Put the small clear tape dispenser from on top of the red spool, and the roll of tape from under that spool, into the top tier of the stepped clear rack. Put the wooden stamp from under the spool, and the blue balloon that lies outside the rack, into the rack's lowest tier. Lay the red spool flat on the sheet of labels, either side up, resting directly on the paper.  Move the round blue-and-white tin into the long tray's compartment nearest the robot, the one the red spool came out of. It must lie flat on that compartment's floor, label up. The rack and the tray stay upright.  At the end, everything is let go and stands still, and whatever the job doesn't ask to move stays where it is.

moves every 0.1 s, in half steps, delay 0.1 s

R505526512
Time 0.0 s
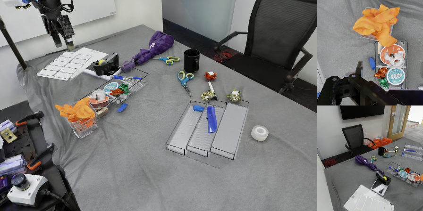C542 R417581406506598482425517564088e329476342

R509554524502498502500
R514578537502498504500
R512568533
R512572537502498504500
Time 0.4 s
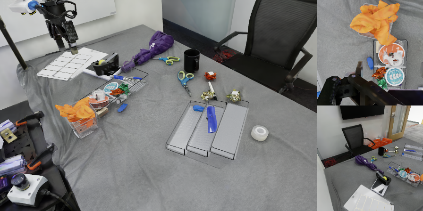C542 R418588409505598482424515563088e333475346

R514574541
R518580547504500502500
R514562537
R514566539502500502500
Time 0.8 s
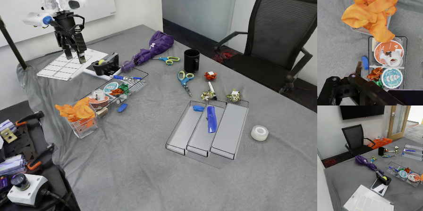C542 R419599413504599483423513562088e341475352

R518568543
R522576551502500502500
R520560543
R522564543500500502500
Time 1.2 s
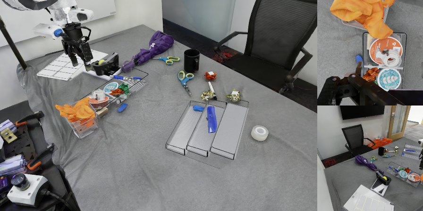C542 R420610418502599484422511561088e350476359

R524570545502500502500
R526574547
R522564541
R519560531
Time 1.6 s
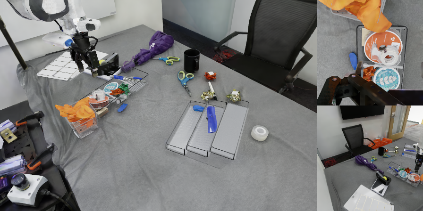C542 R422619422500599485421509560088e358478366

R517552525
R515546519500502498500
R513538515
R513532513
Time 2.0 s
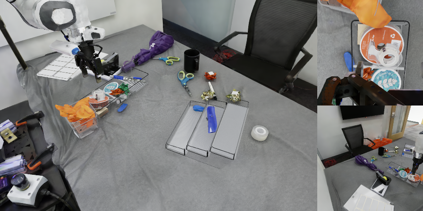C542 R422627424499599485421508560088e364481371

R515526511
R515522511
R516520509
R516520509
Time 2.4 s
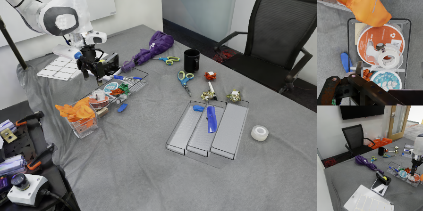C542 R423631425499599486421508560088e366483373

R516520509
R516514507
R516508507
R516504505
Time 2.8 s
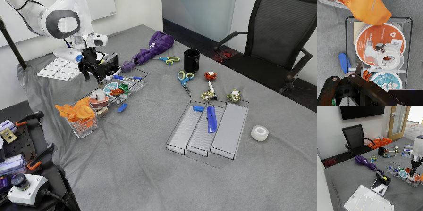C542 R423633425499599485421508560088e368484374

R516500505
R514500505
R514500503
R512502503
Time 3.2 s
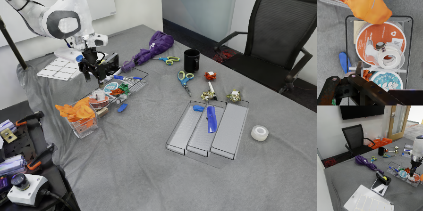C542 R423633425500599486421509561088e368484374

R508502502
R504502502
hold
hold
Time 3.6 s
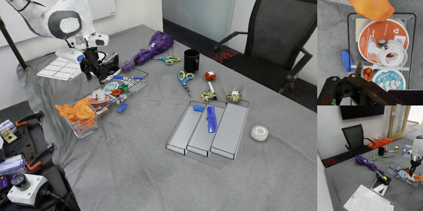C542 R425633426500599485422509561088e369484375

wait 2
R500504498
R500510496500498498500
R500518494
R498526494
R496530492
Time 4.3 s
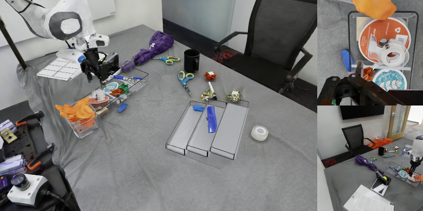C542 R425635426502599485421510561088e370485376

R494534492
R494532492
R494530492
R494524492
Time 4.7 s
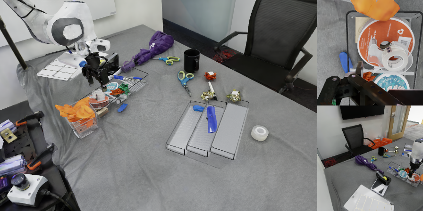C542 R425640425501599485421510560088e372487378

R494522492
R494518492
R494516494
R494514494
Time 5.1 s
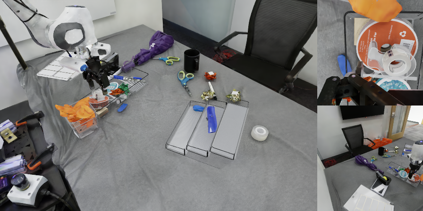C542 R425643424501599485421510560088e374488379

R494512494
R494508494
R494506494
R494504496
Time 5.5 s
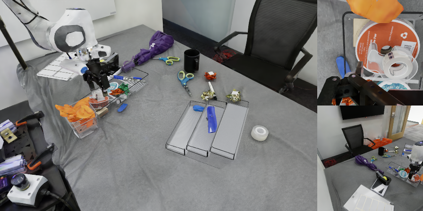C542 R425644424501599485421510560088e375489380

R496502496
R496500496
R496500496
R496500496500500500460
R494500496500500500460
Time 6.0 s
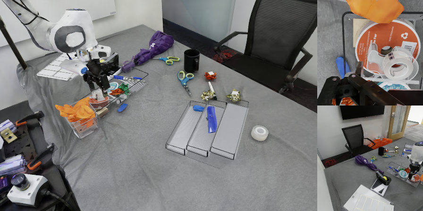C542 R425645424501599485421510561087e375489380

R496500496500500500460
R496498498500500500460
R496498498500500500460
R496498498500500500460
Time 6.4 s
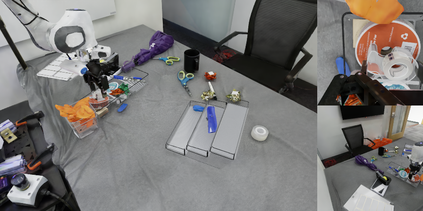C542 R425645424501599485421510561076e375489380

R496498498
R496498498
R496498498
R496498496
R496476496
R498454496
R498412498
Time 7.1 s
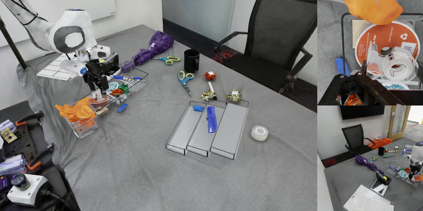C542 R424644423502599486421510561076e373488378

R500376500
R498392502
R494422502
R490460500502498506490
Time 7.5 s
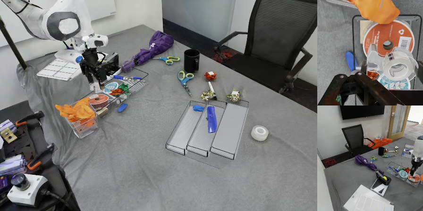C542 R426630424504599485422513562076e367483373

R490486500502496508490
R496496502502496506490
hold
R506498502
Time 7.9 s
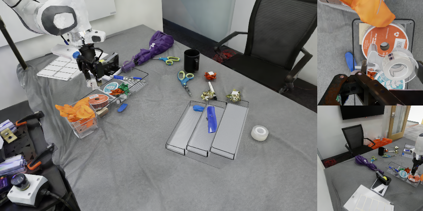C542 R424629423501599486421510561076e365482371

R506498502
R504498504
R504498504
R504498504
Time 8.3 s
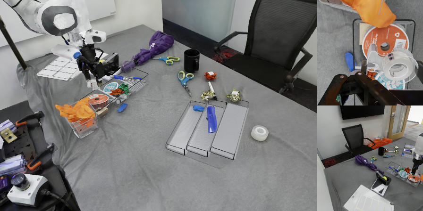C542 R424628423501599486421509560076e365482371

R504498504
R504500502
hold
hold
hold
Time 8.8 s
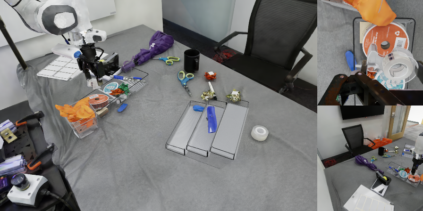C542 R424628423501599486421510560076e365482371

hold
R527500485502508498490
R551496472504514498490
R576494460506520496490
R570496463504516496490
R574498462506516496490
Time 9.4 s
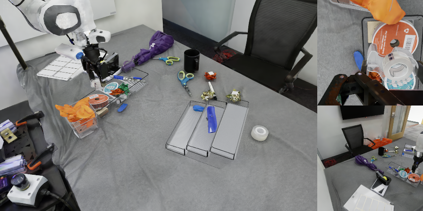C542 R432626418501599488426509567076e366482369

R574502464506516496490
R582502462506518494490
R570506469506514494490
R574506470506516494490
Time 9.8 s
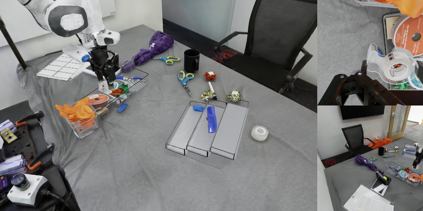C542 R442625412502599490433509573076e369482368

R580508470508516494490
R590506464508518492490
R578508470508514494490
R580510468506516492490
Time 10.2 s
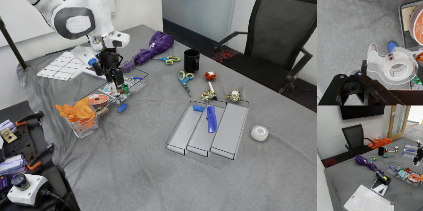C542 R452624406502600493440507580076e372483367

R582510468506516492490
R590508462506518492490
R576510470506514492490
R582510466504514492490
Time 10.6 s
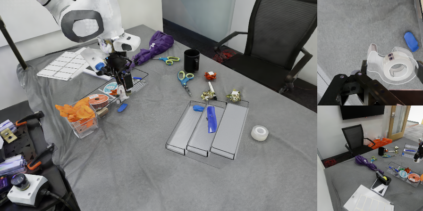C542 R463623401504600495448506585076e376485366

R584512466504516490490
R594510461504518490490
R580512468504514492490
R582512466504516492490
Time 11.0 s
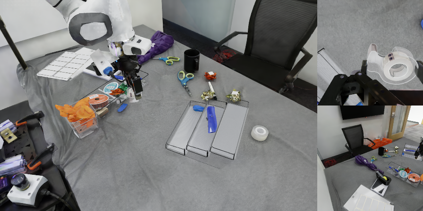C542 R472623396506600497455506589076e379487365

R586512464504516490490
R594512459504518490490
R580512466502514490490
R584514464502516490490
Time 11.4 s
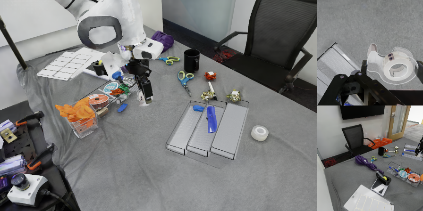C542 R482622390508600498463505593076e384490365

R588514462502518490490
R596514459502520490490
R582514464502518490490
R584514462502518490490
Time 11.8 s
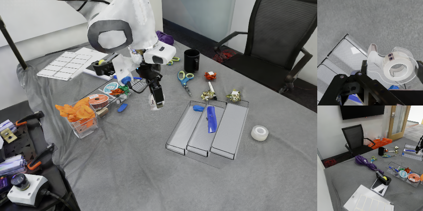C542 R493622384511599500471504596076e389493364

R588514462502520490490
R596512459502524490490
R582512464502520492490
R584514462500522492490
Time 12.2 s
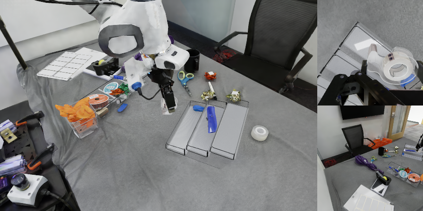C542 R505622378515599501480502598076e395497363

R586514462500522492490
R592512456500524492490
R576512466498520494490
R580512462498520494490
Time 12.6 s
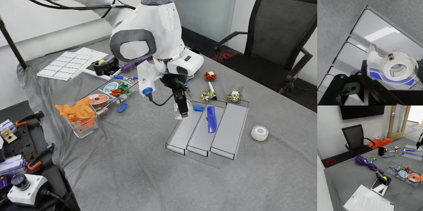C542 R516622372519598501489501599076e400502362

R584512460498522494490
R592510456500524492490
R578512464498520494490
R582512462498520494490
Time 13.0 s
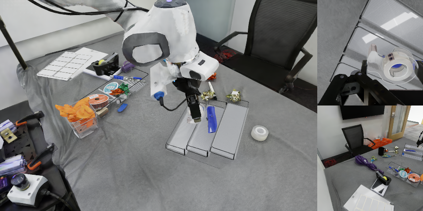C542 R526621366522598500498501600076e404508361

R586512460498522494490
R590510460498524492490
R582512464498522494490
R572522469498518494490
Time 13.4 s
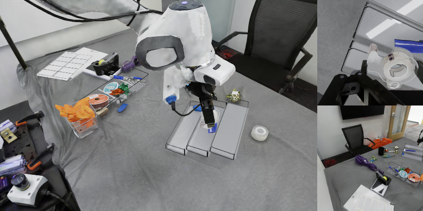C542 R536621360525597499507500600076e409515359

R561528477498516494490
R553532481498514496490
R545532484498512496490
R541528486496512496490
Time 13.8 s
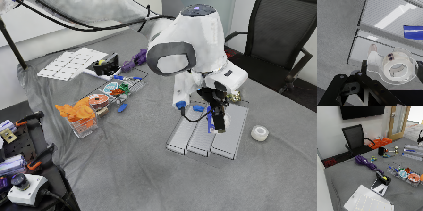C542 R543623357526596498512499599076e413521358

R535524488496510496490
R531520489496510498490
R528518491496508498490
R529518489496508498490
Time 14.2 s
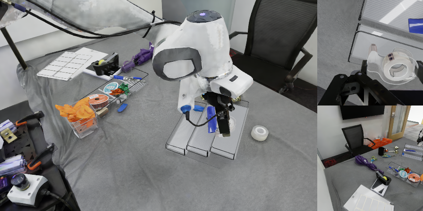C542 R546625355527596497515499599076e415526358

R525518489496508498490
R520516493498508498490
R516514495498506498490
R512512497496506498490
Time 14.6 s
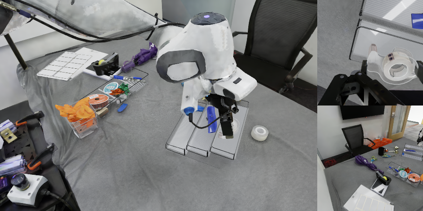C542 R548626354527596497516498599076e416528357

R510512498496504498490
R508512500
R506512500
R506510498
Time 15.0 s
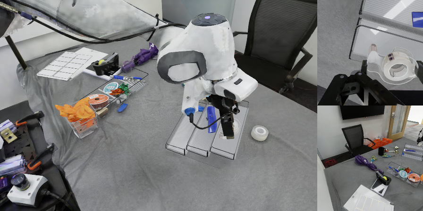C542 R548626354528596497517498599076e416529357

R506506498
R504502500
hold
hold
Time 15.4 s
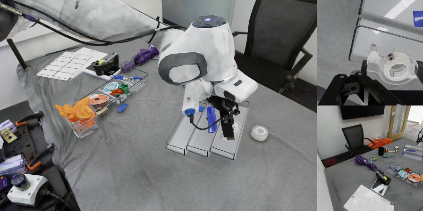C542 R549627354528596496518499598076e417531358

hold
hold
hold
hold
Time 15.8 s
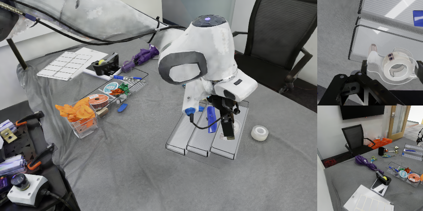C542 R549627354528596495518500598076e417531358

hold
hold
R498512500
R498522502
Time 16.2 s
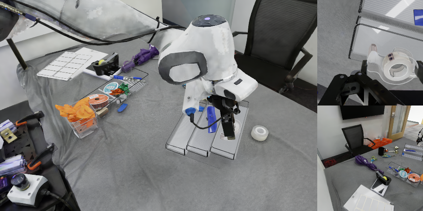C542 R549627354528596495518500598076e417531358

R498532502
R498536504
R500534504
R502524504
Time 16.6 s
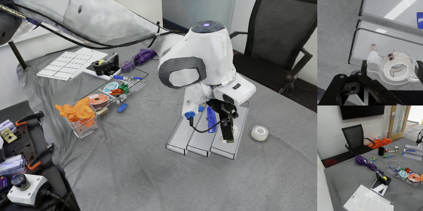C542 R549632354528596494518500598076e417533359

R502520504
R504516506
R504518506
R504516506
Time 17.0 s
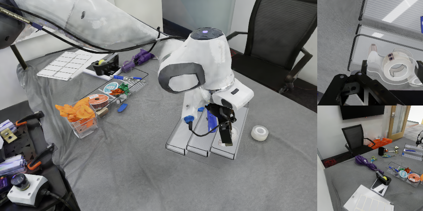C542 R549634354528596494518501598076e418534359

R506516506
R506510506
R506506508
R506502508502500500514
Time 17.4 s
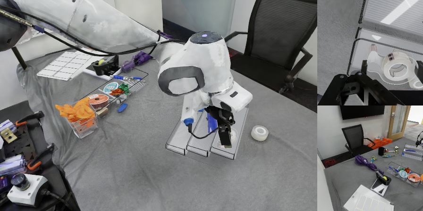C542 R548636354528596494518501598076e418535359

R506502508502500500511
R506502506502500500511
R506502506502500500505
R504502506
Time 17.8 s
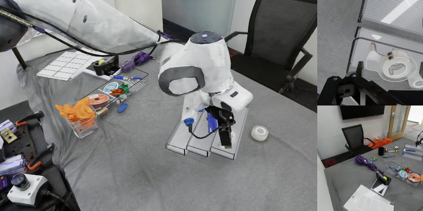C542 R549636354528596494518501598087e418536359

R502502504
hold
hold
hold
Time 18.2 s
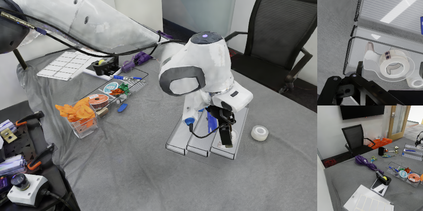C542 R550637355529596494518500598087e418536359

hold
hold
hold
hold
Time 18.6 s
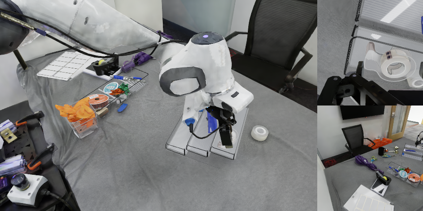C542 R549637354528596495518500598087e418536358

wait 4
R488464507500496502500
R475430515500492506500
R449432530501482512500
R422446542501474518500
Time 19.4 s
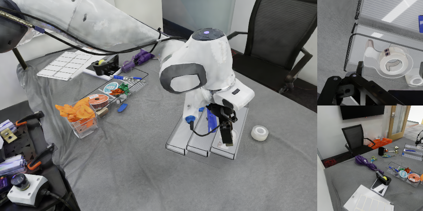C542 R549632356527596495516500599087e417533358

R406472547501470520500
R392490549501466522500
R386498548499464522500
R388498547499466520500
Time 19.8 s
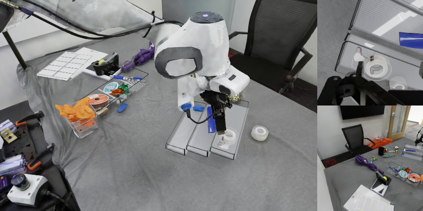C542 R539629363518598499502500600087e414525359

R386494546499466520500
R384492546499466520500
R382490546499466520500
R406490529499474516500
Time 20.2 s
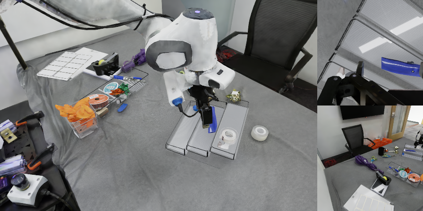C542 R526630371508600501487500599087e411518360

R406490529497474516500
R404492531497472516500
R398494535497470516500
R394494541493466518500
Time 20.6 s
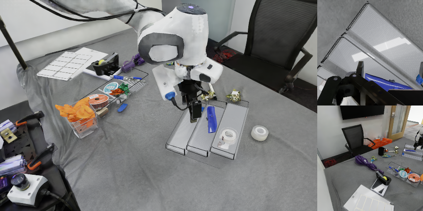C542 R516630377500600501475499597087e408513362

R390492543491464520500
R398490537491468518500
R398490537491468516500
R398492537491466516500
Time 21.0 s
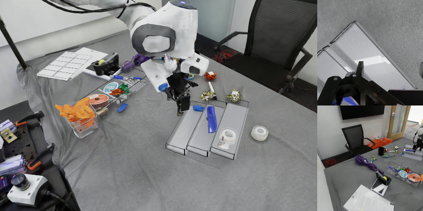C542 R505630383492600496462500592087e405510364

R400492533491468516500
R398492535491466518465
R396492535491466518465
R400492533493466516468
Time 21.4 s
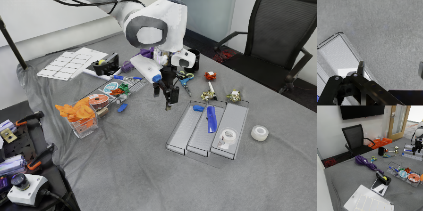C542 R492630391484598489446501584074e402507368

R400492535493466518478
R398492535491464518488
R406490531491468516500
R404492531491468516500
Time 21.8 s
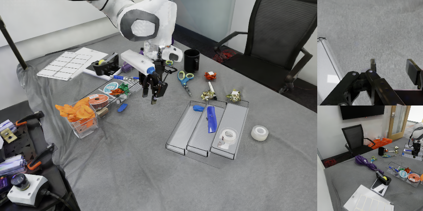C542 R480630398478596481434499575052e399505371

R402492533491466516500
R406492529491468516500
R404492531489468513500
R404492533487468511500
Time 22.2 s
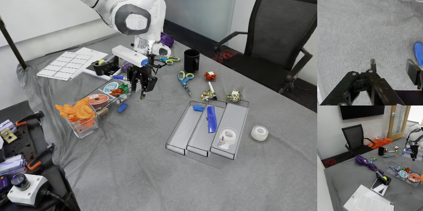C542 R468630405474592472423498564052e396503376

R400492535487468511500
R421492522492476508500
R421492522490476508500
R419492520488474507500
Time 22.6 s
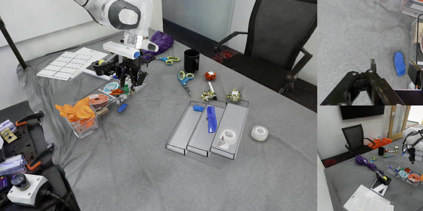C542 R457630411474589463415498553052e393502380

R413492524486472509500
R404492531486470509500
R406492533486470509500
R415494528488472509500
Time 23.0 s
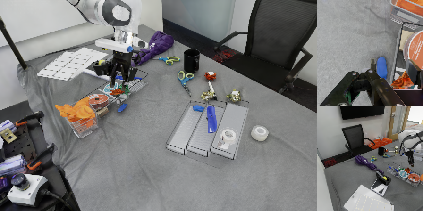C542 R446630417476585452409497541052e390502384

R433494517490478508500
R448506507492484506500
R460514500494488504500
R466522496496490504500
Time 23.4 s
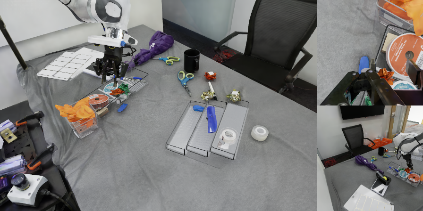C542 R438630422479582446405496531052e387502388

R470524497496492504500
R472526499496494504500
R474524501498494502500
R476522501498494502500
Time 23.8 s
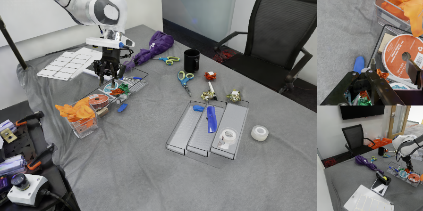C542 R436632422480580444404496528052e387503389

R476522503498494502500
R478520503
R480518501
R484514499
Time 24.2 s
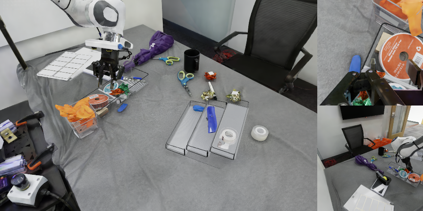C542 R434634423480579442404495526052e387504390

R488510497
R490508498
R490508498
R490508498
R492508500
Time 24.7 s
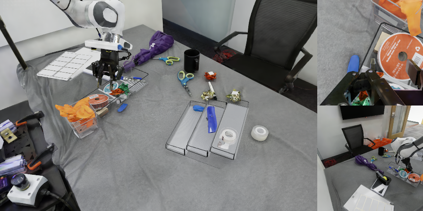C542 R433635422480579442403495526052e387504391

R496506500
hold
hold
hold
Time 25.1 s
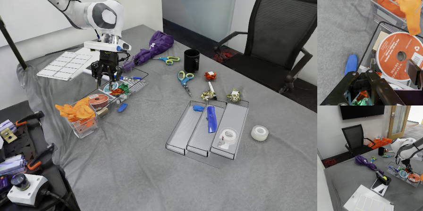C542 R432636422481579442403495525052e387504391

hold
R498496500
R496496502
R496496502
R496496502
R498496500
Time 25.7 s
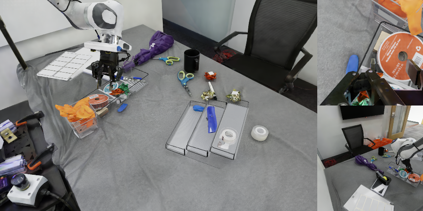C542 R433636422481579442403495526052e387504391

R498496500
hold
hold
hold
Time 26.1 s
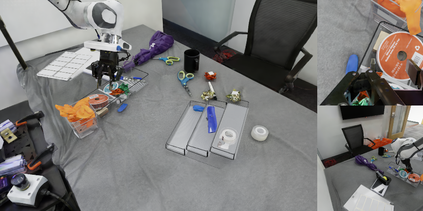C542 R432635422480579442404495526052e387504391

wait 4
R496498490494500506500
R495494482488500509500
R491492474483500513500
R493494474481498515500
R499498486487498513500
R504504496492498510500
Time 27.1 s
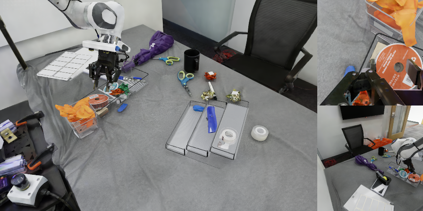C542 R430633417477574437404493528052e387504391

R510512504496498508500
R512518507496498508500
R510528504498496508500
R508534502498496506500
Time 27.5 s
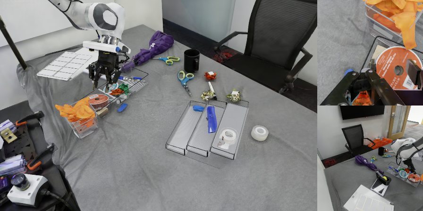C542 R430634417476573436404493528052e387505392

R508540500498496506500
R510544502498496504500
R512544503
R512544503
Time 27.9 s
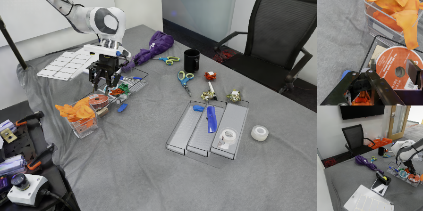C542 R429638416475572436404491528052e389507392

R514540503
R514538503
R514534503
R512534503
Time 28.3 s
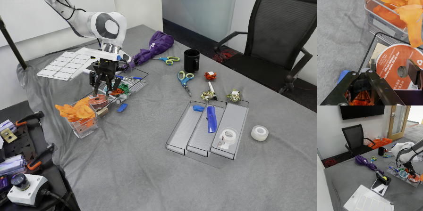C542 R428642415474572436404491528052e390509393

R512530503
R512528503
R514524503
R514522503
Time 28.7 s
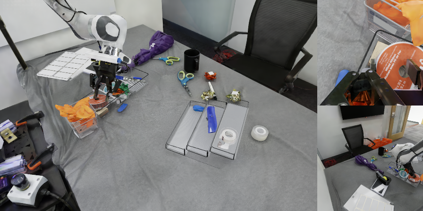C542 R428644415474572436404490528052e390510394

R514520503
R514518505
R514518505
R514516505
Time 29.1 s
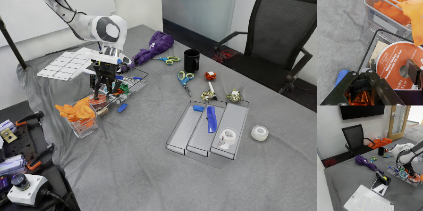C542 R428644415474572436404490528052e390510394

R514514505500496500460
R512510505500498500460
R510506502500498500460
R506504500500498500460
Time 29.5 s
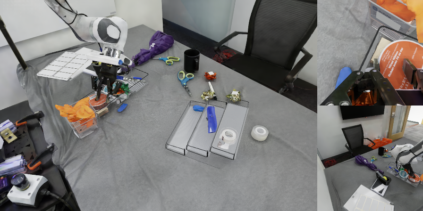C542 R429646415475572436404491527042e391511394

R504504500500498502460
R502504500500500502460
R502504500
hold
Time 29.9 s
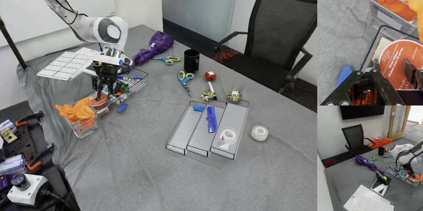C542 R429646415475572435404491527042e391512395

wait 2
R500494498
R500486498
R500470498
R500454498
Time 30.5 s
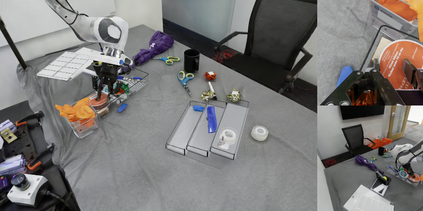C542 R430646415475572435404491527042e391512395

R498436498
R496418496
R494402496
R490396496
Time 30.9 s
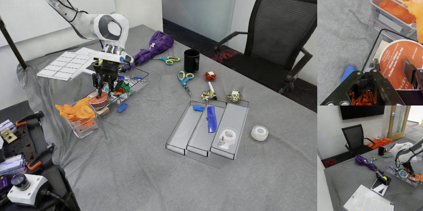C542 R431641416476572435404491526042e390510394

R490390500
R490388506
R484412505
R480438505
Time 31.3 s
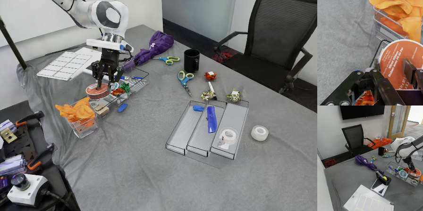C542 R434629417477572435404493526042e387505392

R474462501
R470474499500502506490
R470476497500502506490
R470478497500504506490
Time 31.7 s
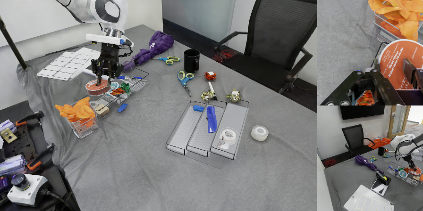C542 R434626417477572434404492525042e386504391

R474478499
R482482497
R490488496
R494494494
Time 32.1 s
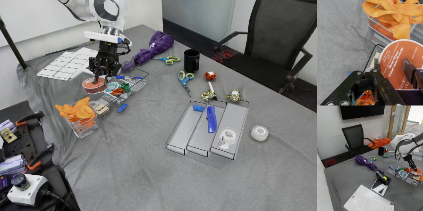C542 R431624417475572435404490527042e386503390

R496500494
R498504496
R502504498
R504504500
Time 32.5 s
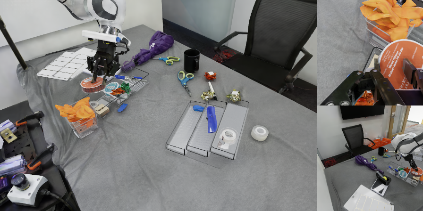C542 R430623416474571435404490527042e385502390

R506504502
R504504502
R504504504
R504504504
R504504506
R502504504
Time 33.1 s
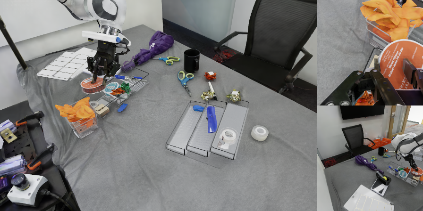C542 R431623416474571435404490527042e385502390

R502502504
hold
hold
R481500523502500500490
R462498546
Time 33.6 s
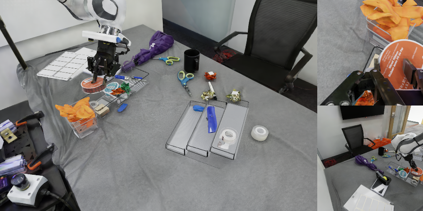C542 R430624417474572435404490527042e385502390

R445498563502500498490
R451496556
R449494560500502496490
R447492561
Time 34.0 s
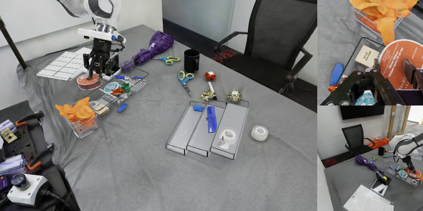C542 R423624426474573437404488525041e383501391

R443492567500504494490
R453492554498504494490
R451494556496502494490
R447494559496504496490
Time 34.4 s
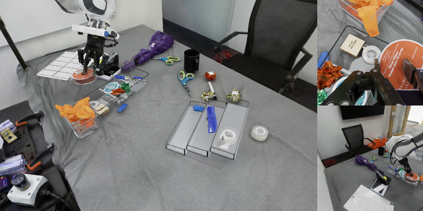C542 R415623435475575439404487524041e381501394

R441494567498504496490
R451496556496504496490
R449498556494504496490
R447500559494504498490
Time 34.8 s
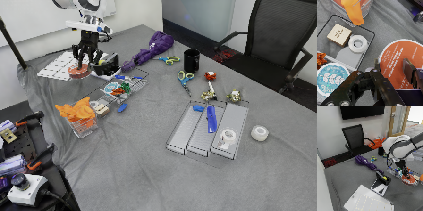C542 R407622444476577441404488524041e378502396

R441500565494504498490
R451500554494504498490
R449502556494504498490
R447502559494506498490
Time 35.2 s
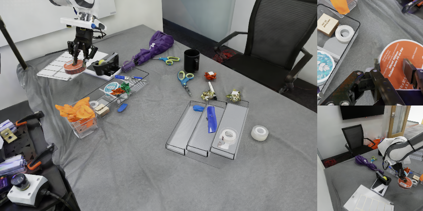C542 R399622453476578442404487523041e377504400

R441502567494506498490
R451502556494504496490
R447504557494504496490
R445508559494504496490
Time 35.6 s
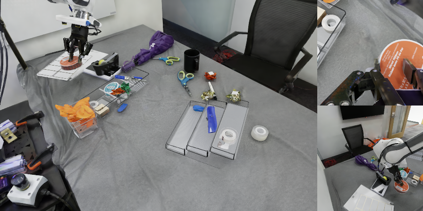C542 R391622462476579444404487523041e375506403

R439508567494504498490
R449508554492504498490
R447514556492504498490
R445518559494504498490
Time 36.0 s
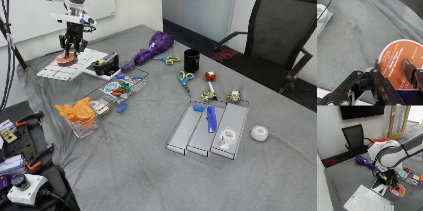C542 R383623470476580445404487523041e373510407

R441522567494504498490
R451518554494504496490
R449524556492504496490
R445528557492506496490
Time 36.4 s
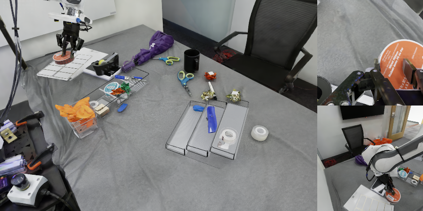C542 R375625479476581446404486523041e371515412

R441532565494506498490
R449530554494504498490
R449534554494504498490
R447536556494504496490
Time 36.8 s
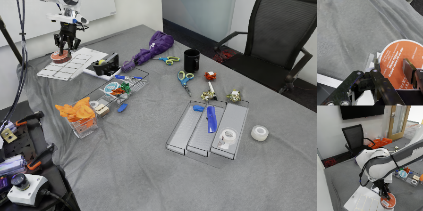C542 R367629488475581447404485523041e368521417

R441540563494504496490
R449536552492504496490
R456552544492504496490
R466564534492504496490
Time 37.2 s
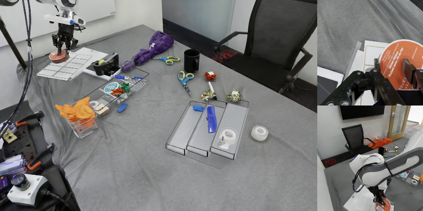C542 R360633496475582448404485523041e365530422

R473570529492504496490
R479568523492504496490
R485552515492504494490
R490544508492502494490
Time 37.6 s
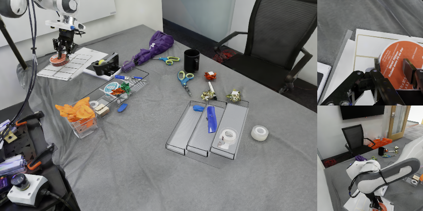C542 R356642500473581448404484524041e363539425

R496536502492502492490
R498532498492502492490
R498530496492502492490
R498528494492500492490
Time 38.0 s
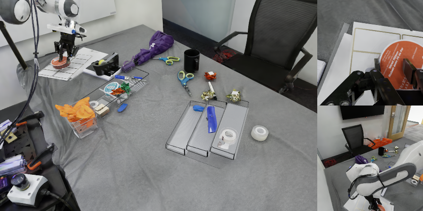C542 R356646501472581449405483525041e363544427

R498530494492500492490
R498528494492500490490
R500528494492500490490
R500526494492500490490
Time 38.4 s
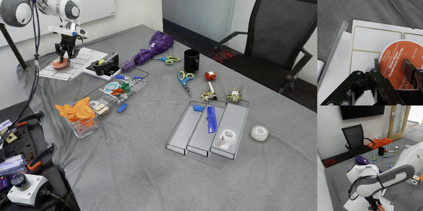C542 R355648501472581448405483525041e363546427

R502522496494500490490
R502518494494500490490
R502514494494498490514
R502514496494498490512
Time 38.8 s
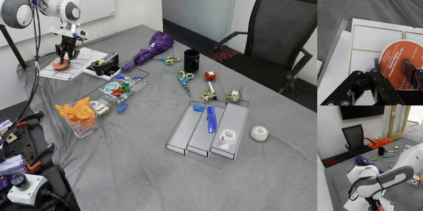C542 R355649501472581448405483525041e363547427

R502514496494498490512
R502514494494498490506
R502512494494500490500
R502508494494500492500
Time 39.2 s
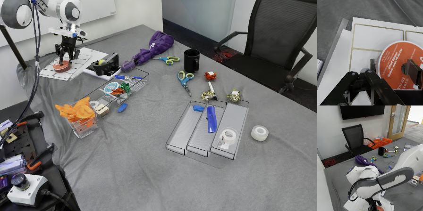C542 R355651501474581448404485525053e362548427

R504504496496500494500
R504500498
R504498498
R504498498
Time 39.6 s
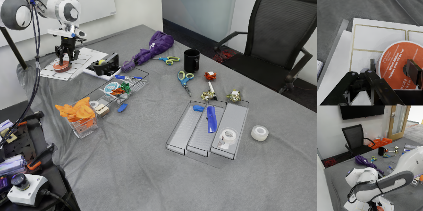C542 R355651500476581446404488525053e360549428

hold
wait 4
R509460488502496502500
R519420479504492502500
R540412460510484500500
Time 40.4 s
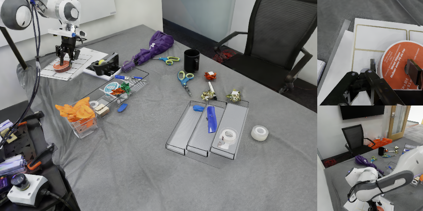C542 R357649500477581446404489525053e361545427

R555416441514476501500
R562434425518472499500
R544458428514476501500
R542468422514474501500
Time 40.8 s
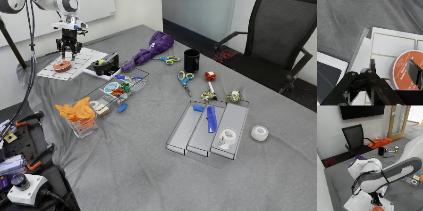C542 R367639496482585450402489516053e365531422

R542472420516472501500
R550470416520468501500
R537470430516474501500
R542468426516474501500
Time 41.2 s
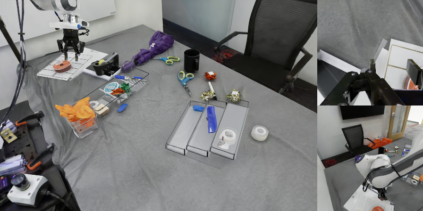C542 R375636488488588454401490505053e368518416

R544470426518474499500
R552472422520470499500
R537476434518476501500
R541476430518474503500
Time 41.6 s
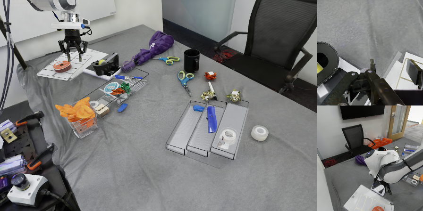C542 R384633480494591458401491494053e369508408

R546478428520472503500
R552478424522468503500
R558480419524466505500
R560480417526464505500
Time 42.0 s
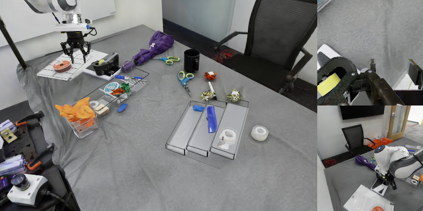C542 R393632472497594465402490482053e371500399

R560480417526464505500
R558482417524464505523
R556484419524464505523
R556486421524464505521
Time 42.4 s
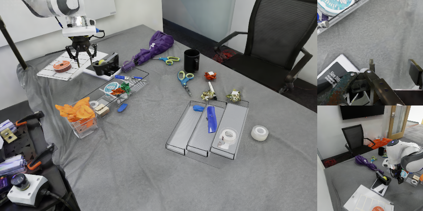C542 R404631461498597475406490467065e372493390

R535488440520472503511
R535488440520472505500
R537488442522470505500
R545490436524468505500
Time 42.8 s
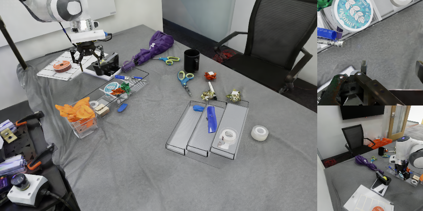C542 R413631452499598482412491454077e373490383

R530490449520476505500
R535488448520476505500
R537488448522474507500
R543488444524470507500
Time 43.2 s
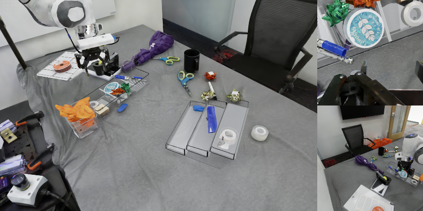C542 R421631445498599489417492445077e374488378

R551490436524470507500
R555490433522470509500
R557490435522472509500
R540490456518478507500
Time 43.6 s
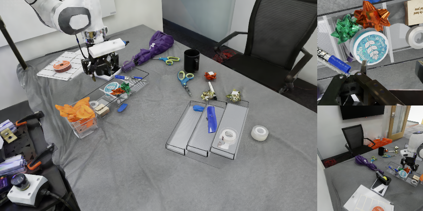C542 R431631434493600497426493433077e376487372

R540492458518478507500
R544492458518474507500
R552494452520472509500
R544494464516478509500
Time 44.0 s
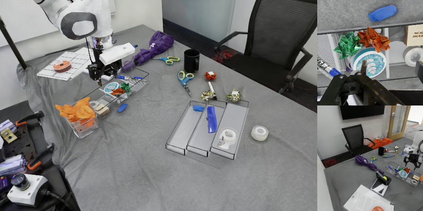C542 R439630426490599503434495425077e379487367

R548498462515476511500
R550500466517474513500
R552502466517474513500
R549502470517478513500
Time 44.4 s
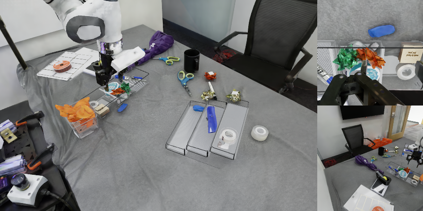C542 R447630417484599506442496419077e383488363

R539516482515482511500
R526524493514484509500
R516528503512488507500
R510528506512490505500
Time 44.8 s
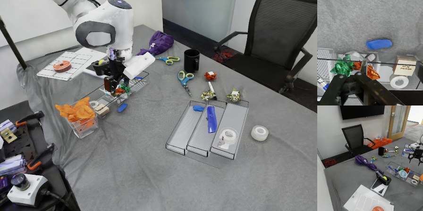C542 R452633412480598508448497415077e388491360

R510522506510490504500
R512518505510492502500
R514516503510492502500
R512514501508492502500
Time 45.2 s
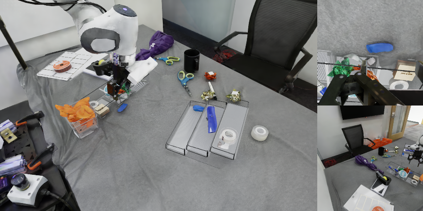C542 R453636412478597509450497413077e391494360

R512514501508494502500
R510510502508494502500
R508506502506494500500
R506502504506494500500
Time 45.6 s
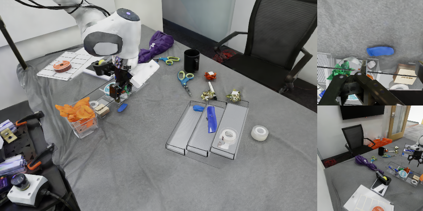C542 R454638411477597510451498413077e393495359

R504500504506496500500
R502500504506496500500
R502500504504496500500
R502500504
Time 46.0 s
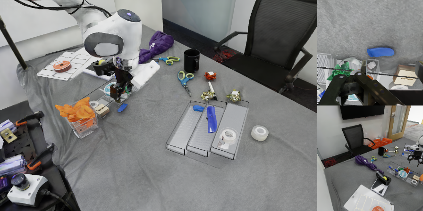C542 R455638411477597511452498412077e393496359

R502500506
R500498506
R498498504
R498498502
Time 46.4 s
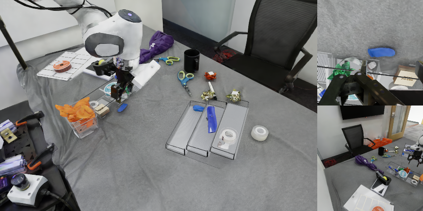C542 R455638412477597512453499412077e394496359

hold
hold
hold
R496510504502510502500
R494520510502522504500
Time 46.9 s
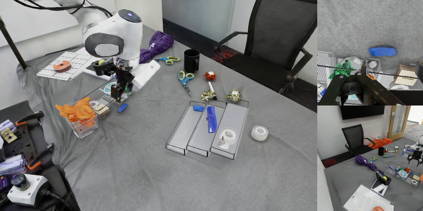C542 R455638412477597512452500412077e394496359

R489536511502520502500
R489548511500514500500
R487556511498510498500
R485560513498508498500
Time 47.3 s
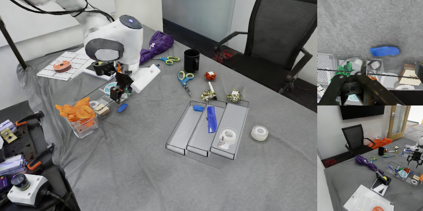C542 R453643414475596516447500415077e396498359

R485558513496508498500
R485554513496506496500
R487548513496506496500
R490544510494504494500
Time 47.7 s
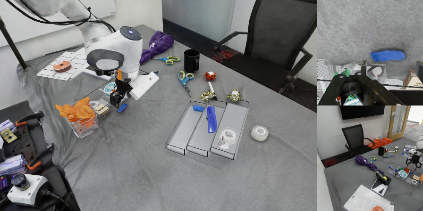C542 R451650416474595517446501416077e400502359

R490538506494504494500
R492536504492504494500
R494530500492504494500
R494528496492504494500
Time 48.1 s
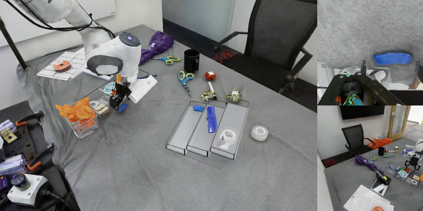C542 R449655418474595518446501416077e402505360

R498524494492502494500
R498520492492502494500
R500516490490502494500
R502512490490502494500
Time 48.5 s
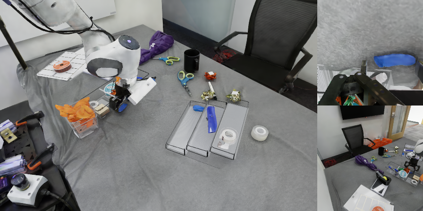C542 R448657418474595519445501416077e403506361

R502510490490502494500
R504508490492502494500
R504508490492502494460
R502506492492502494460
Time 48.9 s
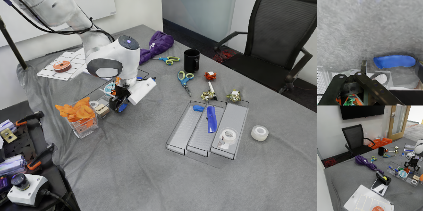C542 R449657418475595517445501416074e403506361

R498504494494502496460
R496502496496500498460
R496500498500500500460
R496502498500500500460
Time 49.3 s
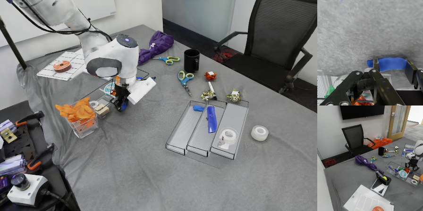C542 R449657417477596515445500417035e402506362

R494500498500500500465
R492504502502500502474
R492506504502500502483
R492506504502500502485
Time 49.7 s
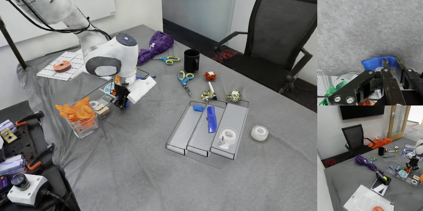C542 R450656416478596514445500417015e402505362

R492506504502500502485
R492506506502500502486
R492506506
R492506506
R492508506
R492508506
R504506498
R518506493
R531504487
R543504482
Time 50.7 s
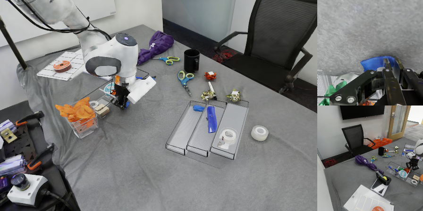C542 R450656416478596514445500417011e402505362

R553494477502500502490
R559488477502498504495
R555474479504498506500
R551462480504496506500
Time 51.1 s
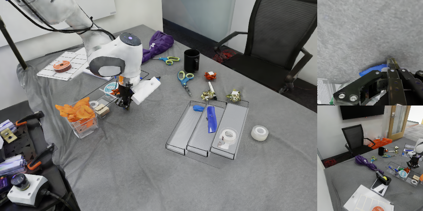C542 R457655412479597514443499418000e402505361

R537468488504494506500
R520476493504494504500
R508484496504494504500
R500488498504492506500
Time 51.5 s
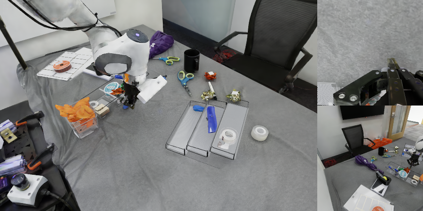C542 R461652411480597514442500418000e403505360

R500488498504492506500
R500488498504492506500
R504490498504496504500
R502492500
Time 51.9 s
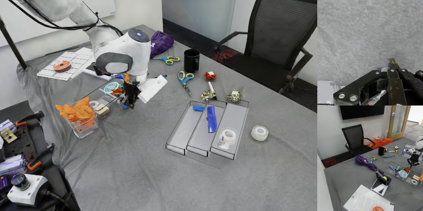C542 R461651411478596514444499417000e403505360

R500496502
R498498504
R498500506
R498502506
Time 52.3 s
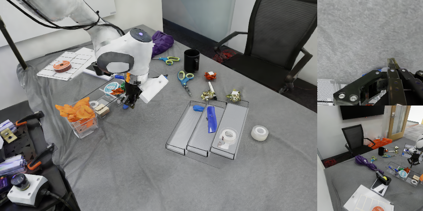C542 R461651410477596514445499417000e403505359

R500502504
hold
hold
hold
R493488512504508502540
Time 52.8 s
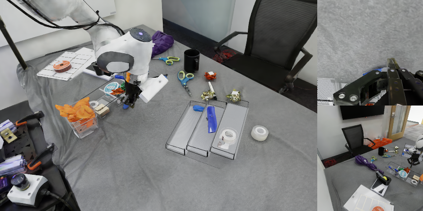C542 R461650411477596515445499416000e403505359

R487474521504514502540
R487474523506526504540
R487474519506534506540
R485478511506540508540
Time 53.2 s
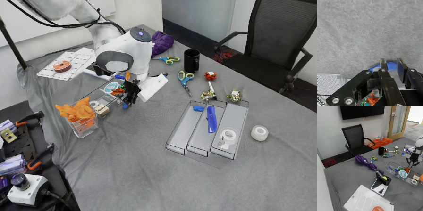C542 R460649414476595519439501420027e403505358

R484480505506544508540
R484484503506546508533
R484486503506546506524
R486488499502534502514
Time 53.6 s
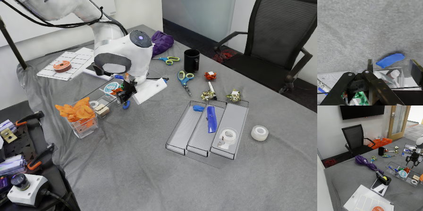C542 R459647417475592531423500436070e403505356

R486490495498522500505
R488490493496512498500
R490488494496508498500
R492488494496508496500
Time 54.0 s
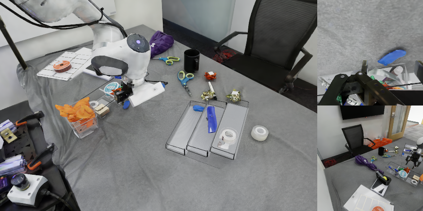C542 R459647418475591533419500441075e402504355

R492490492494508496500
R492490492496506498500
R494492494
R498496496
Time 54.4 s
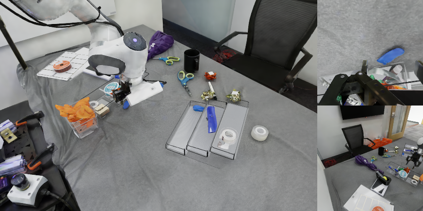C542 R458646417477592532418500443075e401503355

hold
hold
R502504502
R502504502
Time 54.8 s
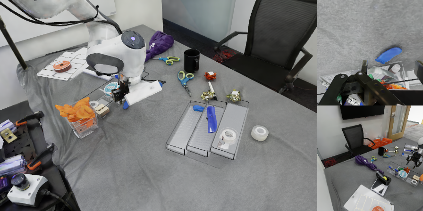C542 R457646417477592532417499444075e400502355

R502504502
R502504502
R502504502
R502504502
R502504502
R504510508
R505516514
R503524518
R503532520
R501536520
R501540522
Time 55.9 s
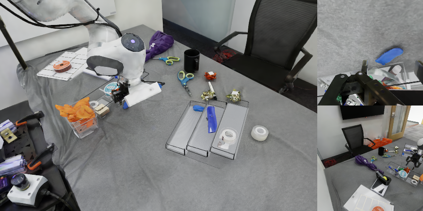C542 R456649418477592533417500444075e402504355

R501538522
R503536522
R503532518
R505530516
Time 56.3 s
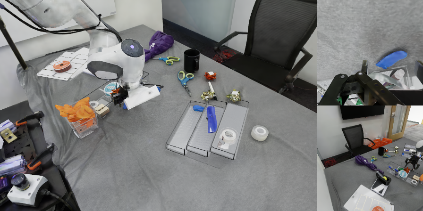C542 R455653420477591533417500444075e404507356

R505528514
R505526512
R507522512
R508520510
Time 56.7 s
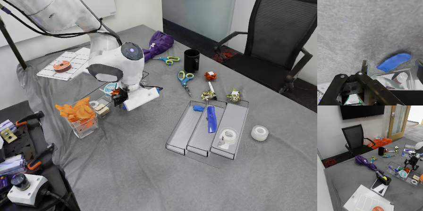C542 R454656422477591534417500444075e406509357

R508518508
R508516506
R510514504
R510510504
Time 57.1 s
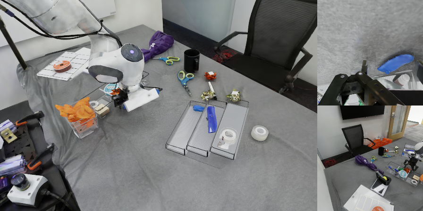C542 R454657422477591534417500444075e406510357

R518510507494498496500
R525508511492498496500
R533510512488494491500
R538512508483490489500
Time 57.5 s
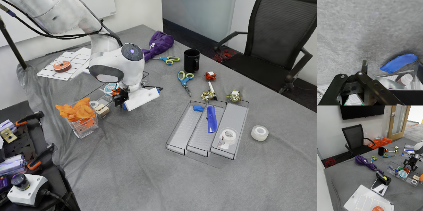C542 R455657424478592533417501444075e406510359

R540514502477488485500
R542514500475486485500
R542512500477484483500
R540510498479484485500
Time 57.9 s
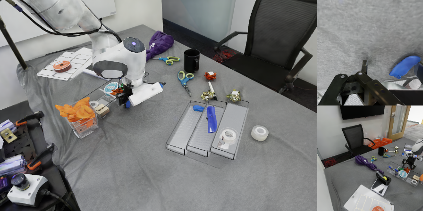C542 R460658425483595524421501439075e406510364

R536508496481484487500
R534508494483486487500
R534508494483486487500
R534508494483484489500
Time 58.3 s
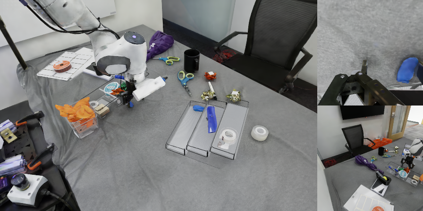C542 R463658425487598517425501434075e405511369

R528508495484488491500
R522508495488492493500
R516508495490494496500
R514508493492496498500
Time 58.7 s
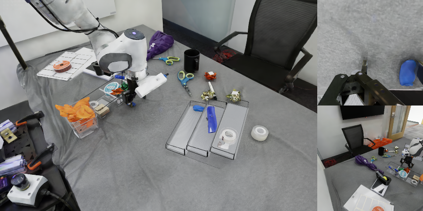C542 R465659425489599513428502431075e404511371

R514506493492496498500
R512506493492498498500
R508506494494498500500
R504504498
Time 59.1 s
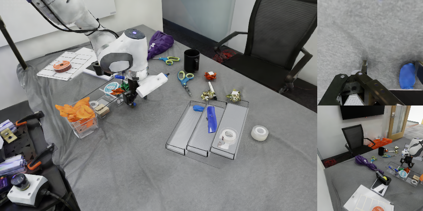C542 R467659424491599511429501430075e404512372

hold
hold
hold
hold
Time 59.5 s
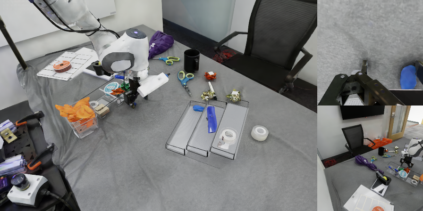C542 R467660424490599510429500430075e404512373

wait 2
R484494497502494502500
R470490495504488504500
R456486492508482506500
R442480489510478508500
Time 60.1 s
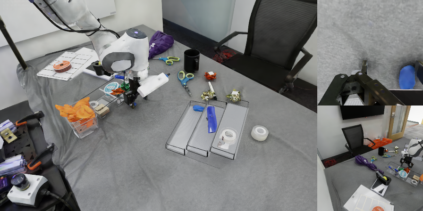C542 R466660424489599509431499428075e404512372

R449482487508482506500
R461484488508486504500
R470484491506490502500
R478484493506492502500
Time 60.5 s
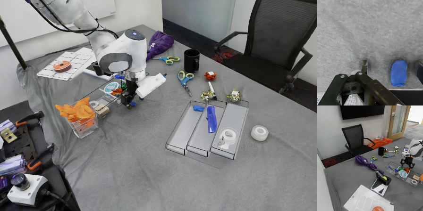C542 R462659423486598511434499425075e404511371

R480484495504494500500
R480484495504494500500
R484484495504496500460
R492486498504498500460
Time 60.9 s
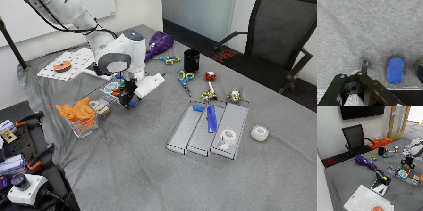C542 R460659423485598511436499423072e404510370

R498492498502498500460
R500498502502500500460
R502502504502502500460
R502504506502502500460
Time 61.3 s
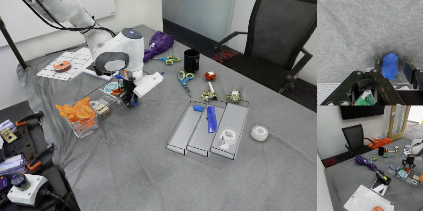C542 R459657422485598512437499422032e403508368

R502504506502502500469
R504504504500500498479
R504504504500500498482
R504504502500500498482
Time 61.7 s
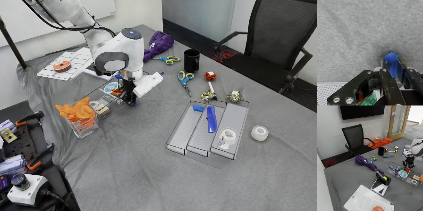C542 R459657423485598512437500423019e403508368

R502504502500500500482
R502504502
R502504502
R502504502
R502504502
R506488498
R512470495
R525436487
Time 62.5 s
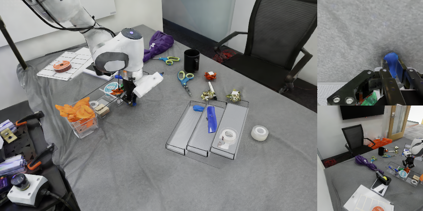C542 R460657423485598512437500423019e402507368

R535406478
R529414477
R517434481
R501462486
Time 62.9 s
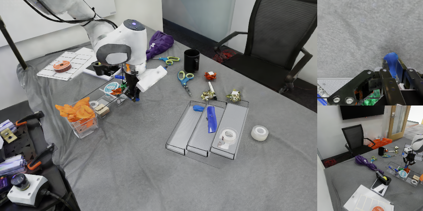C542 R465647421487598513436501423019e400505367

R492482492
R490490494
R490490494
R494490494
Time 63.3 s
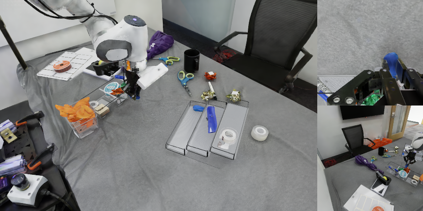C542 R464646421486598512437500423019e399503366

R498490494
R500492496
R500494498
hold
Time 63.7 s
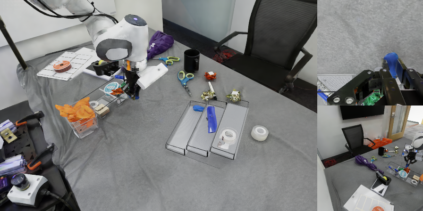C542 R464645420485598512437500423019e399503365

hold
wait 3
R523492485498502498490
R547482472496504496490
R572472459494506494490
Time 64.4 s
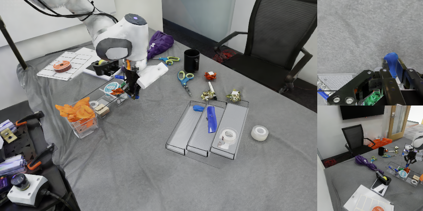C542 R465644419485598512436500423019e399502365

R564478465494504494490
R572480461494504494490
R576482460492502494490
R588482452490504494490
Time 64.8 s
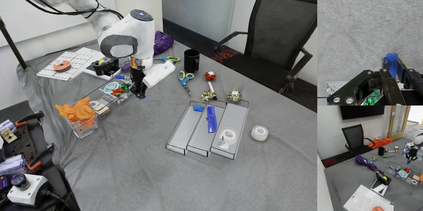C542 R473640415488598512434501425019e399502363

R572490461492502494490
R578498462492502494490
R582508460490502494490
R594510455490502494490
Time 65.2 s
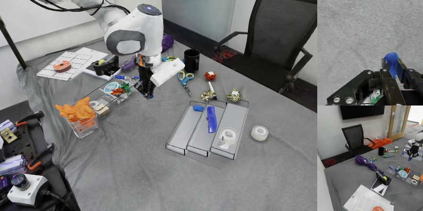C542 R483635408491599510432502427018e400503362

R578516466490502496490
R584518462490502496490
R588520460490502496490
R600518455490504494490
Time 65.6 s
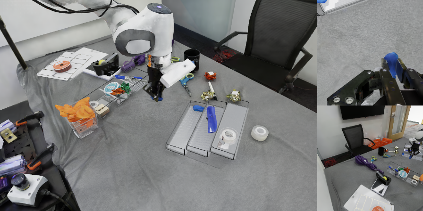C542 R493635403493599508430501428018e403506361

R582520464490502494490
R586520462490502494490
R590518458490502494490
R600516453488504493490
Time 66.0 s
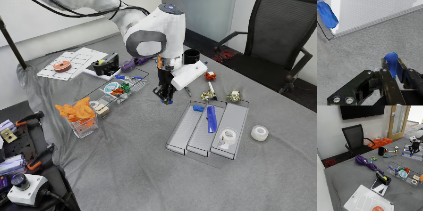C542 R503635397496600506429501430018e407511361

R582516462490502496490
R584528462490502496490
R588540460490502494490
R590546460488504493490
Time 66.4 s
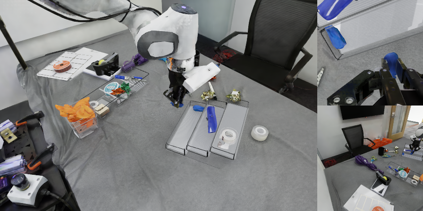C542 R513634392498600504427501432018e410517360

R570550469490502496490
R549552480492500496490
R535550490492498498490
R526546493492498498490
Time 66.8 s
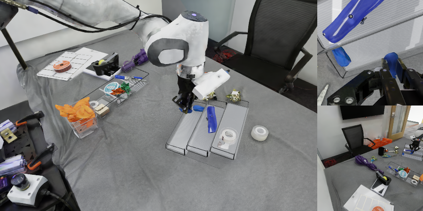C542 R518639389498600503426501433018e414524360

R524542493492498496490
R520542495492498496490
R520540495492498496490
R522542495492498496490
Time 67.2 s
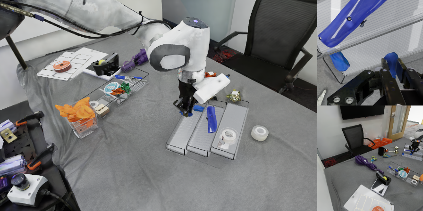C542 R518643389497600503426500433018e415527360

R522544495492498494490
R524544497492498494490
R524544497492498494490
R524536497492498494490
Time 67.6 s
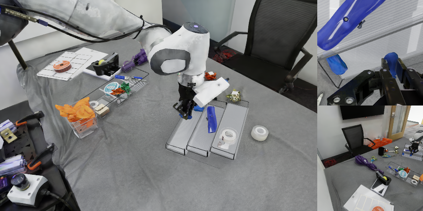C542 R518646388497600503426500433018e416529360

R526536497492498492490
R526536497492498492490
R524534497494498492490
R524532497494498494490
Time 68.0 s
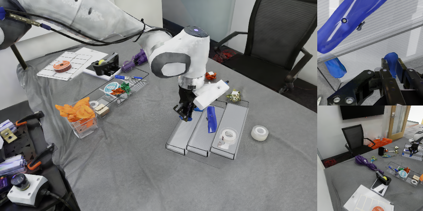C542 R518648388497600503426500433018e416530360

R522534497494498494490
R522534497494498494490
R522532497492498494490
R522532497492498494520
R522530497492498494520
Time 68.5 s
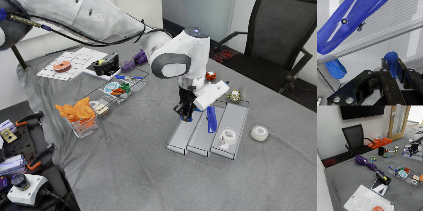C542 R519649388497600503426500432018e417532361

R520528497494500494520
R516520499496500494512
R510506500
R504492500
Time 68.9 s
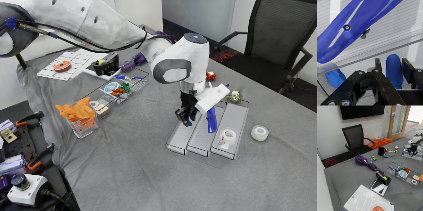C542 R521654388500600501428500431038e418535361

R500486500
R498486500
R494490498
R490494498
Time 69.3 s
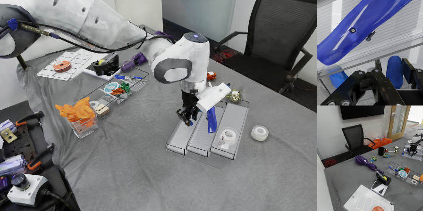C542 R523653389501600501427501432038e418535362

R490494498
R490496498
R488496497
R488498497
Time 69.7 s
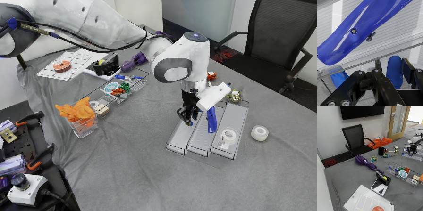C542 R523653388501600501427501432038e418535362

R490498498
R492498498
R496500498
hold
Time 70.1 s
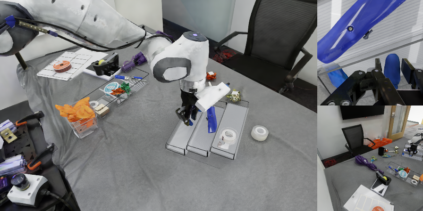C542 R521653388500600500427500432038e417534362

hold
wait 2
R488460505498500500500
R476418509
R449410520494500498500
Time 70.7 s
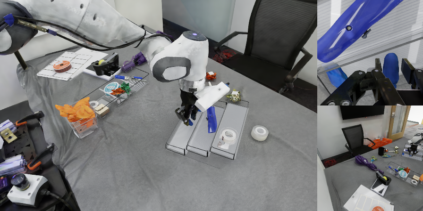C542 R521650388501600500427500432038e416530362

R427416526492500496500
R406436533492498496500
R423464526494498496500
R421472522494498494500
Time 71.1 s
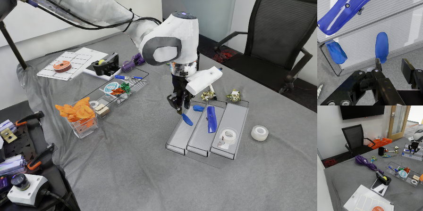C542 R511638393501600496427498432038e410518363

R423474518494498492500
R419468522492498490500
R437472519494498492500
R433470523494498492500
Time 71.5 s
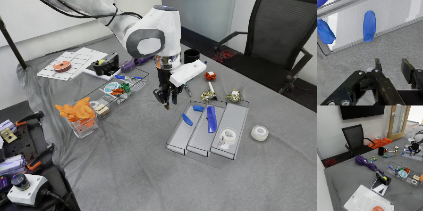C542 R500635396503600492427497431038e403508365

R431472527494500490500
R423472528495498488500
R439478525496498490500
R435480527496498490500
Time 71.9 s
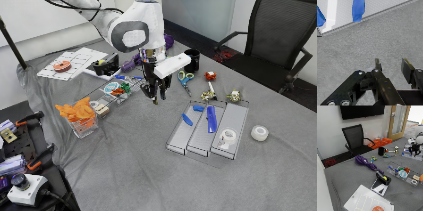C542 R489632399506599489428496431038e397501367

R433480527494498490500
R424482530493498488500
R443484529494498490500
R440486533497498488490
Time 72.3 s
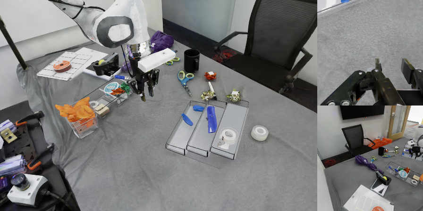C542 R478631403508598484428495431038e390495369

R438486533497498488490
R428490535495498488492
R445490529498498490500
R442490533498496490500
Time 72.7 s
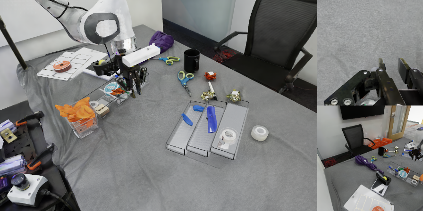C542 R468631406511597480428494431027e384491371

R440490535497496488500
R432492537495496488500
R448492536498498490500
R444492537498498490500
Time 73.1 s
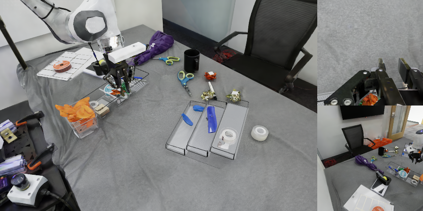C542 R455631410515596476428494430028e378488373

R442494537498498490500
R432496539496496490500
R448494536498496492500
R444494537498498492500
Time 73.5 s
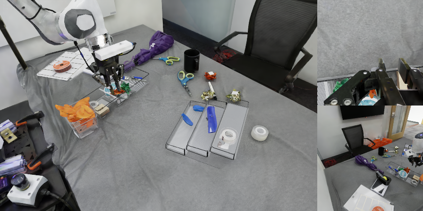C542 R445631414518595473429494430028e373486374

R442494537496498490500
R432496539494498490500
R446496533496498492500
R442496537496498492500
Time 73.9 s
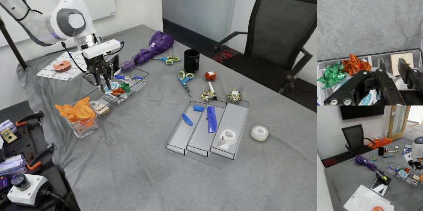C542 R434632417521593471429494430028e369485376

R440496539494498492500
R436498541494498492500
R444498539494496492500
R458506536496496494500
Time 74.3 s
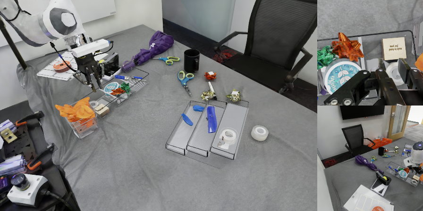C542 R424634421524591468429494430028e366484377

R470512531498498494500
R481516527
R487520525
R489522527498498498500
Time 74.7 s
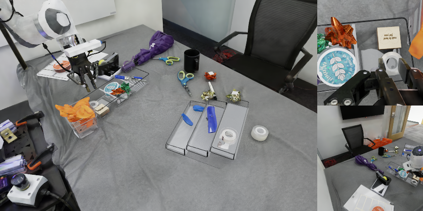C542 R419635422526590467429494429028e365485379

R491522530
R492522532
R494522532
R496520532
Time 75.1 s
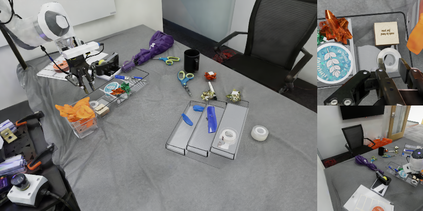C542 R416637422526590466429494429028e365485381

R498518532500498496500
R502514532
R504512532
R507508530
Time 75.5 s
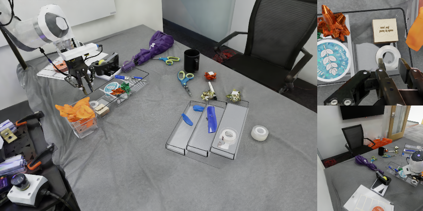C542 R415639422527590465429494429028e366486382

R509506530
R509506530
R509506530
R509506528
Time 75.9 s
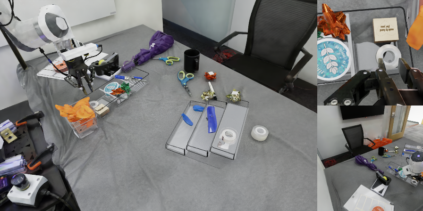C542 R415639423528590466430495429028e366486382

R507506520
R506506510
R504504502
hold
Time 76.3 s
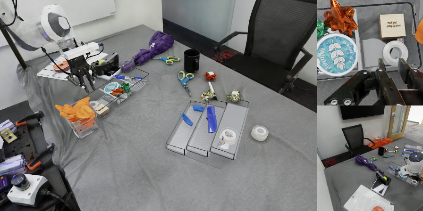C542 R416640426528590466430495429028e367487384

hold
R500496498
R500496498
R500496498
R500496498
R500496498
R500496498
R500496498
R504496490
R509496482
R513496477
R518496469
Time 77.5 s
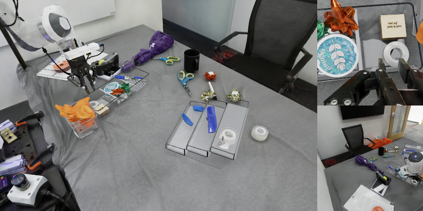C542 R417640426529589466430495429028e367488384

R518496465
R516498463
R509498472
R503498482
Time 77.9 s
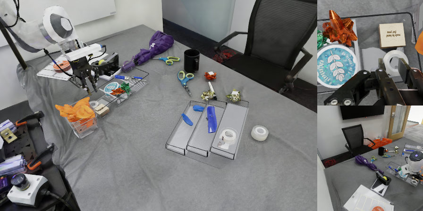C542 R420640422529589464429495430028e368488383

R500506492504496504500
R500512496504496504500
R500524496504496504500
R500534496504496504500
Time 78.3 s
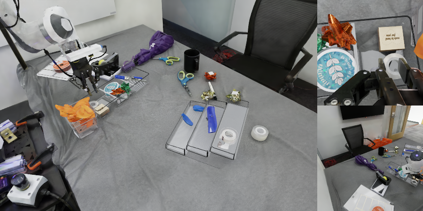C542 R420640421529589464430495429028e368488383

R500544496504498504500
R498552498504498504500
R498552500506500504500
R500550502
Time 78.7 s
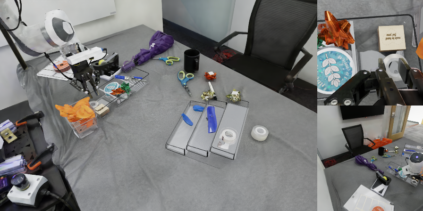C542 R420644420529589464430494428028e370489385

R502546504
R504542504
R504538506
R504536506
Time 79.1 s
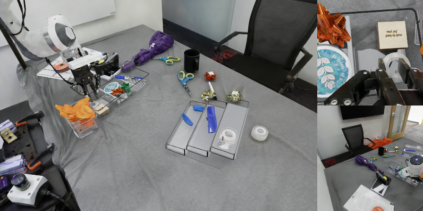C542 R419648420529589465430494429028e372491387

R504534506
R502532506
R502528506
R502524506
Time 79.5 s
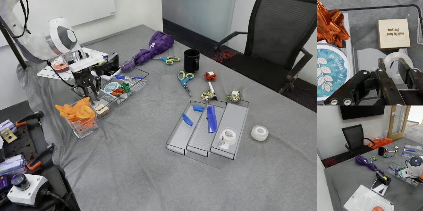C542 R419651420528589465430494429028e373493388

R502520506
R504518506
R504516508
R502516508
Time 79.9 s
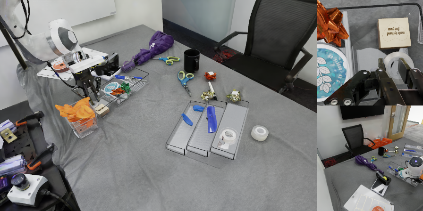C542 R419651420528589465430494429028e374493388

R502514506502500500472
R500510504500500500472
R500506502500500500475
R498506500500500500483
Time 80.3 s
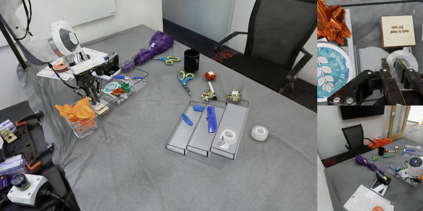C542 R420652421528590466430495428018e374494389

R498506498500500500483
R498504498500500500483
R498504498
R498504498
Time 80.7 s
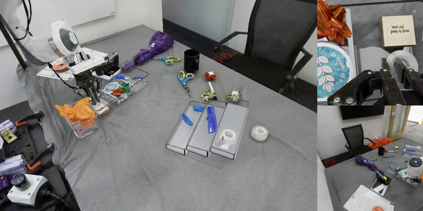C542 R420652421529590466430495428018e373493389

R498504498
R498504498
R502486500
R506466502
R513420511
R521376517
R517380513
R506404502
R494438490
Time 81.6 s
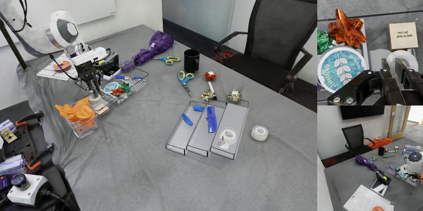C542 R424641425530590468430498429018e371490386

R487466481496498506490
R483476477494498508490
R485476479496498508490
R489476483496498506490
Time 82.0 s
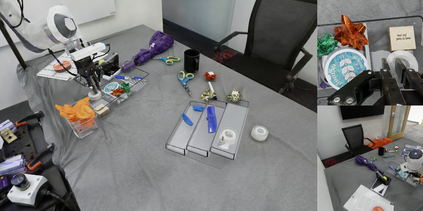C542 R423640424529590467430496429018e369488383

R494478490
R496484494
R498494498
hold
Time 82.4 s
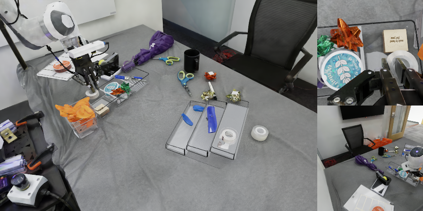C542 R423636423528590466431494428018e367486381

R500504502
R502506502
R502506504
R502504504
R502504504
R502504504
R502504504
R502504504
R530496493500498498490
R557488485500496498490
R583480476500492498490
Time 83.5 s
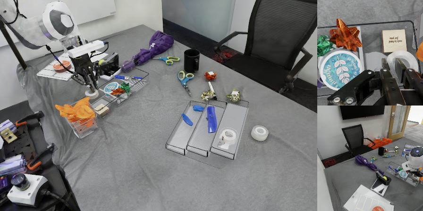C542 R424636422528590466431494428018e368486380

R573482478500494498490
R579480476500492496490
R581478478500490494490
R591474476500488494490
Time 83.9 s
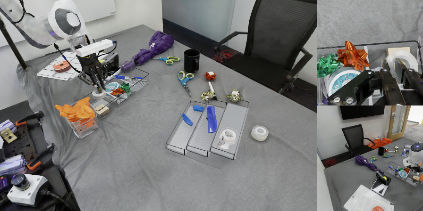C542 R433634418528590465432493427018e369486378

R571480483500490494490
R575482482502488496490
R581482480502488496490
R593480477502486494490
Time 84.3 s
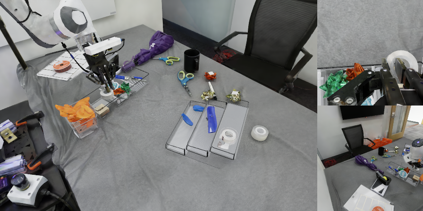C542 R444630414530589466434493425018e371486376

R575484482502488494490
R579488482500488494490
R583490482500488496490
R595490479500486496490
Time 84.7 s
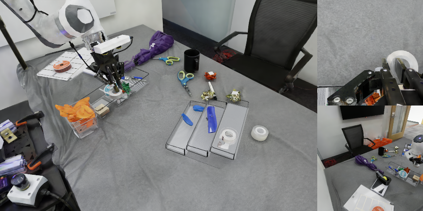C542 R454627410532589466437494423018e373486375

R577494486500490496490
R581496482500490494490
R585496482500488494490
R597494479500486494490
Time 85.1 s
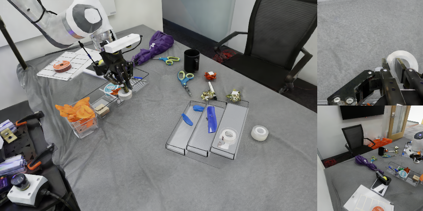C542 R465625407534588467439494421018e377488374

R579496484500488494490
R583498482500488494490
R587498480500488494490
R599498479500486494490
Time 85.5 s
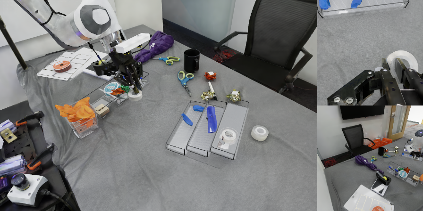C542 R475624403536588468442494419018e380490373

R581500484500488496490
R585502482500488496490
R589502482500488494490
R599502479500488494490
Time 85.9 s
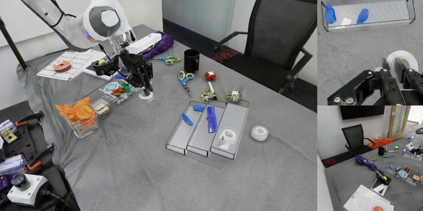C542 R486623399538587469445494417018e385492372

R579502484500490494490
R583504482500490496490
R587502482500488496490
R599500481500486496490
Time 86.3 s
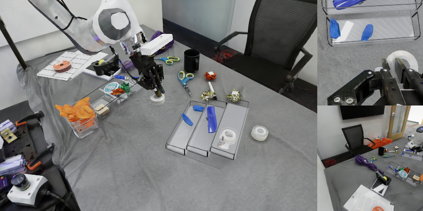C542 R497622395540587470448494415018e389495372

R579502488502490496490
R581504486502490496490
R585504486502490496490
R597502485502488496490
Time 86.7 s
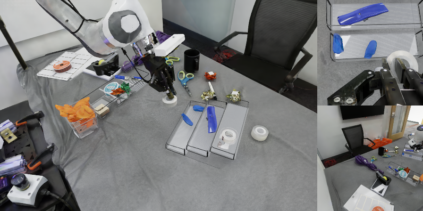C542 R508622391542586471452494413018e394499370

R579502490502490496490
R581502490502490496490
R585502490502490496490
R597500489502488496490
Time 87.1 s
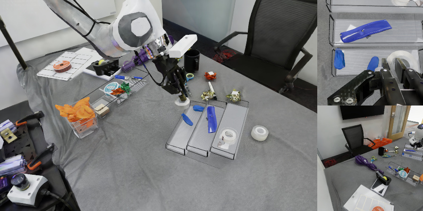C542 R518621386543586472454494411017e399503369

R578500494502490496490
R583500490502490496490
R587500490502490496490
R599498487502490496490
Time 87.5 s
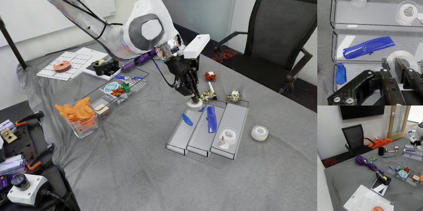C542 R529619383545585474458494410017e403508367

R578500492502492496490
R583500488500492496490
R585498486500490498490
R597496485500490498490
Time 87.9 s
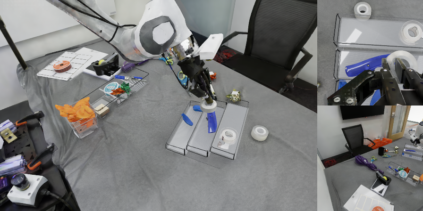C542 R540618379547585476461496408017e408514364

R577498490500492498490
R581510488500492496490
R585522486498492498490
R585526488498492498490
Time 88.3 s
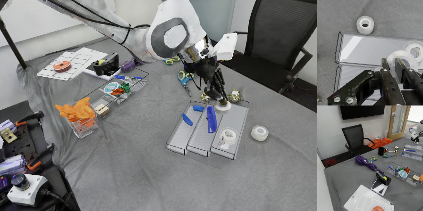C542 R550617376549584478464496407017e413522361

R566532495500494498490
R546536502
R528536509
R517532513
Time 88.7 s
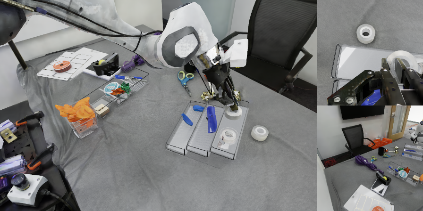C542 R557622373549584478466496406017e416530360

R513528515
R511524513
R511524513
R511524513
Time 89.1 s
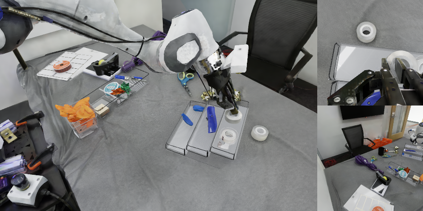C542 R557625373549584478466496406017e417533360

R511528513
R511528513
R511528513
R511520515
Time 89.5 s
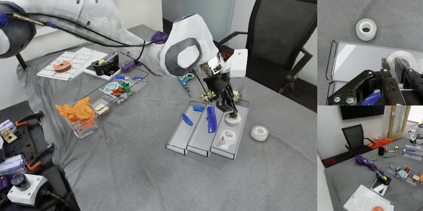C542 R557629373548585478466495406017e418536360

R511518515500496494490
R513518515500496494490
R513516513498496494490
R513516511498498494490
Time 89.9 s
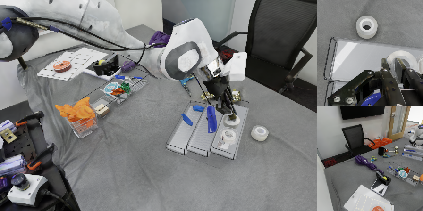C542 R557632373548585479466496406017e418538360

R513514511498498494490
R513508511498498494490
R513504511498498494490
R513502511498498494514
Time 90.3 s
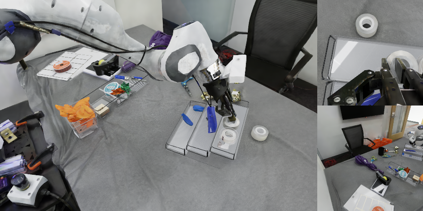C542 R557634373548585479466496406017e419539360

R511502511498498494513
R511502511498498494513
R510502510498498494506
R508502506
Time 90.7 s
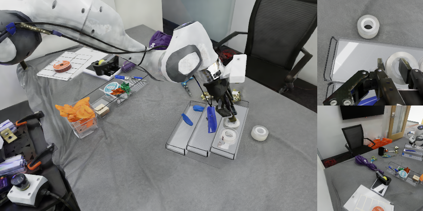C542 R558634375549585479467496406030e419540361

R504502504
hold
hold
hold
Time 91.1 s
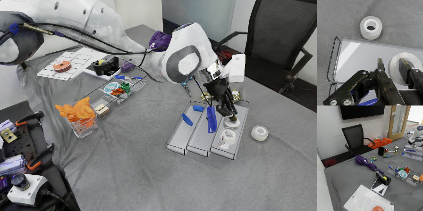C542 R558634375550584479467496406030e419541362

hold
hold
hold
hold
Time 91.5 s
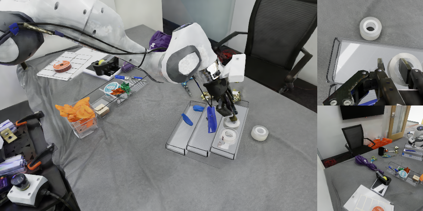C542 R558634375551583478466496406030e419540362

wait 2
R488468501502504504500
R476436503504508506500
R445442509507516512500
R411460514511522521500
R405484517511520523500
R391500521515526529500
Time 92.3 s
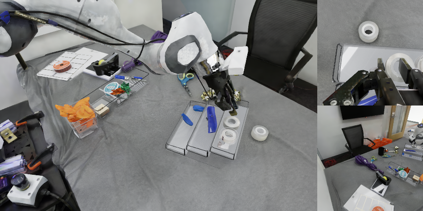C542 R555627376547585477459498409030e417534362

R385506518519532531500
R375506522522536533473
R369502524524538533473
R391498519519528527475
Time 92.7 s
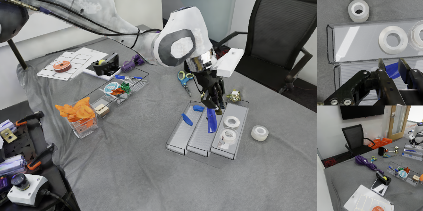C542 R543629378534592478445501417018e415527362

R391498519521528529486
R389500517523532531500
R381510520523532529500
R377516522523528527500
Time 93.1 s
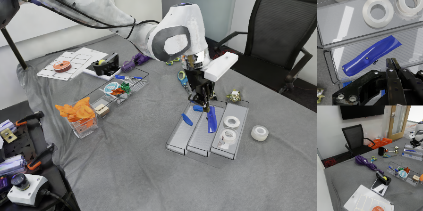C542 R532631380521596482432501427003e413522362

R391514521519520523500
R407532519515516519497
R423550516513512515497
R431570517513510513497
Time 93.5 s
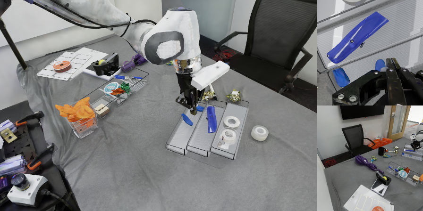C542 R523636382513598486426500433002e412519360

R449554518512508509500
R465544516512504507500
R477532515510502504500
R483528515508500504500
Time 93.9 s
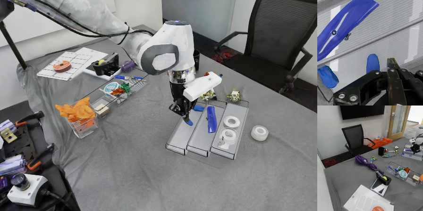C542 R517645382510599487423499436000e412521360

R485530513508500504500
R487532513508500504500
R489532513508500502500
R491528514508500502500
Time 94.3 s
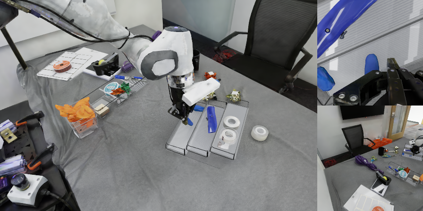C542 R516649382509599488423499436000e413523360

R493526512506500502500
R493522512506500502500
R496518510
R498514510
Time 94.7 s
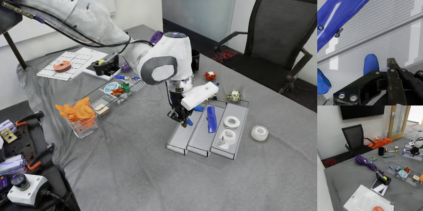C542 R515653383509599489423500436000e414525360

R500510508
R509506516
R521504525
R526502533
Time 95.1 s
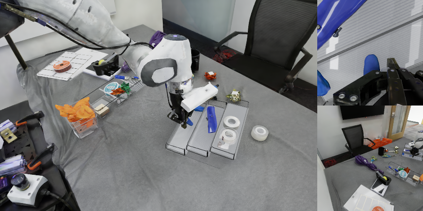C542 R516654383509599489423500436000e415526360

R524502537
R518504537504500506500
R509504530504500506500
R507502528504500506500
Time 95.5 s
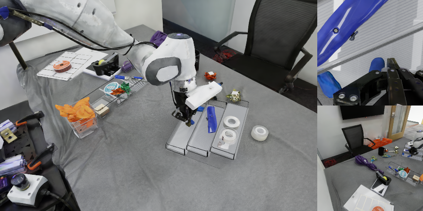C542 R520654386511599489423501436000e416529362

R505502528504500506500
R505500528504500508500
R507500530504500508500
R505500528504500508500
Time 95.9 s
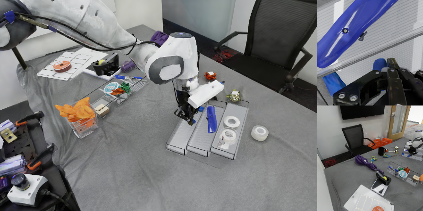C542 R522654387511599489423501436000e417532363

R501502526506500506500
R495502522506500506500
R491502520506500506500
R491500518506500508500
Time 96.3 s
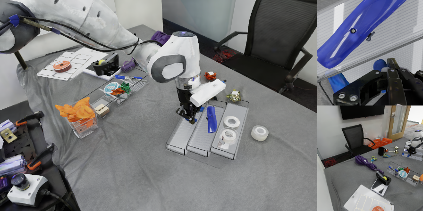C542 R524654388511599489423501436000e417534363

R491500518506500508500
R493500516504500506500
R496500510
R496502504
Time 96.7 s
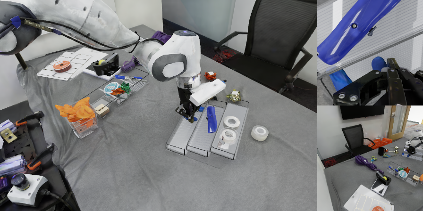C542 R523654390508599490422500437000e417534363

hold
hold
hold
hold
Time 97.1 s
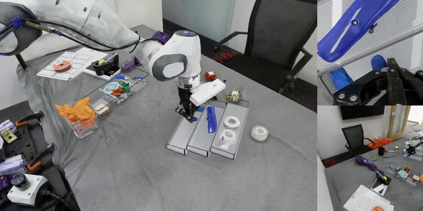C542 R522655391508599491423500436000e417534364

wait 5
R490458500500504500500
R480416501500508500500
R444396505502524502500
R403390509502538504500
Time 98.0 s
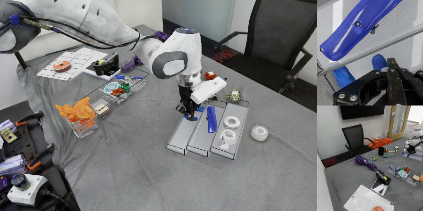C542 R523649391508599491421501438000e415530363

R379406510502546506500
R368422506500546506500
R372438502498542506500
R372450500498542504500
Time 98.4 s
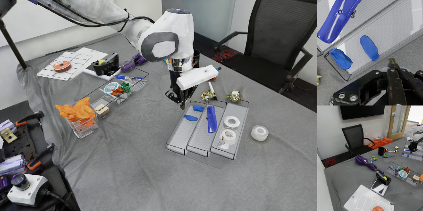C542 R510637394503600492411500455000e409516363

R374456500498544504500
R386462498498542502500
R388466501500544500500
R388470501500548498500
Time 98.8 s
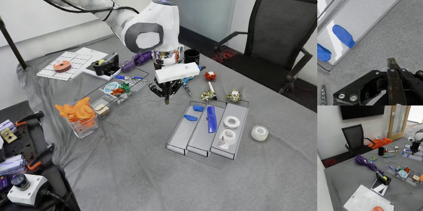C542 R496633396498600493404496472000e402506363

R406476497500540496500
R404480497500542496532
R400482497500544496532
R410486496500540496530
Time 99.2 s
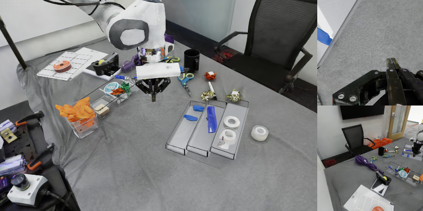C542 R484631398495600495401494490012e396499363

R406488495500542496520
R400488497500546496510
R414488496500540494500
R410490496500542494500
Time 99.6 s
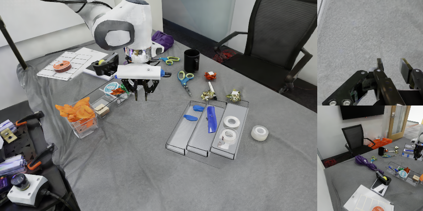C542 R472631400492600497401493509032e391494364

R404490497500544494500
R412490496500540494500
R406492495500540494500
R402494497500542494500
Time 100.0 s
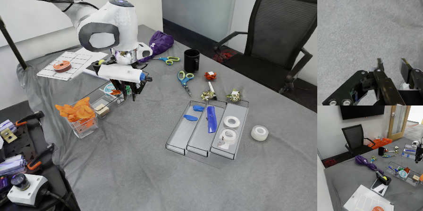C542 R461632402492600500404492526032e385490364

R408496496500540494500
R404498497500542494500
R408498498500542494500
R414496498500540494500
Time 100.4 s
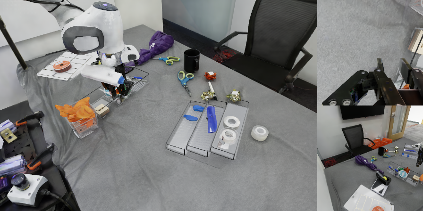C542 R449634404491600502410491542032e380487364

R434494495500530494500
R450500494500524494500
R462508492500520494500
R468512492500518494500
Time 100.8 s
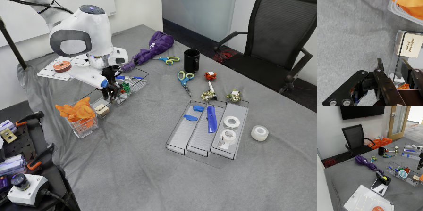C542 R441635404492600503415491552032e376485364

R470514495500516494500
R474514497500514494500
R476514499500514494500
R478514501500512496500
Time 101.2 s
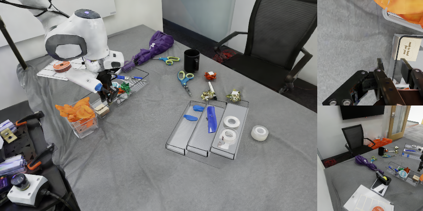C542 R438637403493600504417492555032e376485365

R480516501500512496500
R482516501500512496500
R486512501500510496500
R488508501498508496500
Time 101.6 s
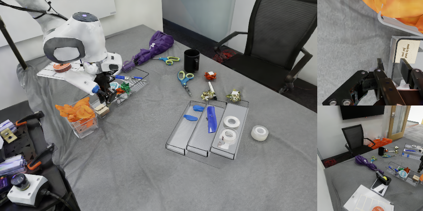C542 R437639403493600504419491557032e377485365

R490504502498508496500
R492502502498508496500
R492500500500506496500
R494500498500506496500
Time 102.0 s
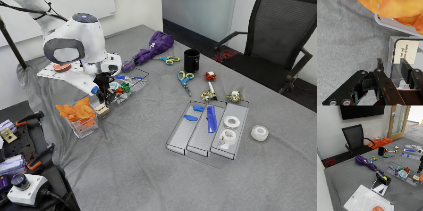C542 R436640404493600505419491558032e377485365

R494500496500506496500
R494500496
R496498498
R498496498
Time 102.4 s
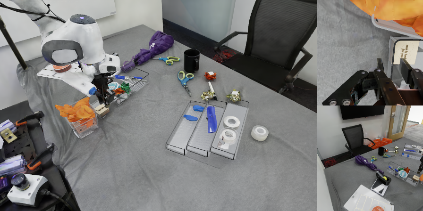C542 R436641404494600505421492561032e377485365

R500494498
R500494498
R500494496
R500494496
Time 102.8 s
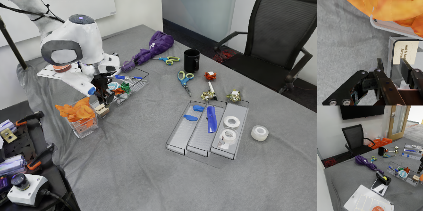C542 R436640404495600505421493561032e377485365

R500496496
hold
hold
hold
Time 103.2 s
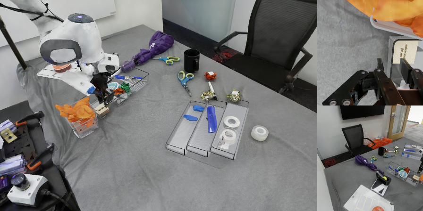C542 R436640403495600505421493561032e377485365

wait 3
R504522496
R506540492
R508552492
R512554495
R514552499
R516548503
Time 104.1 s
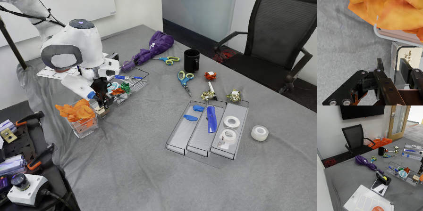C542 R435645401494600504422493562032e379487366

R518538507
R518534507
R518532509
R518532509
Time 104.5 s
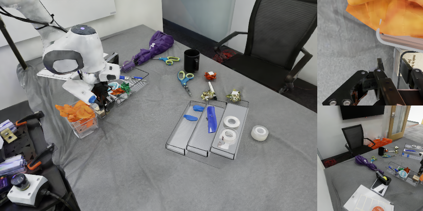C542 R435648401494600504422493562032e382489367

R518534509
R518534507
R516534507
R516528507
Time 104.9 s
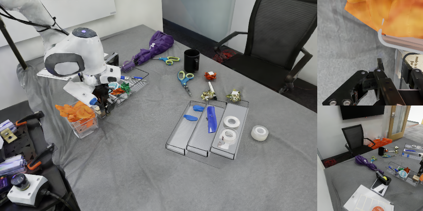C542 R435650401494600504422493562032e384490368

R516524509
R516520509
R516516509
R516516509
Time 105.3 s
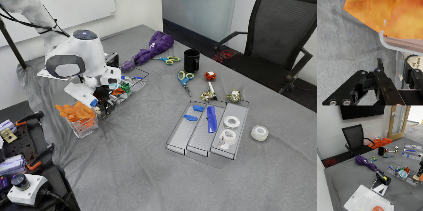C542 R435651401494600504422492562032e385491368

R516516507
R514516507
R510512504
R506512502
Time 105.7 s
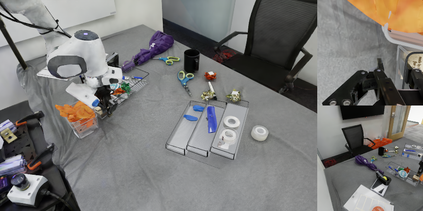C542 R437652402495600505421493561032e386492368

R504510500
R502508500
hold
hold
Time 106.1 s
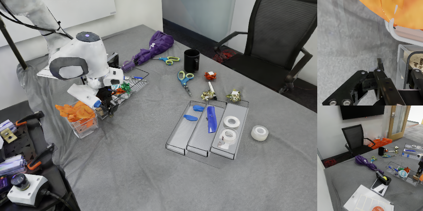C542 R437653402495600505421493561032e387493369

hold
R498506500
R498512500
R492512504
R488512507
R483512511
R477510513
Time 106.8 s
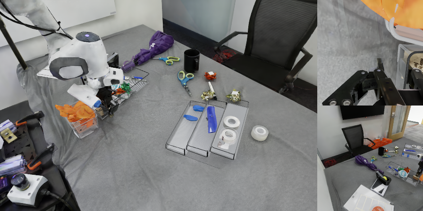C542 R437654403495600505420493560032e387493369

R475492513
R481468511
R486428509500504500528
R484394507500504500528
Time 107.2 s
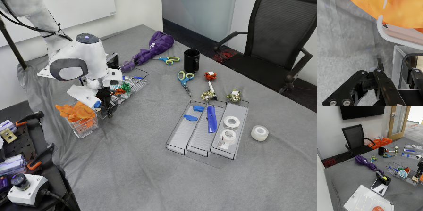C542 R436654405495600505419493559034e386493370

R465396516488504501526
R447412523478506505516
R437436525474506505507
R439460523476506505509
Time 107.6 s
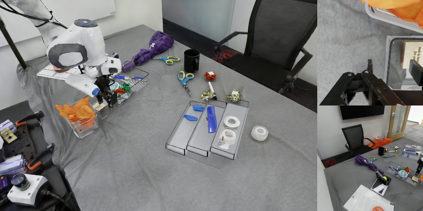C542 R433644408494600498419496558061e380488370

R451472514478506503510
R466478506480508503508
R474480503482508501500
R480480503484508501500
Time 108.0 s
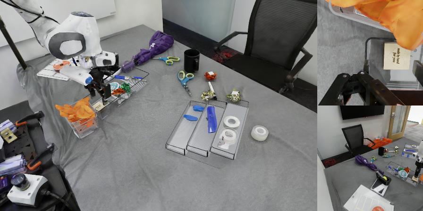C542 R427643412493599489418501558070e376487373

R480482503486508501500
R480484505486508501500
R480484505486508501500
R484486501490506502500
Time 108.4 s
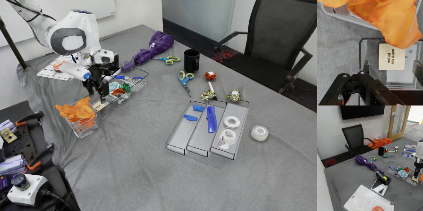C542 R425642413492598484419503558070e375487375

R488488499492506502500
R492488496494506502500
R494488494494508502500
R494488494494508500500
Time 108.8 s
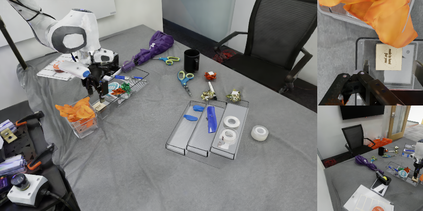C542 R425643414492598483419504558070e375487376

R492488496494506500500
R492488498496506500500
R494488498
R496490498
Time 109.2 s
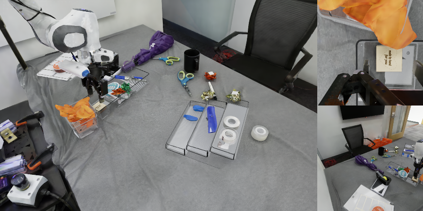C542 R424642413491598481420505560070e374487376

R498490498
R498492498
R496494498
R496498498
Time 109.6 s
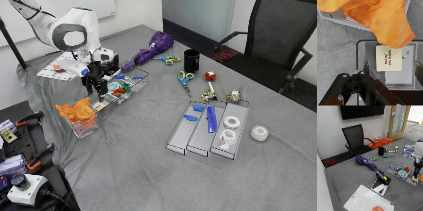C542 R424641413491598480421505561070e374487375

R494500498
R494502498
R494502498
hold
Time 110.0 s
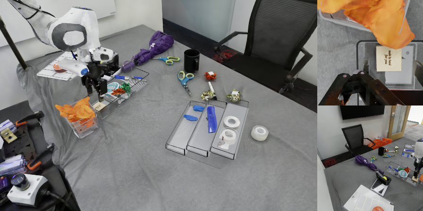C542 R424641413491598480421505561070e374487375

hold
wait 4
R504508506504494504500
R508516508508488508500
R508526508508488508500
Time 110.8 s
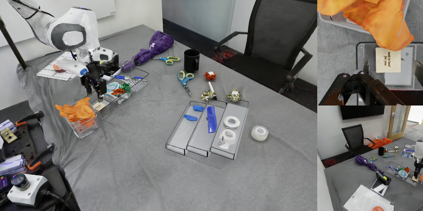C542 R424641413491598480420505559070e374487375

R508538506508492508500
R508548506506496506500
R508554506504498506500
R508556508504498506500
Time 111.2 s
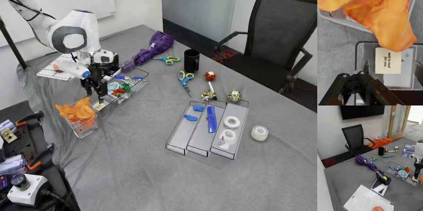C542 R423644412490598481418503558070e376488376

R512552509504498504500
R514548509
R514546507
R514542505
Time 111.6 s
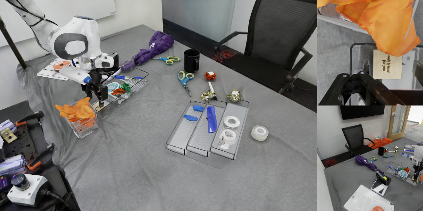C542 R422649413489598482418502557070e378490378

R516540505
R516536503
R518532503
R518528503
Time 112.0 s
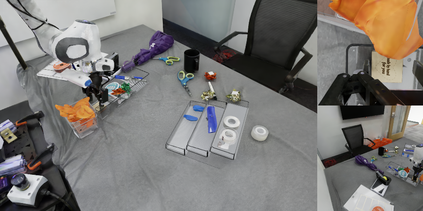C542 R422652413489598482418501557070e380492379

R518526501
R518524501
R518522501
R518520501
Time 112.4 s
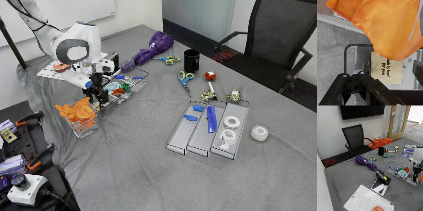C542 R422653413489598483418501557070e381493380

R518518501
R518518501502498502460
R516516501500498502460
R512514499500498502460
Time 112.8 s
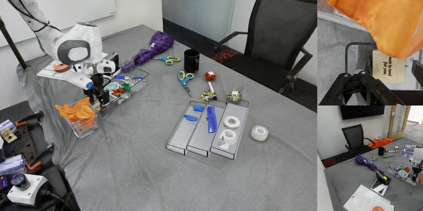C542 R423654413489598483418501557058e382494380

R508508500500498500460
R502498500500498500460
R500498500500498500460
R498498500500498502460
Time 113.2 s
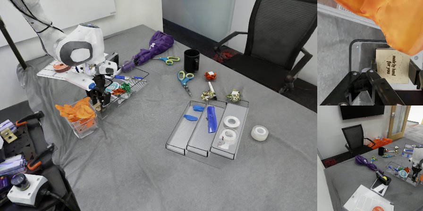C542 R424655413489598483418501557050e383494381

hold
hold
hold
R496498498
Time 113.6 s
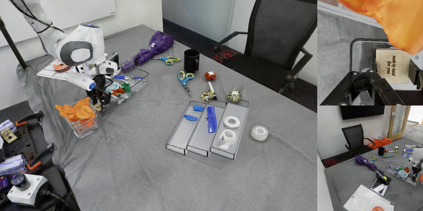C542 R424655413489598483418500557050e383495381

R502474506
R507450516
R515404529
R518364539
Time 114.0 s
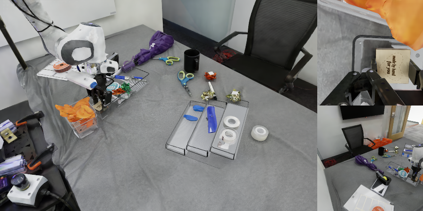C542 R426652415489598482417500556050e381493380

R509380530
R497412518
R486452503
R480478495
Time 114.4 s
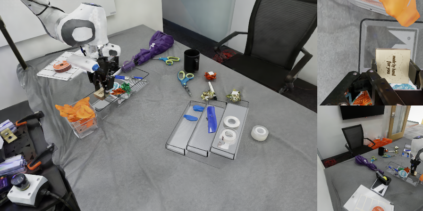C542 R430638419490598483417501556050e377489376

R480488495
R482490495
R488488497
R492488498
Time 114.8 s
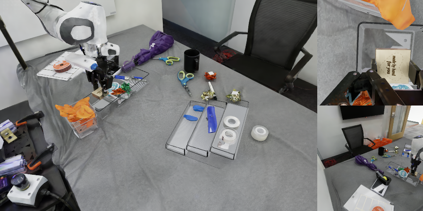C542 R428638419488598482418500557050e376488376

R498490498
R500494498
hold
hold
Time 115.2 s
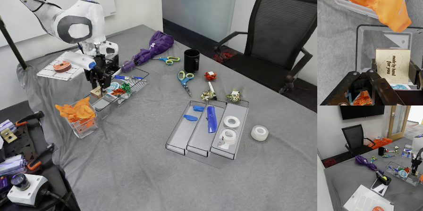C542 R427637418488598483418500557050e374487375

R502504502
R502504502
R502504502
R502504502
R502504502
R502504502
R502504502
R525490489500510500490
R547476476500520500490
R570462465500528498490
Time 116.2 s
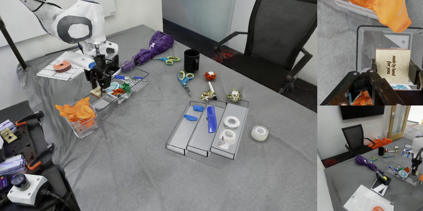C542 R429636418487598484419499559050e375487374

R562464469500522498490
R566464467498524498490
R566466465498528500490
R570468463498530500490
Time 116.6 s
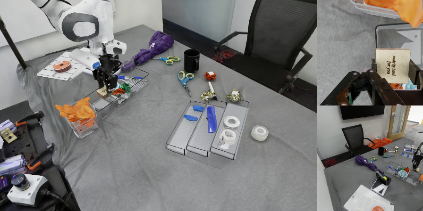C542 R438632412485598486427499568050e376487371

R578472460498538500490
R584476456498544500490
R566486469496536500490
R570494469496538500490
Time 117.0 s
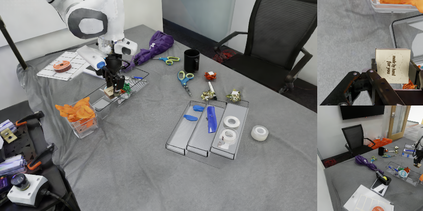C542 R449627405483598489440498580050e378487369

R576500470496542500490
R567502473496538500490
R578504468496540500490
R584506464496542500490
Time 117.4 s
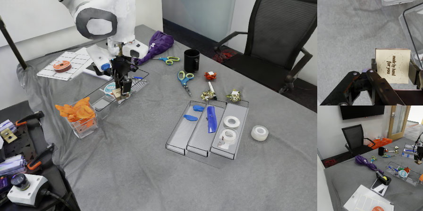C542 R457626401482598493454498589050e382489368

R578506468494538500490
R584508464494542502490
R586510462494544502490
R576510468496538502490
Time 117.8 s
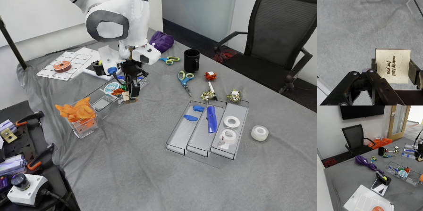C542 R468626395480598496471498596050e387492367

R582512464496542502490
R586512462496546502490
R571512471494538502490
R578514468494538502490
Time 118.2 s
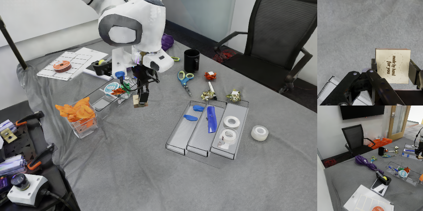C542 R478626389480598500489497599050e393497366

R582516466494538502490
R580516468494536502490
R586520462494538502490
R590524458494538502490
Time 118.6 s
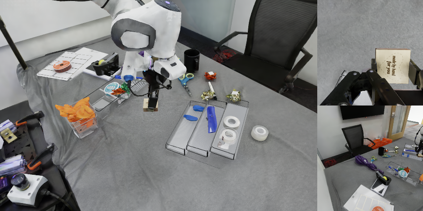C542 R488627384479598503504497600050e399502365

R594528457494538502490
R598532455494540502490
R600536455494544502490
R590534460494540502490
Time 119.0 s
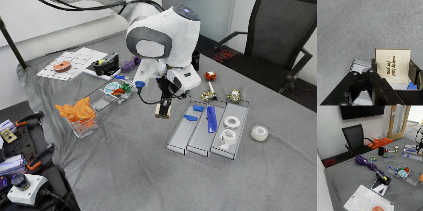C542 R499630377480598507522497597050e405510363

R586548464494538502490
R582558468494536502490
R567554475494530502490
R549550484494520502490
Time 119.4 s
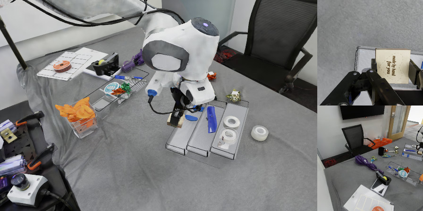C542 R508635372481598511536497593050e411519361

R530544493494512502490
R520536501494508502490
R514532503494508502490
R512530503494508502490
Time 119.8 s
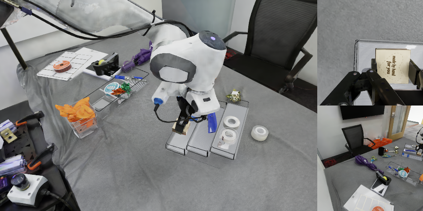C542 R512641371481598511540497592050e415526360

R512530501494506502490
R512530501494506500490
R510530500494506500490
R512534501494506500490
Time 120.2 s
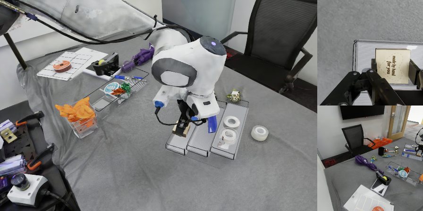C542 R512645371480597511540498592050e416529361

R512536501494506498490
R514536501494506498490
R516530501494506498490
R516528501494506498490
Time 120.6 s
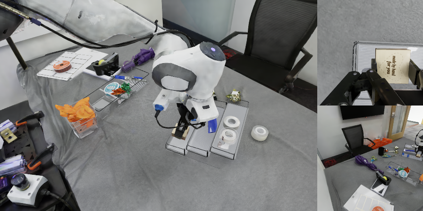C542 R511648371479597511540498592050e416531361

R518526501494506496490
R518526501494506496490
R516526501494506496490
R516526501494506498490
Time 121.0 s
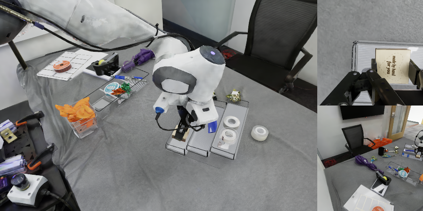C542 R511650370480597511540498592050e417532361

R516520503494506498490
R516516503494506498490
R516512503496506498514
R514510503496506498513
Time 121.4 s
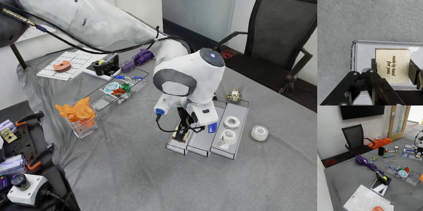C542 R512652371480597511540498592050e417534361

R512510501496506498513
R510510500496506498507
R508508500
R506506500
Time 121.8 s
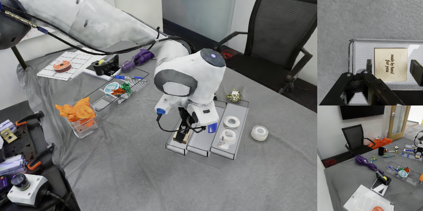C542 R513653371480598510543499590063e418535361

R502504498
hold
hold
hold
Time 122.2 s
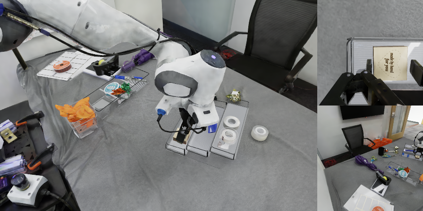C542 R514653371481598510543499590063e418535361

hold
R498498498
R498498496
R498498496
R498498496
R498498496
R496498498
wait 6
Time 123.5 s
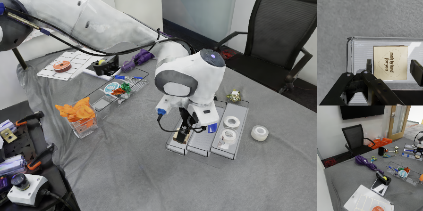C542 R514653371481598509543500590063e417534362

hold
R494454502
R492410506
R471400523496494494500
R446408539495488488500
R425428552493486484500
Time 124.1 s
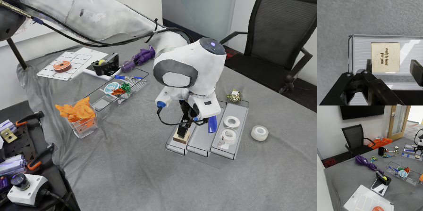C542 R514642373485599508541499591063e414527363

R411448560491484482500
R403456557491484480500
R403458553491484480500
R403460551493484480500
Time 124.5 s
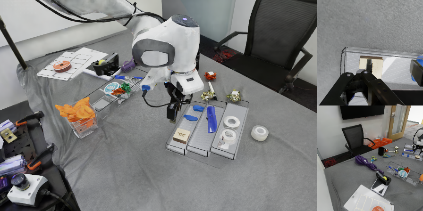C542 R504636383495600502533500594063e404511369

R405460549493484480500
R409462550493484480500
R411466552495484476500
R415470554495484474500
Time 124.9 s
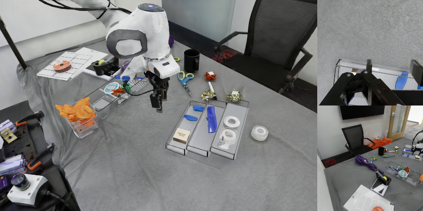C542 R492632392506600498525501597063e393500373

R417474552497484474500
R419478552497482474521
R421482554497482474521
R423484554497482474519
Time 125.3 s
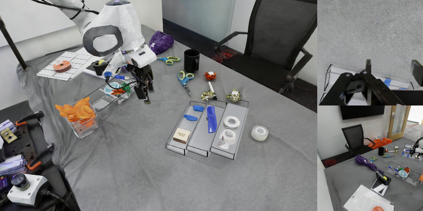C542 R481630402520598497516500599075e383493377

R423486558497484474509
R425486558497484474500
R429486561499482474500
R431488561499482472500
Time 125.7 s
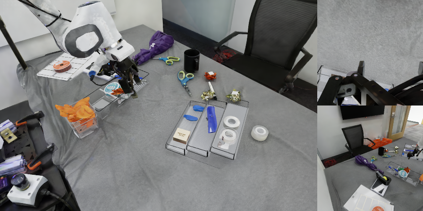C542 R469630411534594497506501600084e373490382

R435488561499482472500
R439492559499484472500
R445496563499484472500
R453500564497484472500
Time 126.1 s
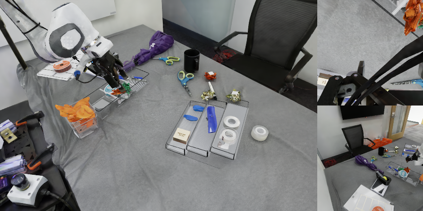C542 R457629419544590501499499600084e362490391

R459500564497484470500
R463498564498484468500
R467496562500484466500
R473494559500484468500
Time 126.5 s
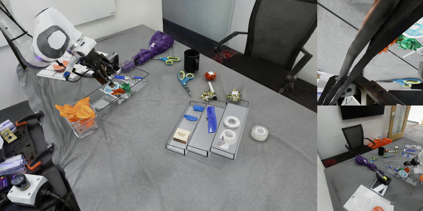C542 R443630430554584507489499599084e344496403

R486492547497488470500
R498502538497490474500
R509508530499492478500
R513512527499494482500
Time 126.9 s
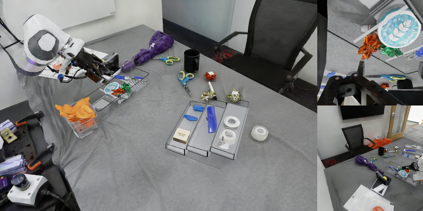C542 R438631435560579510484500599084e332503411

R515514523499496486500
R511516525499496488500
R509514528501496488500
R509514530500494490500
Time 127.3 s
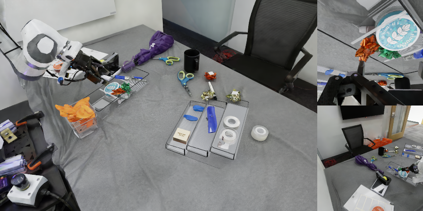C542 R437633436564576510482501598084e327509415

R509516530500494490500
R509516530500496490500
R511512529500496492500
R513508527500496492500
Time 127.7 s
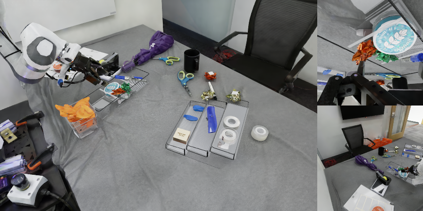C542 R435635437565575511481502598084e324512416

R515506527500498494500
R517504525500498494500
R517502525500498494500
R517502525
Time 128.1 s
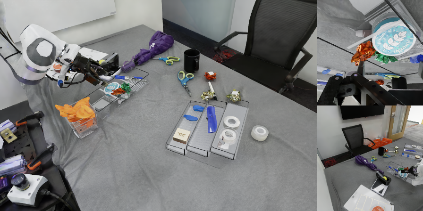C542 R435635438566574512481501598084e323514417

R515504521
R511504513
R508504504
R506502500
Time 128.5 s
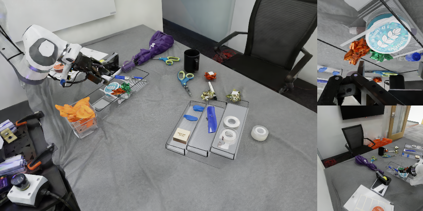C542 R437635441568572512480502598084e322517418

R504500498
hold
hold
hold
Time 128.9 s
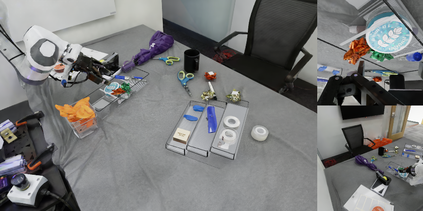C542 R438635441568572512480502598084e322517419

hold
R496500500
R494498502
R494498502
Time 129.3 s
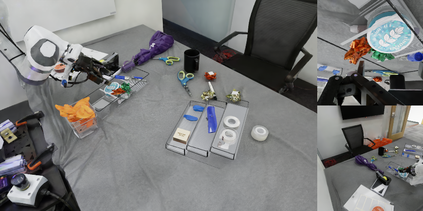C542 R438635441568572512480503598084e324517419

R500504496504500508500
R504510490505498514500
R508518490503498512500
R510522496504498510500
R508528502502498506500
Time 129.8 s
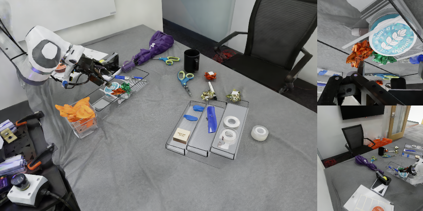C542 R439637439565575513480500598084e329515419

R502532506
R500534506
R504534504
R508534500
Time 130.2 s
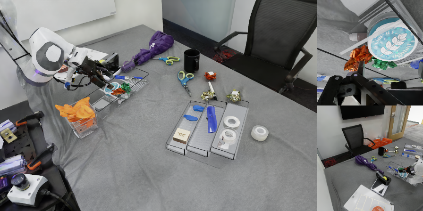C542 R439640440563576514480499598084e333515420

R512534499
R510528496
R510526496
R508526496
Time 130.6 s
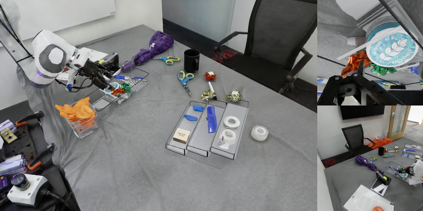C542 R440643441563577514480499598084e335518421

R508526496
R508526496
R508524494
R508522494
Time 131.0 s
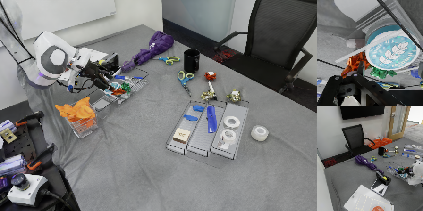C542 R440645441563577514479499598084e335519422

R506518494
R506516494
R504516494
R504516492
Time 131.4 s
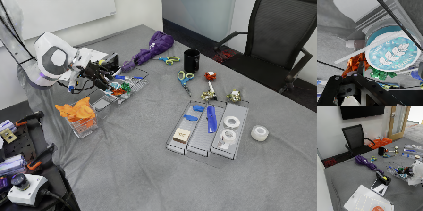C542 R441645441563577514479500598084e335520422

R504514494
R504512494
R502508496
R500504496
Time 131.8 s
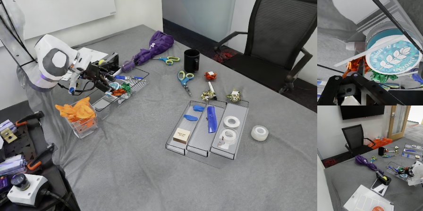C542 R441647441564576514479499598084e335522423

R498502496
R498502496
R498502496
R498502496
R498502496
R498502496
R498502496
R498502496
R498502496
R498502496498500500460
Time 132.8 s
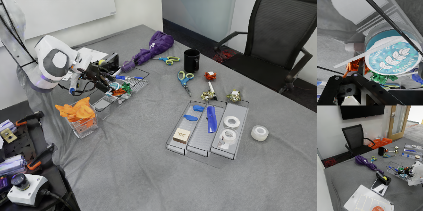C542 R441647441564576515479499598084e335523424

R498502496498500500460
R498500496500500500460
R498500500500500500460
R498500500500500500460
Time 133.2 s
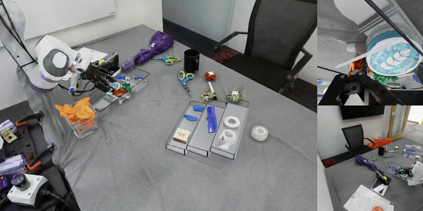C542 R441647440564576514479499598075e335523424

R498500500500500500460
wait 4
R498498502
R498494502
R498492504
R498488506
R498482506
R498476506
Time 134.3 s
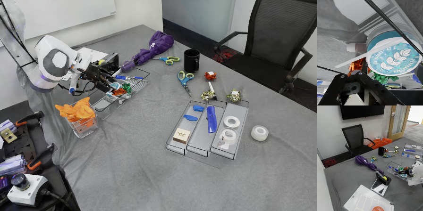C542 R441647440564576514479500598075e334523424

R498448504
R496418500
R485404481
R468400464
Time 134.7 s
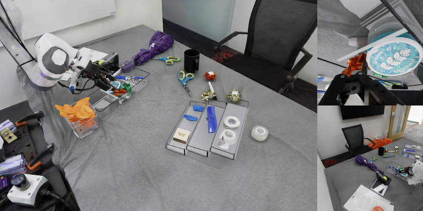C542 R443642439566574512480501598075e332520422

R464424466504496506490
R465448478502496506490
R472466493502496506490
R482472503502494504490
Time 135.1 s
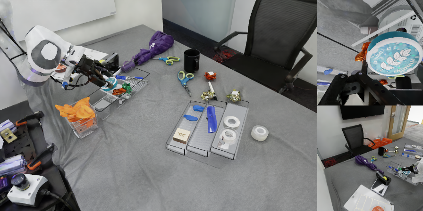C542 R440635434565575512482501598075e330513418

R488474507502494504490
R492474508502494502490
R494476508504496502490
R492482510
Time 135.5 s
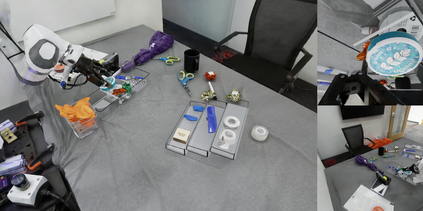C542 R439633434565575512480501598074e330511416

R494488508
R496494506
hold
hold
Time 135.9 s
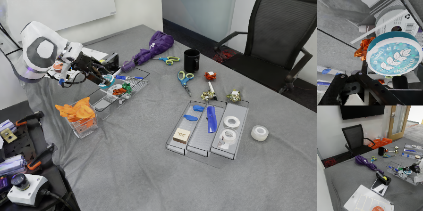C542 R438632435563576514479499598074e331508414

R504500500
R504500500
R504502500
R504502500
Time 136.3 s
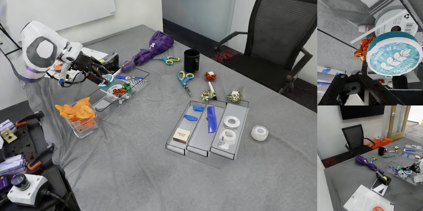C542 R438632435564576514479499598074e331508414

R504502500
R502504500
R502504500
R502504500
hold
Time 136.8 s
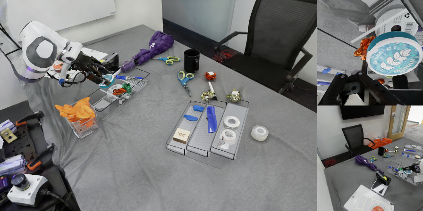C542 R438632435564576514480499598074e331508414

hold
hold
R500500504
R500500504
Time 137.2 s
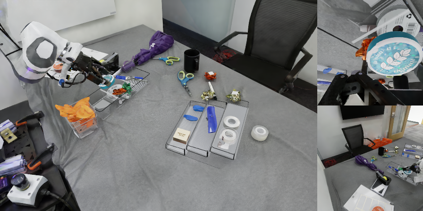C542 R438632435564576514479500598074e331508415

R500500504
R487500477500498502490
R474500451
R474500449
R474502453493488514490
R480500467489478525490
R481498477486472537490
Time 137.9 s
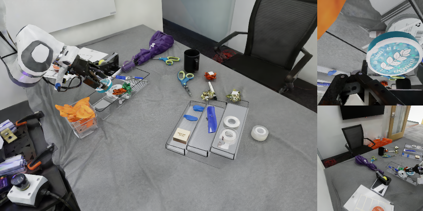C542 R435634429562578513475503597074e334506412

R487492475488470543490
R491486482488468547490
R490482490490468548490
R490478496492466546490
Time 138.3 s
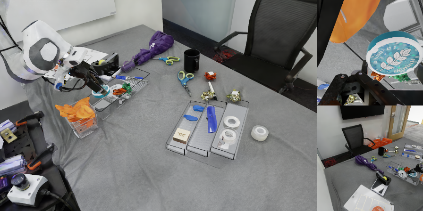C542 R432639423541590510462507592074e351495400

R494470500494470536490e630424296
R500464498495472530490e593446322
R500470492491472526490e565462353
R501474488489472523490e544474382
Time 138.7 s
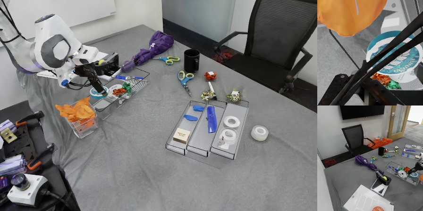C542 R431639424525596512452502588074e368487380

R497482482485470529490e535482400
R497488478487474523490e523488429
R495496474491482516490e514492453
R497508478496488510490
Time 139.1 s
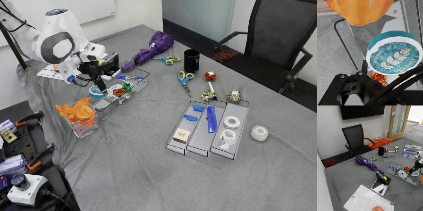C542 R431638423513599510442500582074e374485370

R495520482496494504490
R495534488
R498546492
R504552494
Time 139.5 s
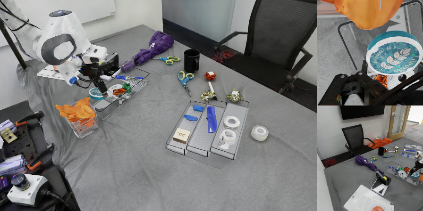C542 R430641421511599508440500580074e377486370

R508554498
R508542500
R508538500
R508532500
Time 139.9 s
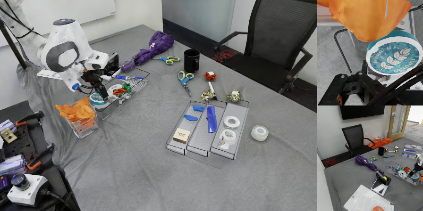C542 R430647421510599508440500580074e381490373

R508528498
R508520498
R506518498
R506518498
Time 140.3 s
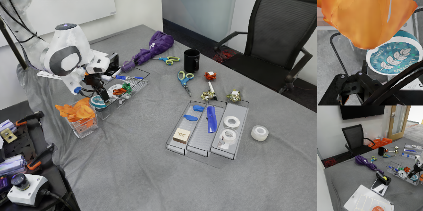C542 R430650421510599508440500580074e383492376

R506518498
R504518496
R504518496
R504514496
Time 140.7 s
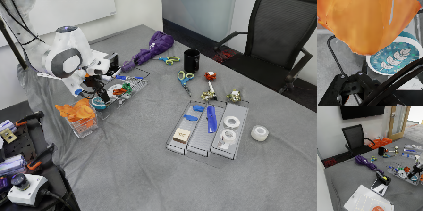C542 R430653421510599508440500580074e384493377

R506510498
R506506498
R506502498
R506502496500502498514
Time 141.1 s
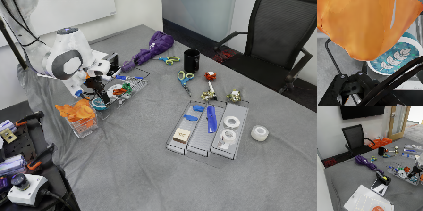C542 R430653421510599508440500580074e384494378

R504502496500502498506
R504502496500502498506
hold
hold
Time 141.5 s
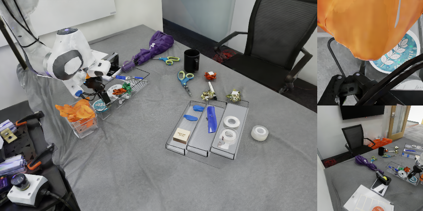C542 R430653421511599508440500580080e385494378

hold
hold
hold
hold
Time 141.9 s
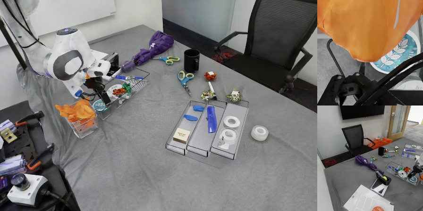C542 R430654421512599508440500580080e384493377

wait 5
R498488498
R496476494
R496440494
R494402494
R492372490
R489356479
R485352471496498502508
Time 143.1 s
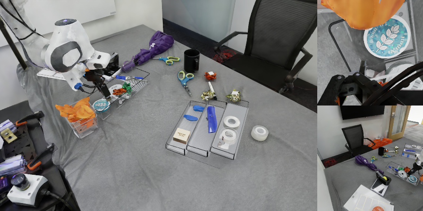C542 R432641424512599510442498581080e378488371

R480356467494496502508
R476360465494494502507
R474364467494494500500
R473402469494494500500
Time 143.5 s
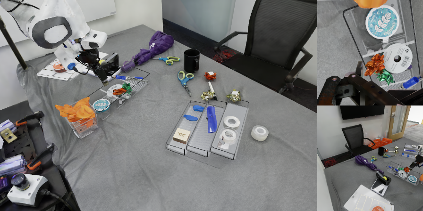C542 R433621424512599510442498582088e363479363

R473442469494494500500
R473476471496496502500
R475496473496496504500
R479502477498496504500
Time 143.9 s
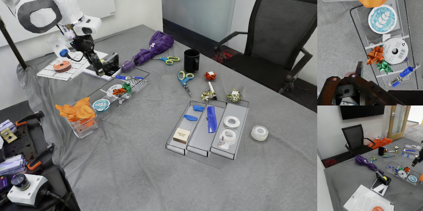C542 R432614422513599509442500581088e352477361

R483500481498496504500
R487496485
R490494490
R494494496
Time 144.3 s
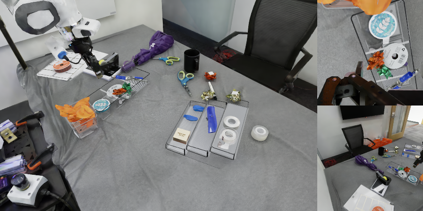C542 R430614420511599509441500581088e351476361

R498496498
hold
hold
hold
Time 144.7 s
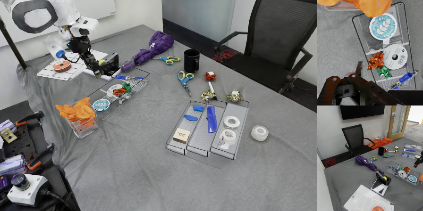C542 R430613420512599508440500580088e349476361

hold
hold
hold
hold
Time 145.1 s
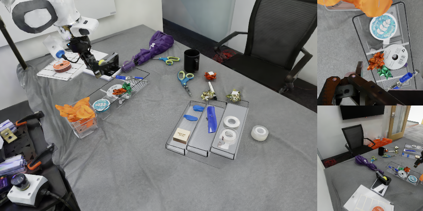C542 R430613420512599508440500580088e349476361

hold
hold
hold
hold
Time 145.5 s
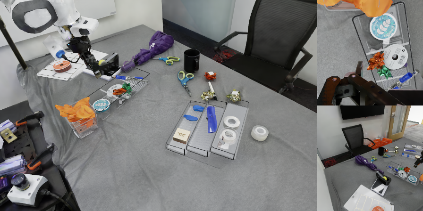C542 R430613420512599508440500580088e349476361

hold
hold
hold
hold
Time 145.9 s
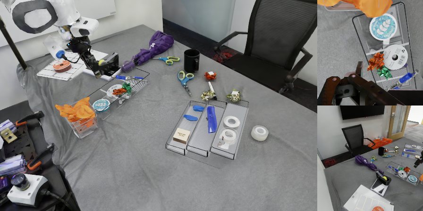C542 R429614420511599508440500580088e350476361

hold
R502498502
R504498502
R502498502
done
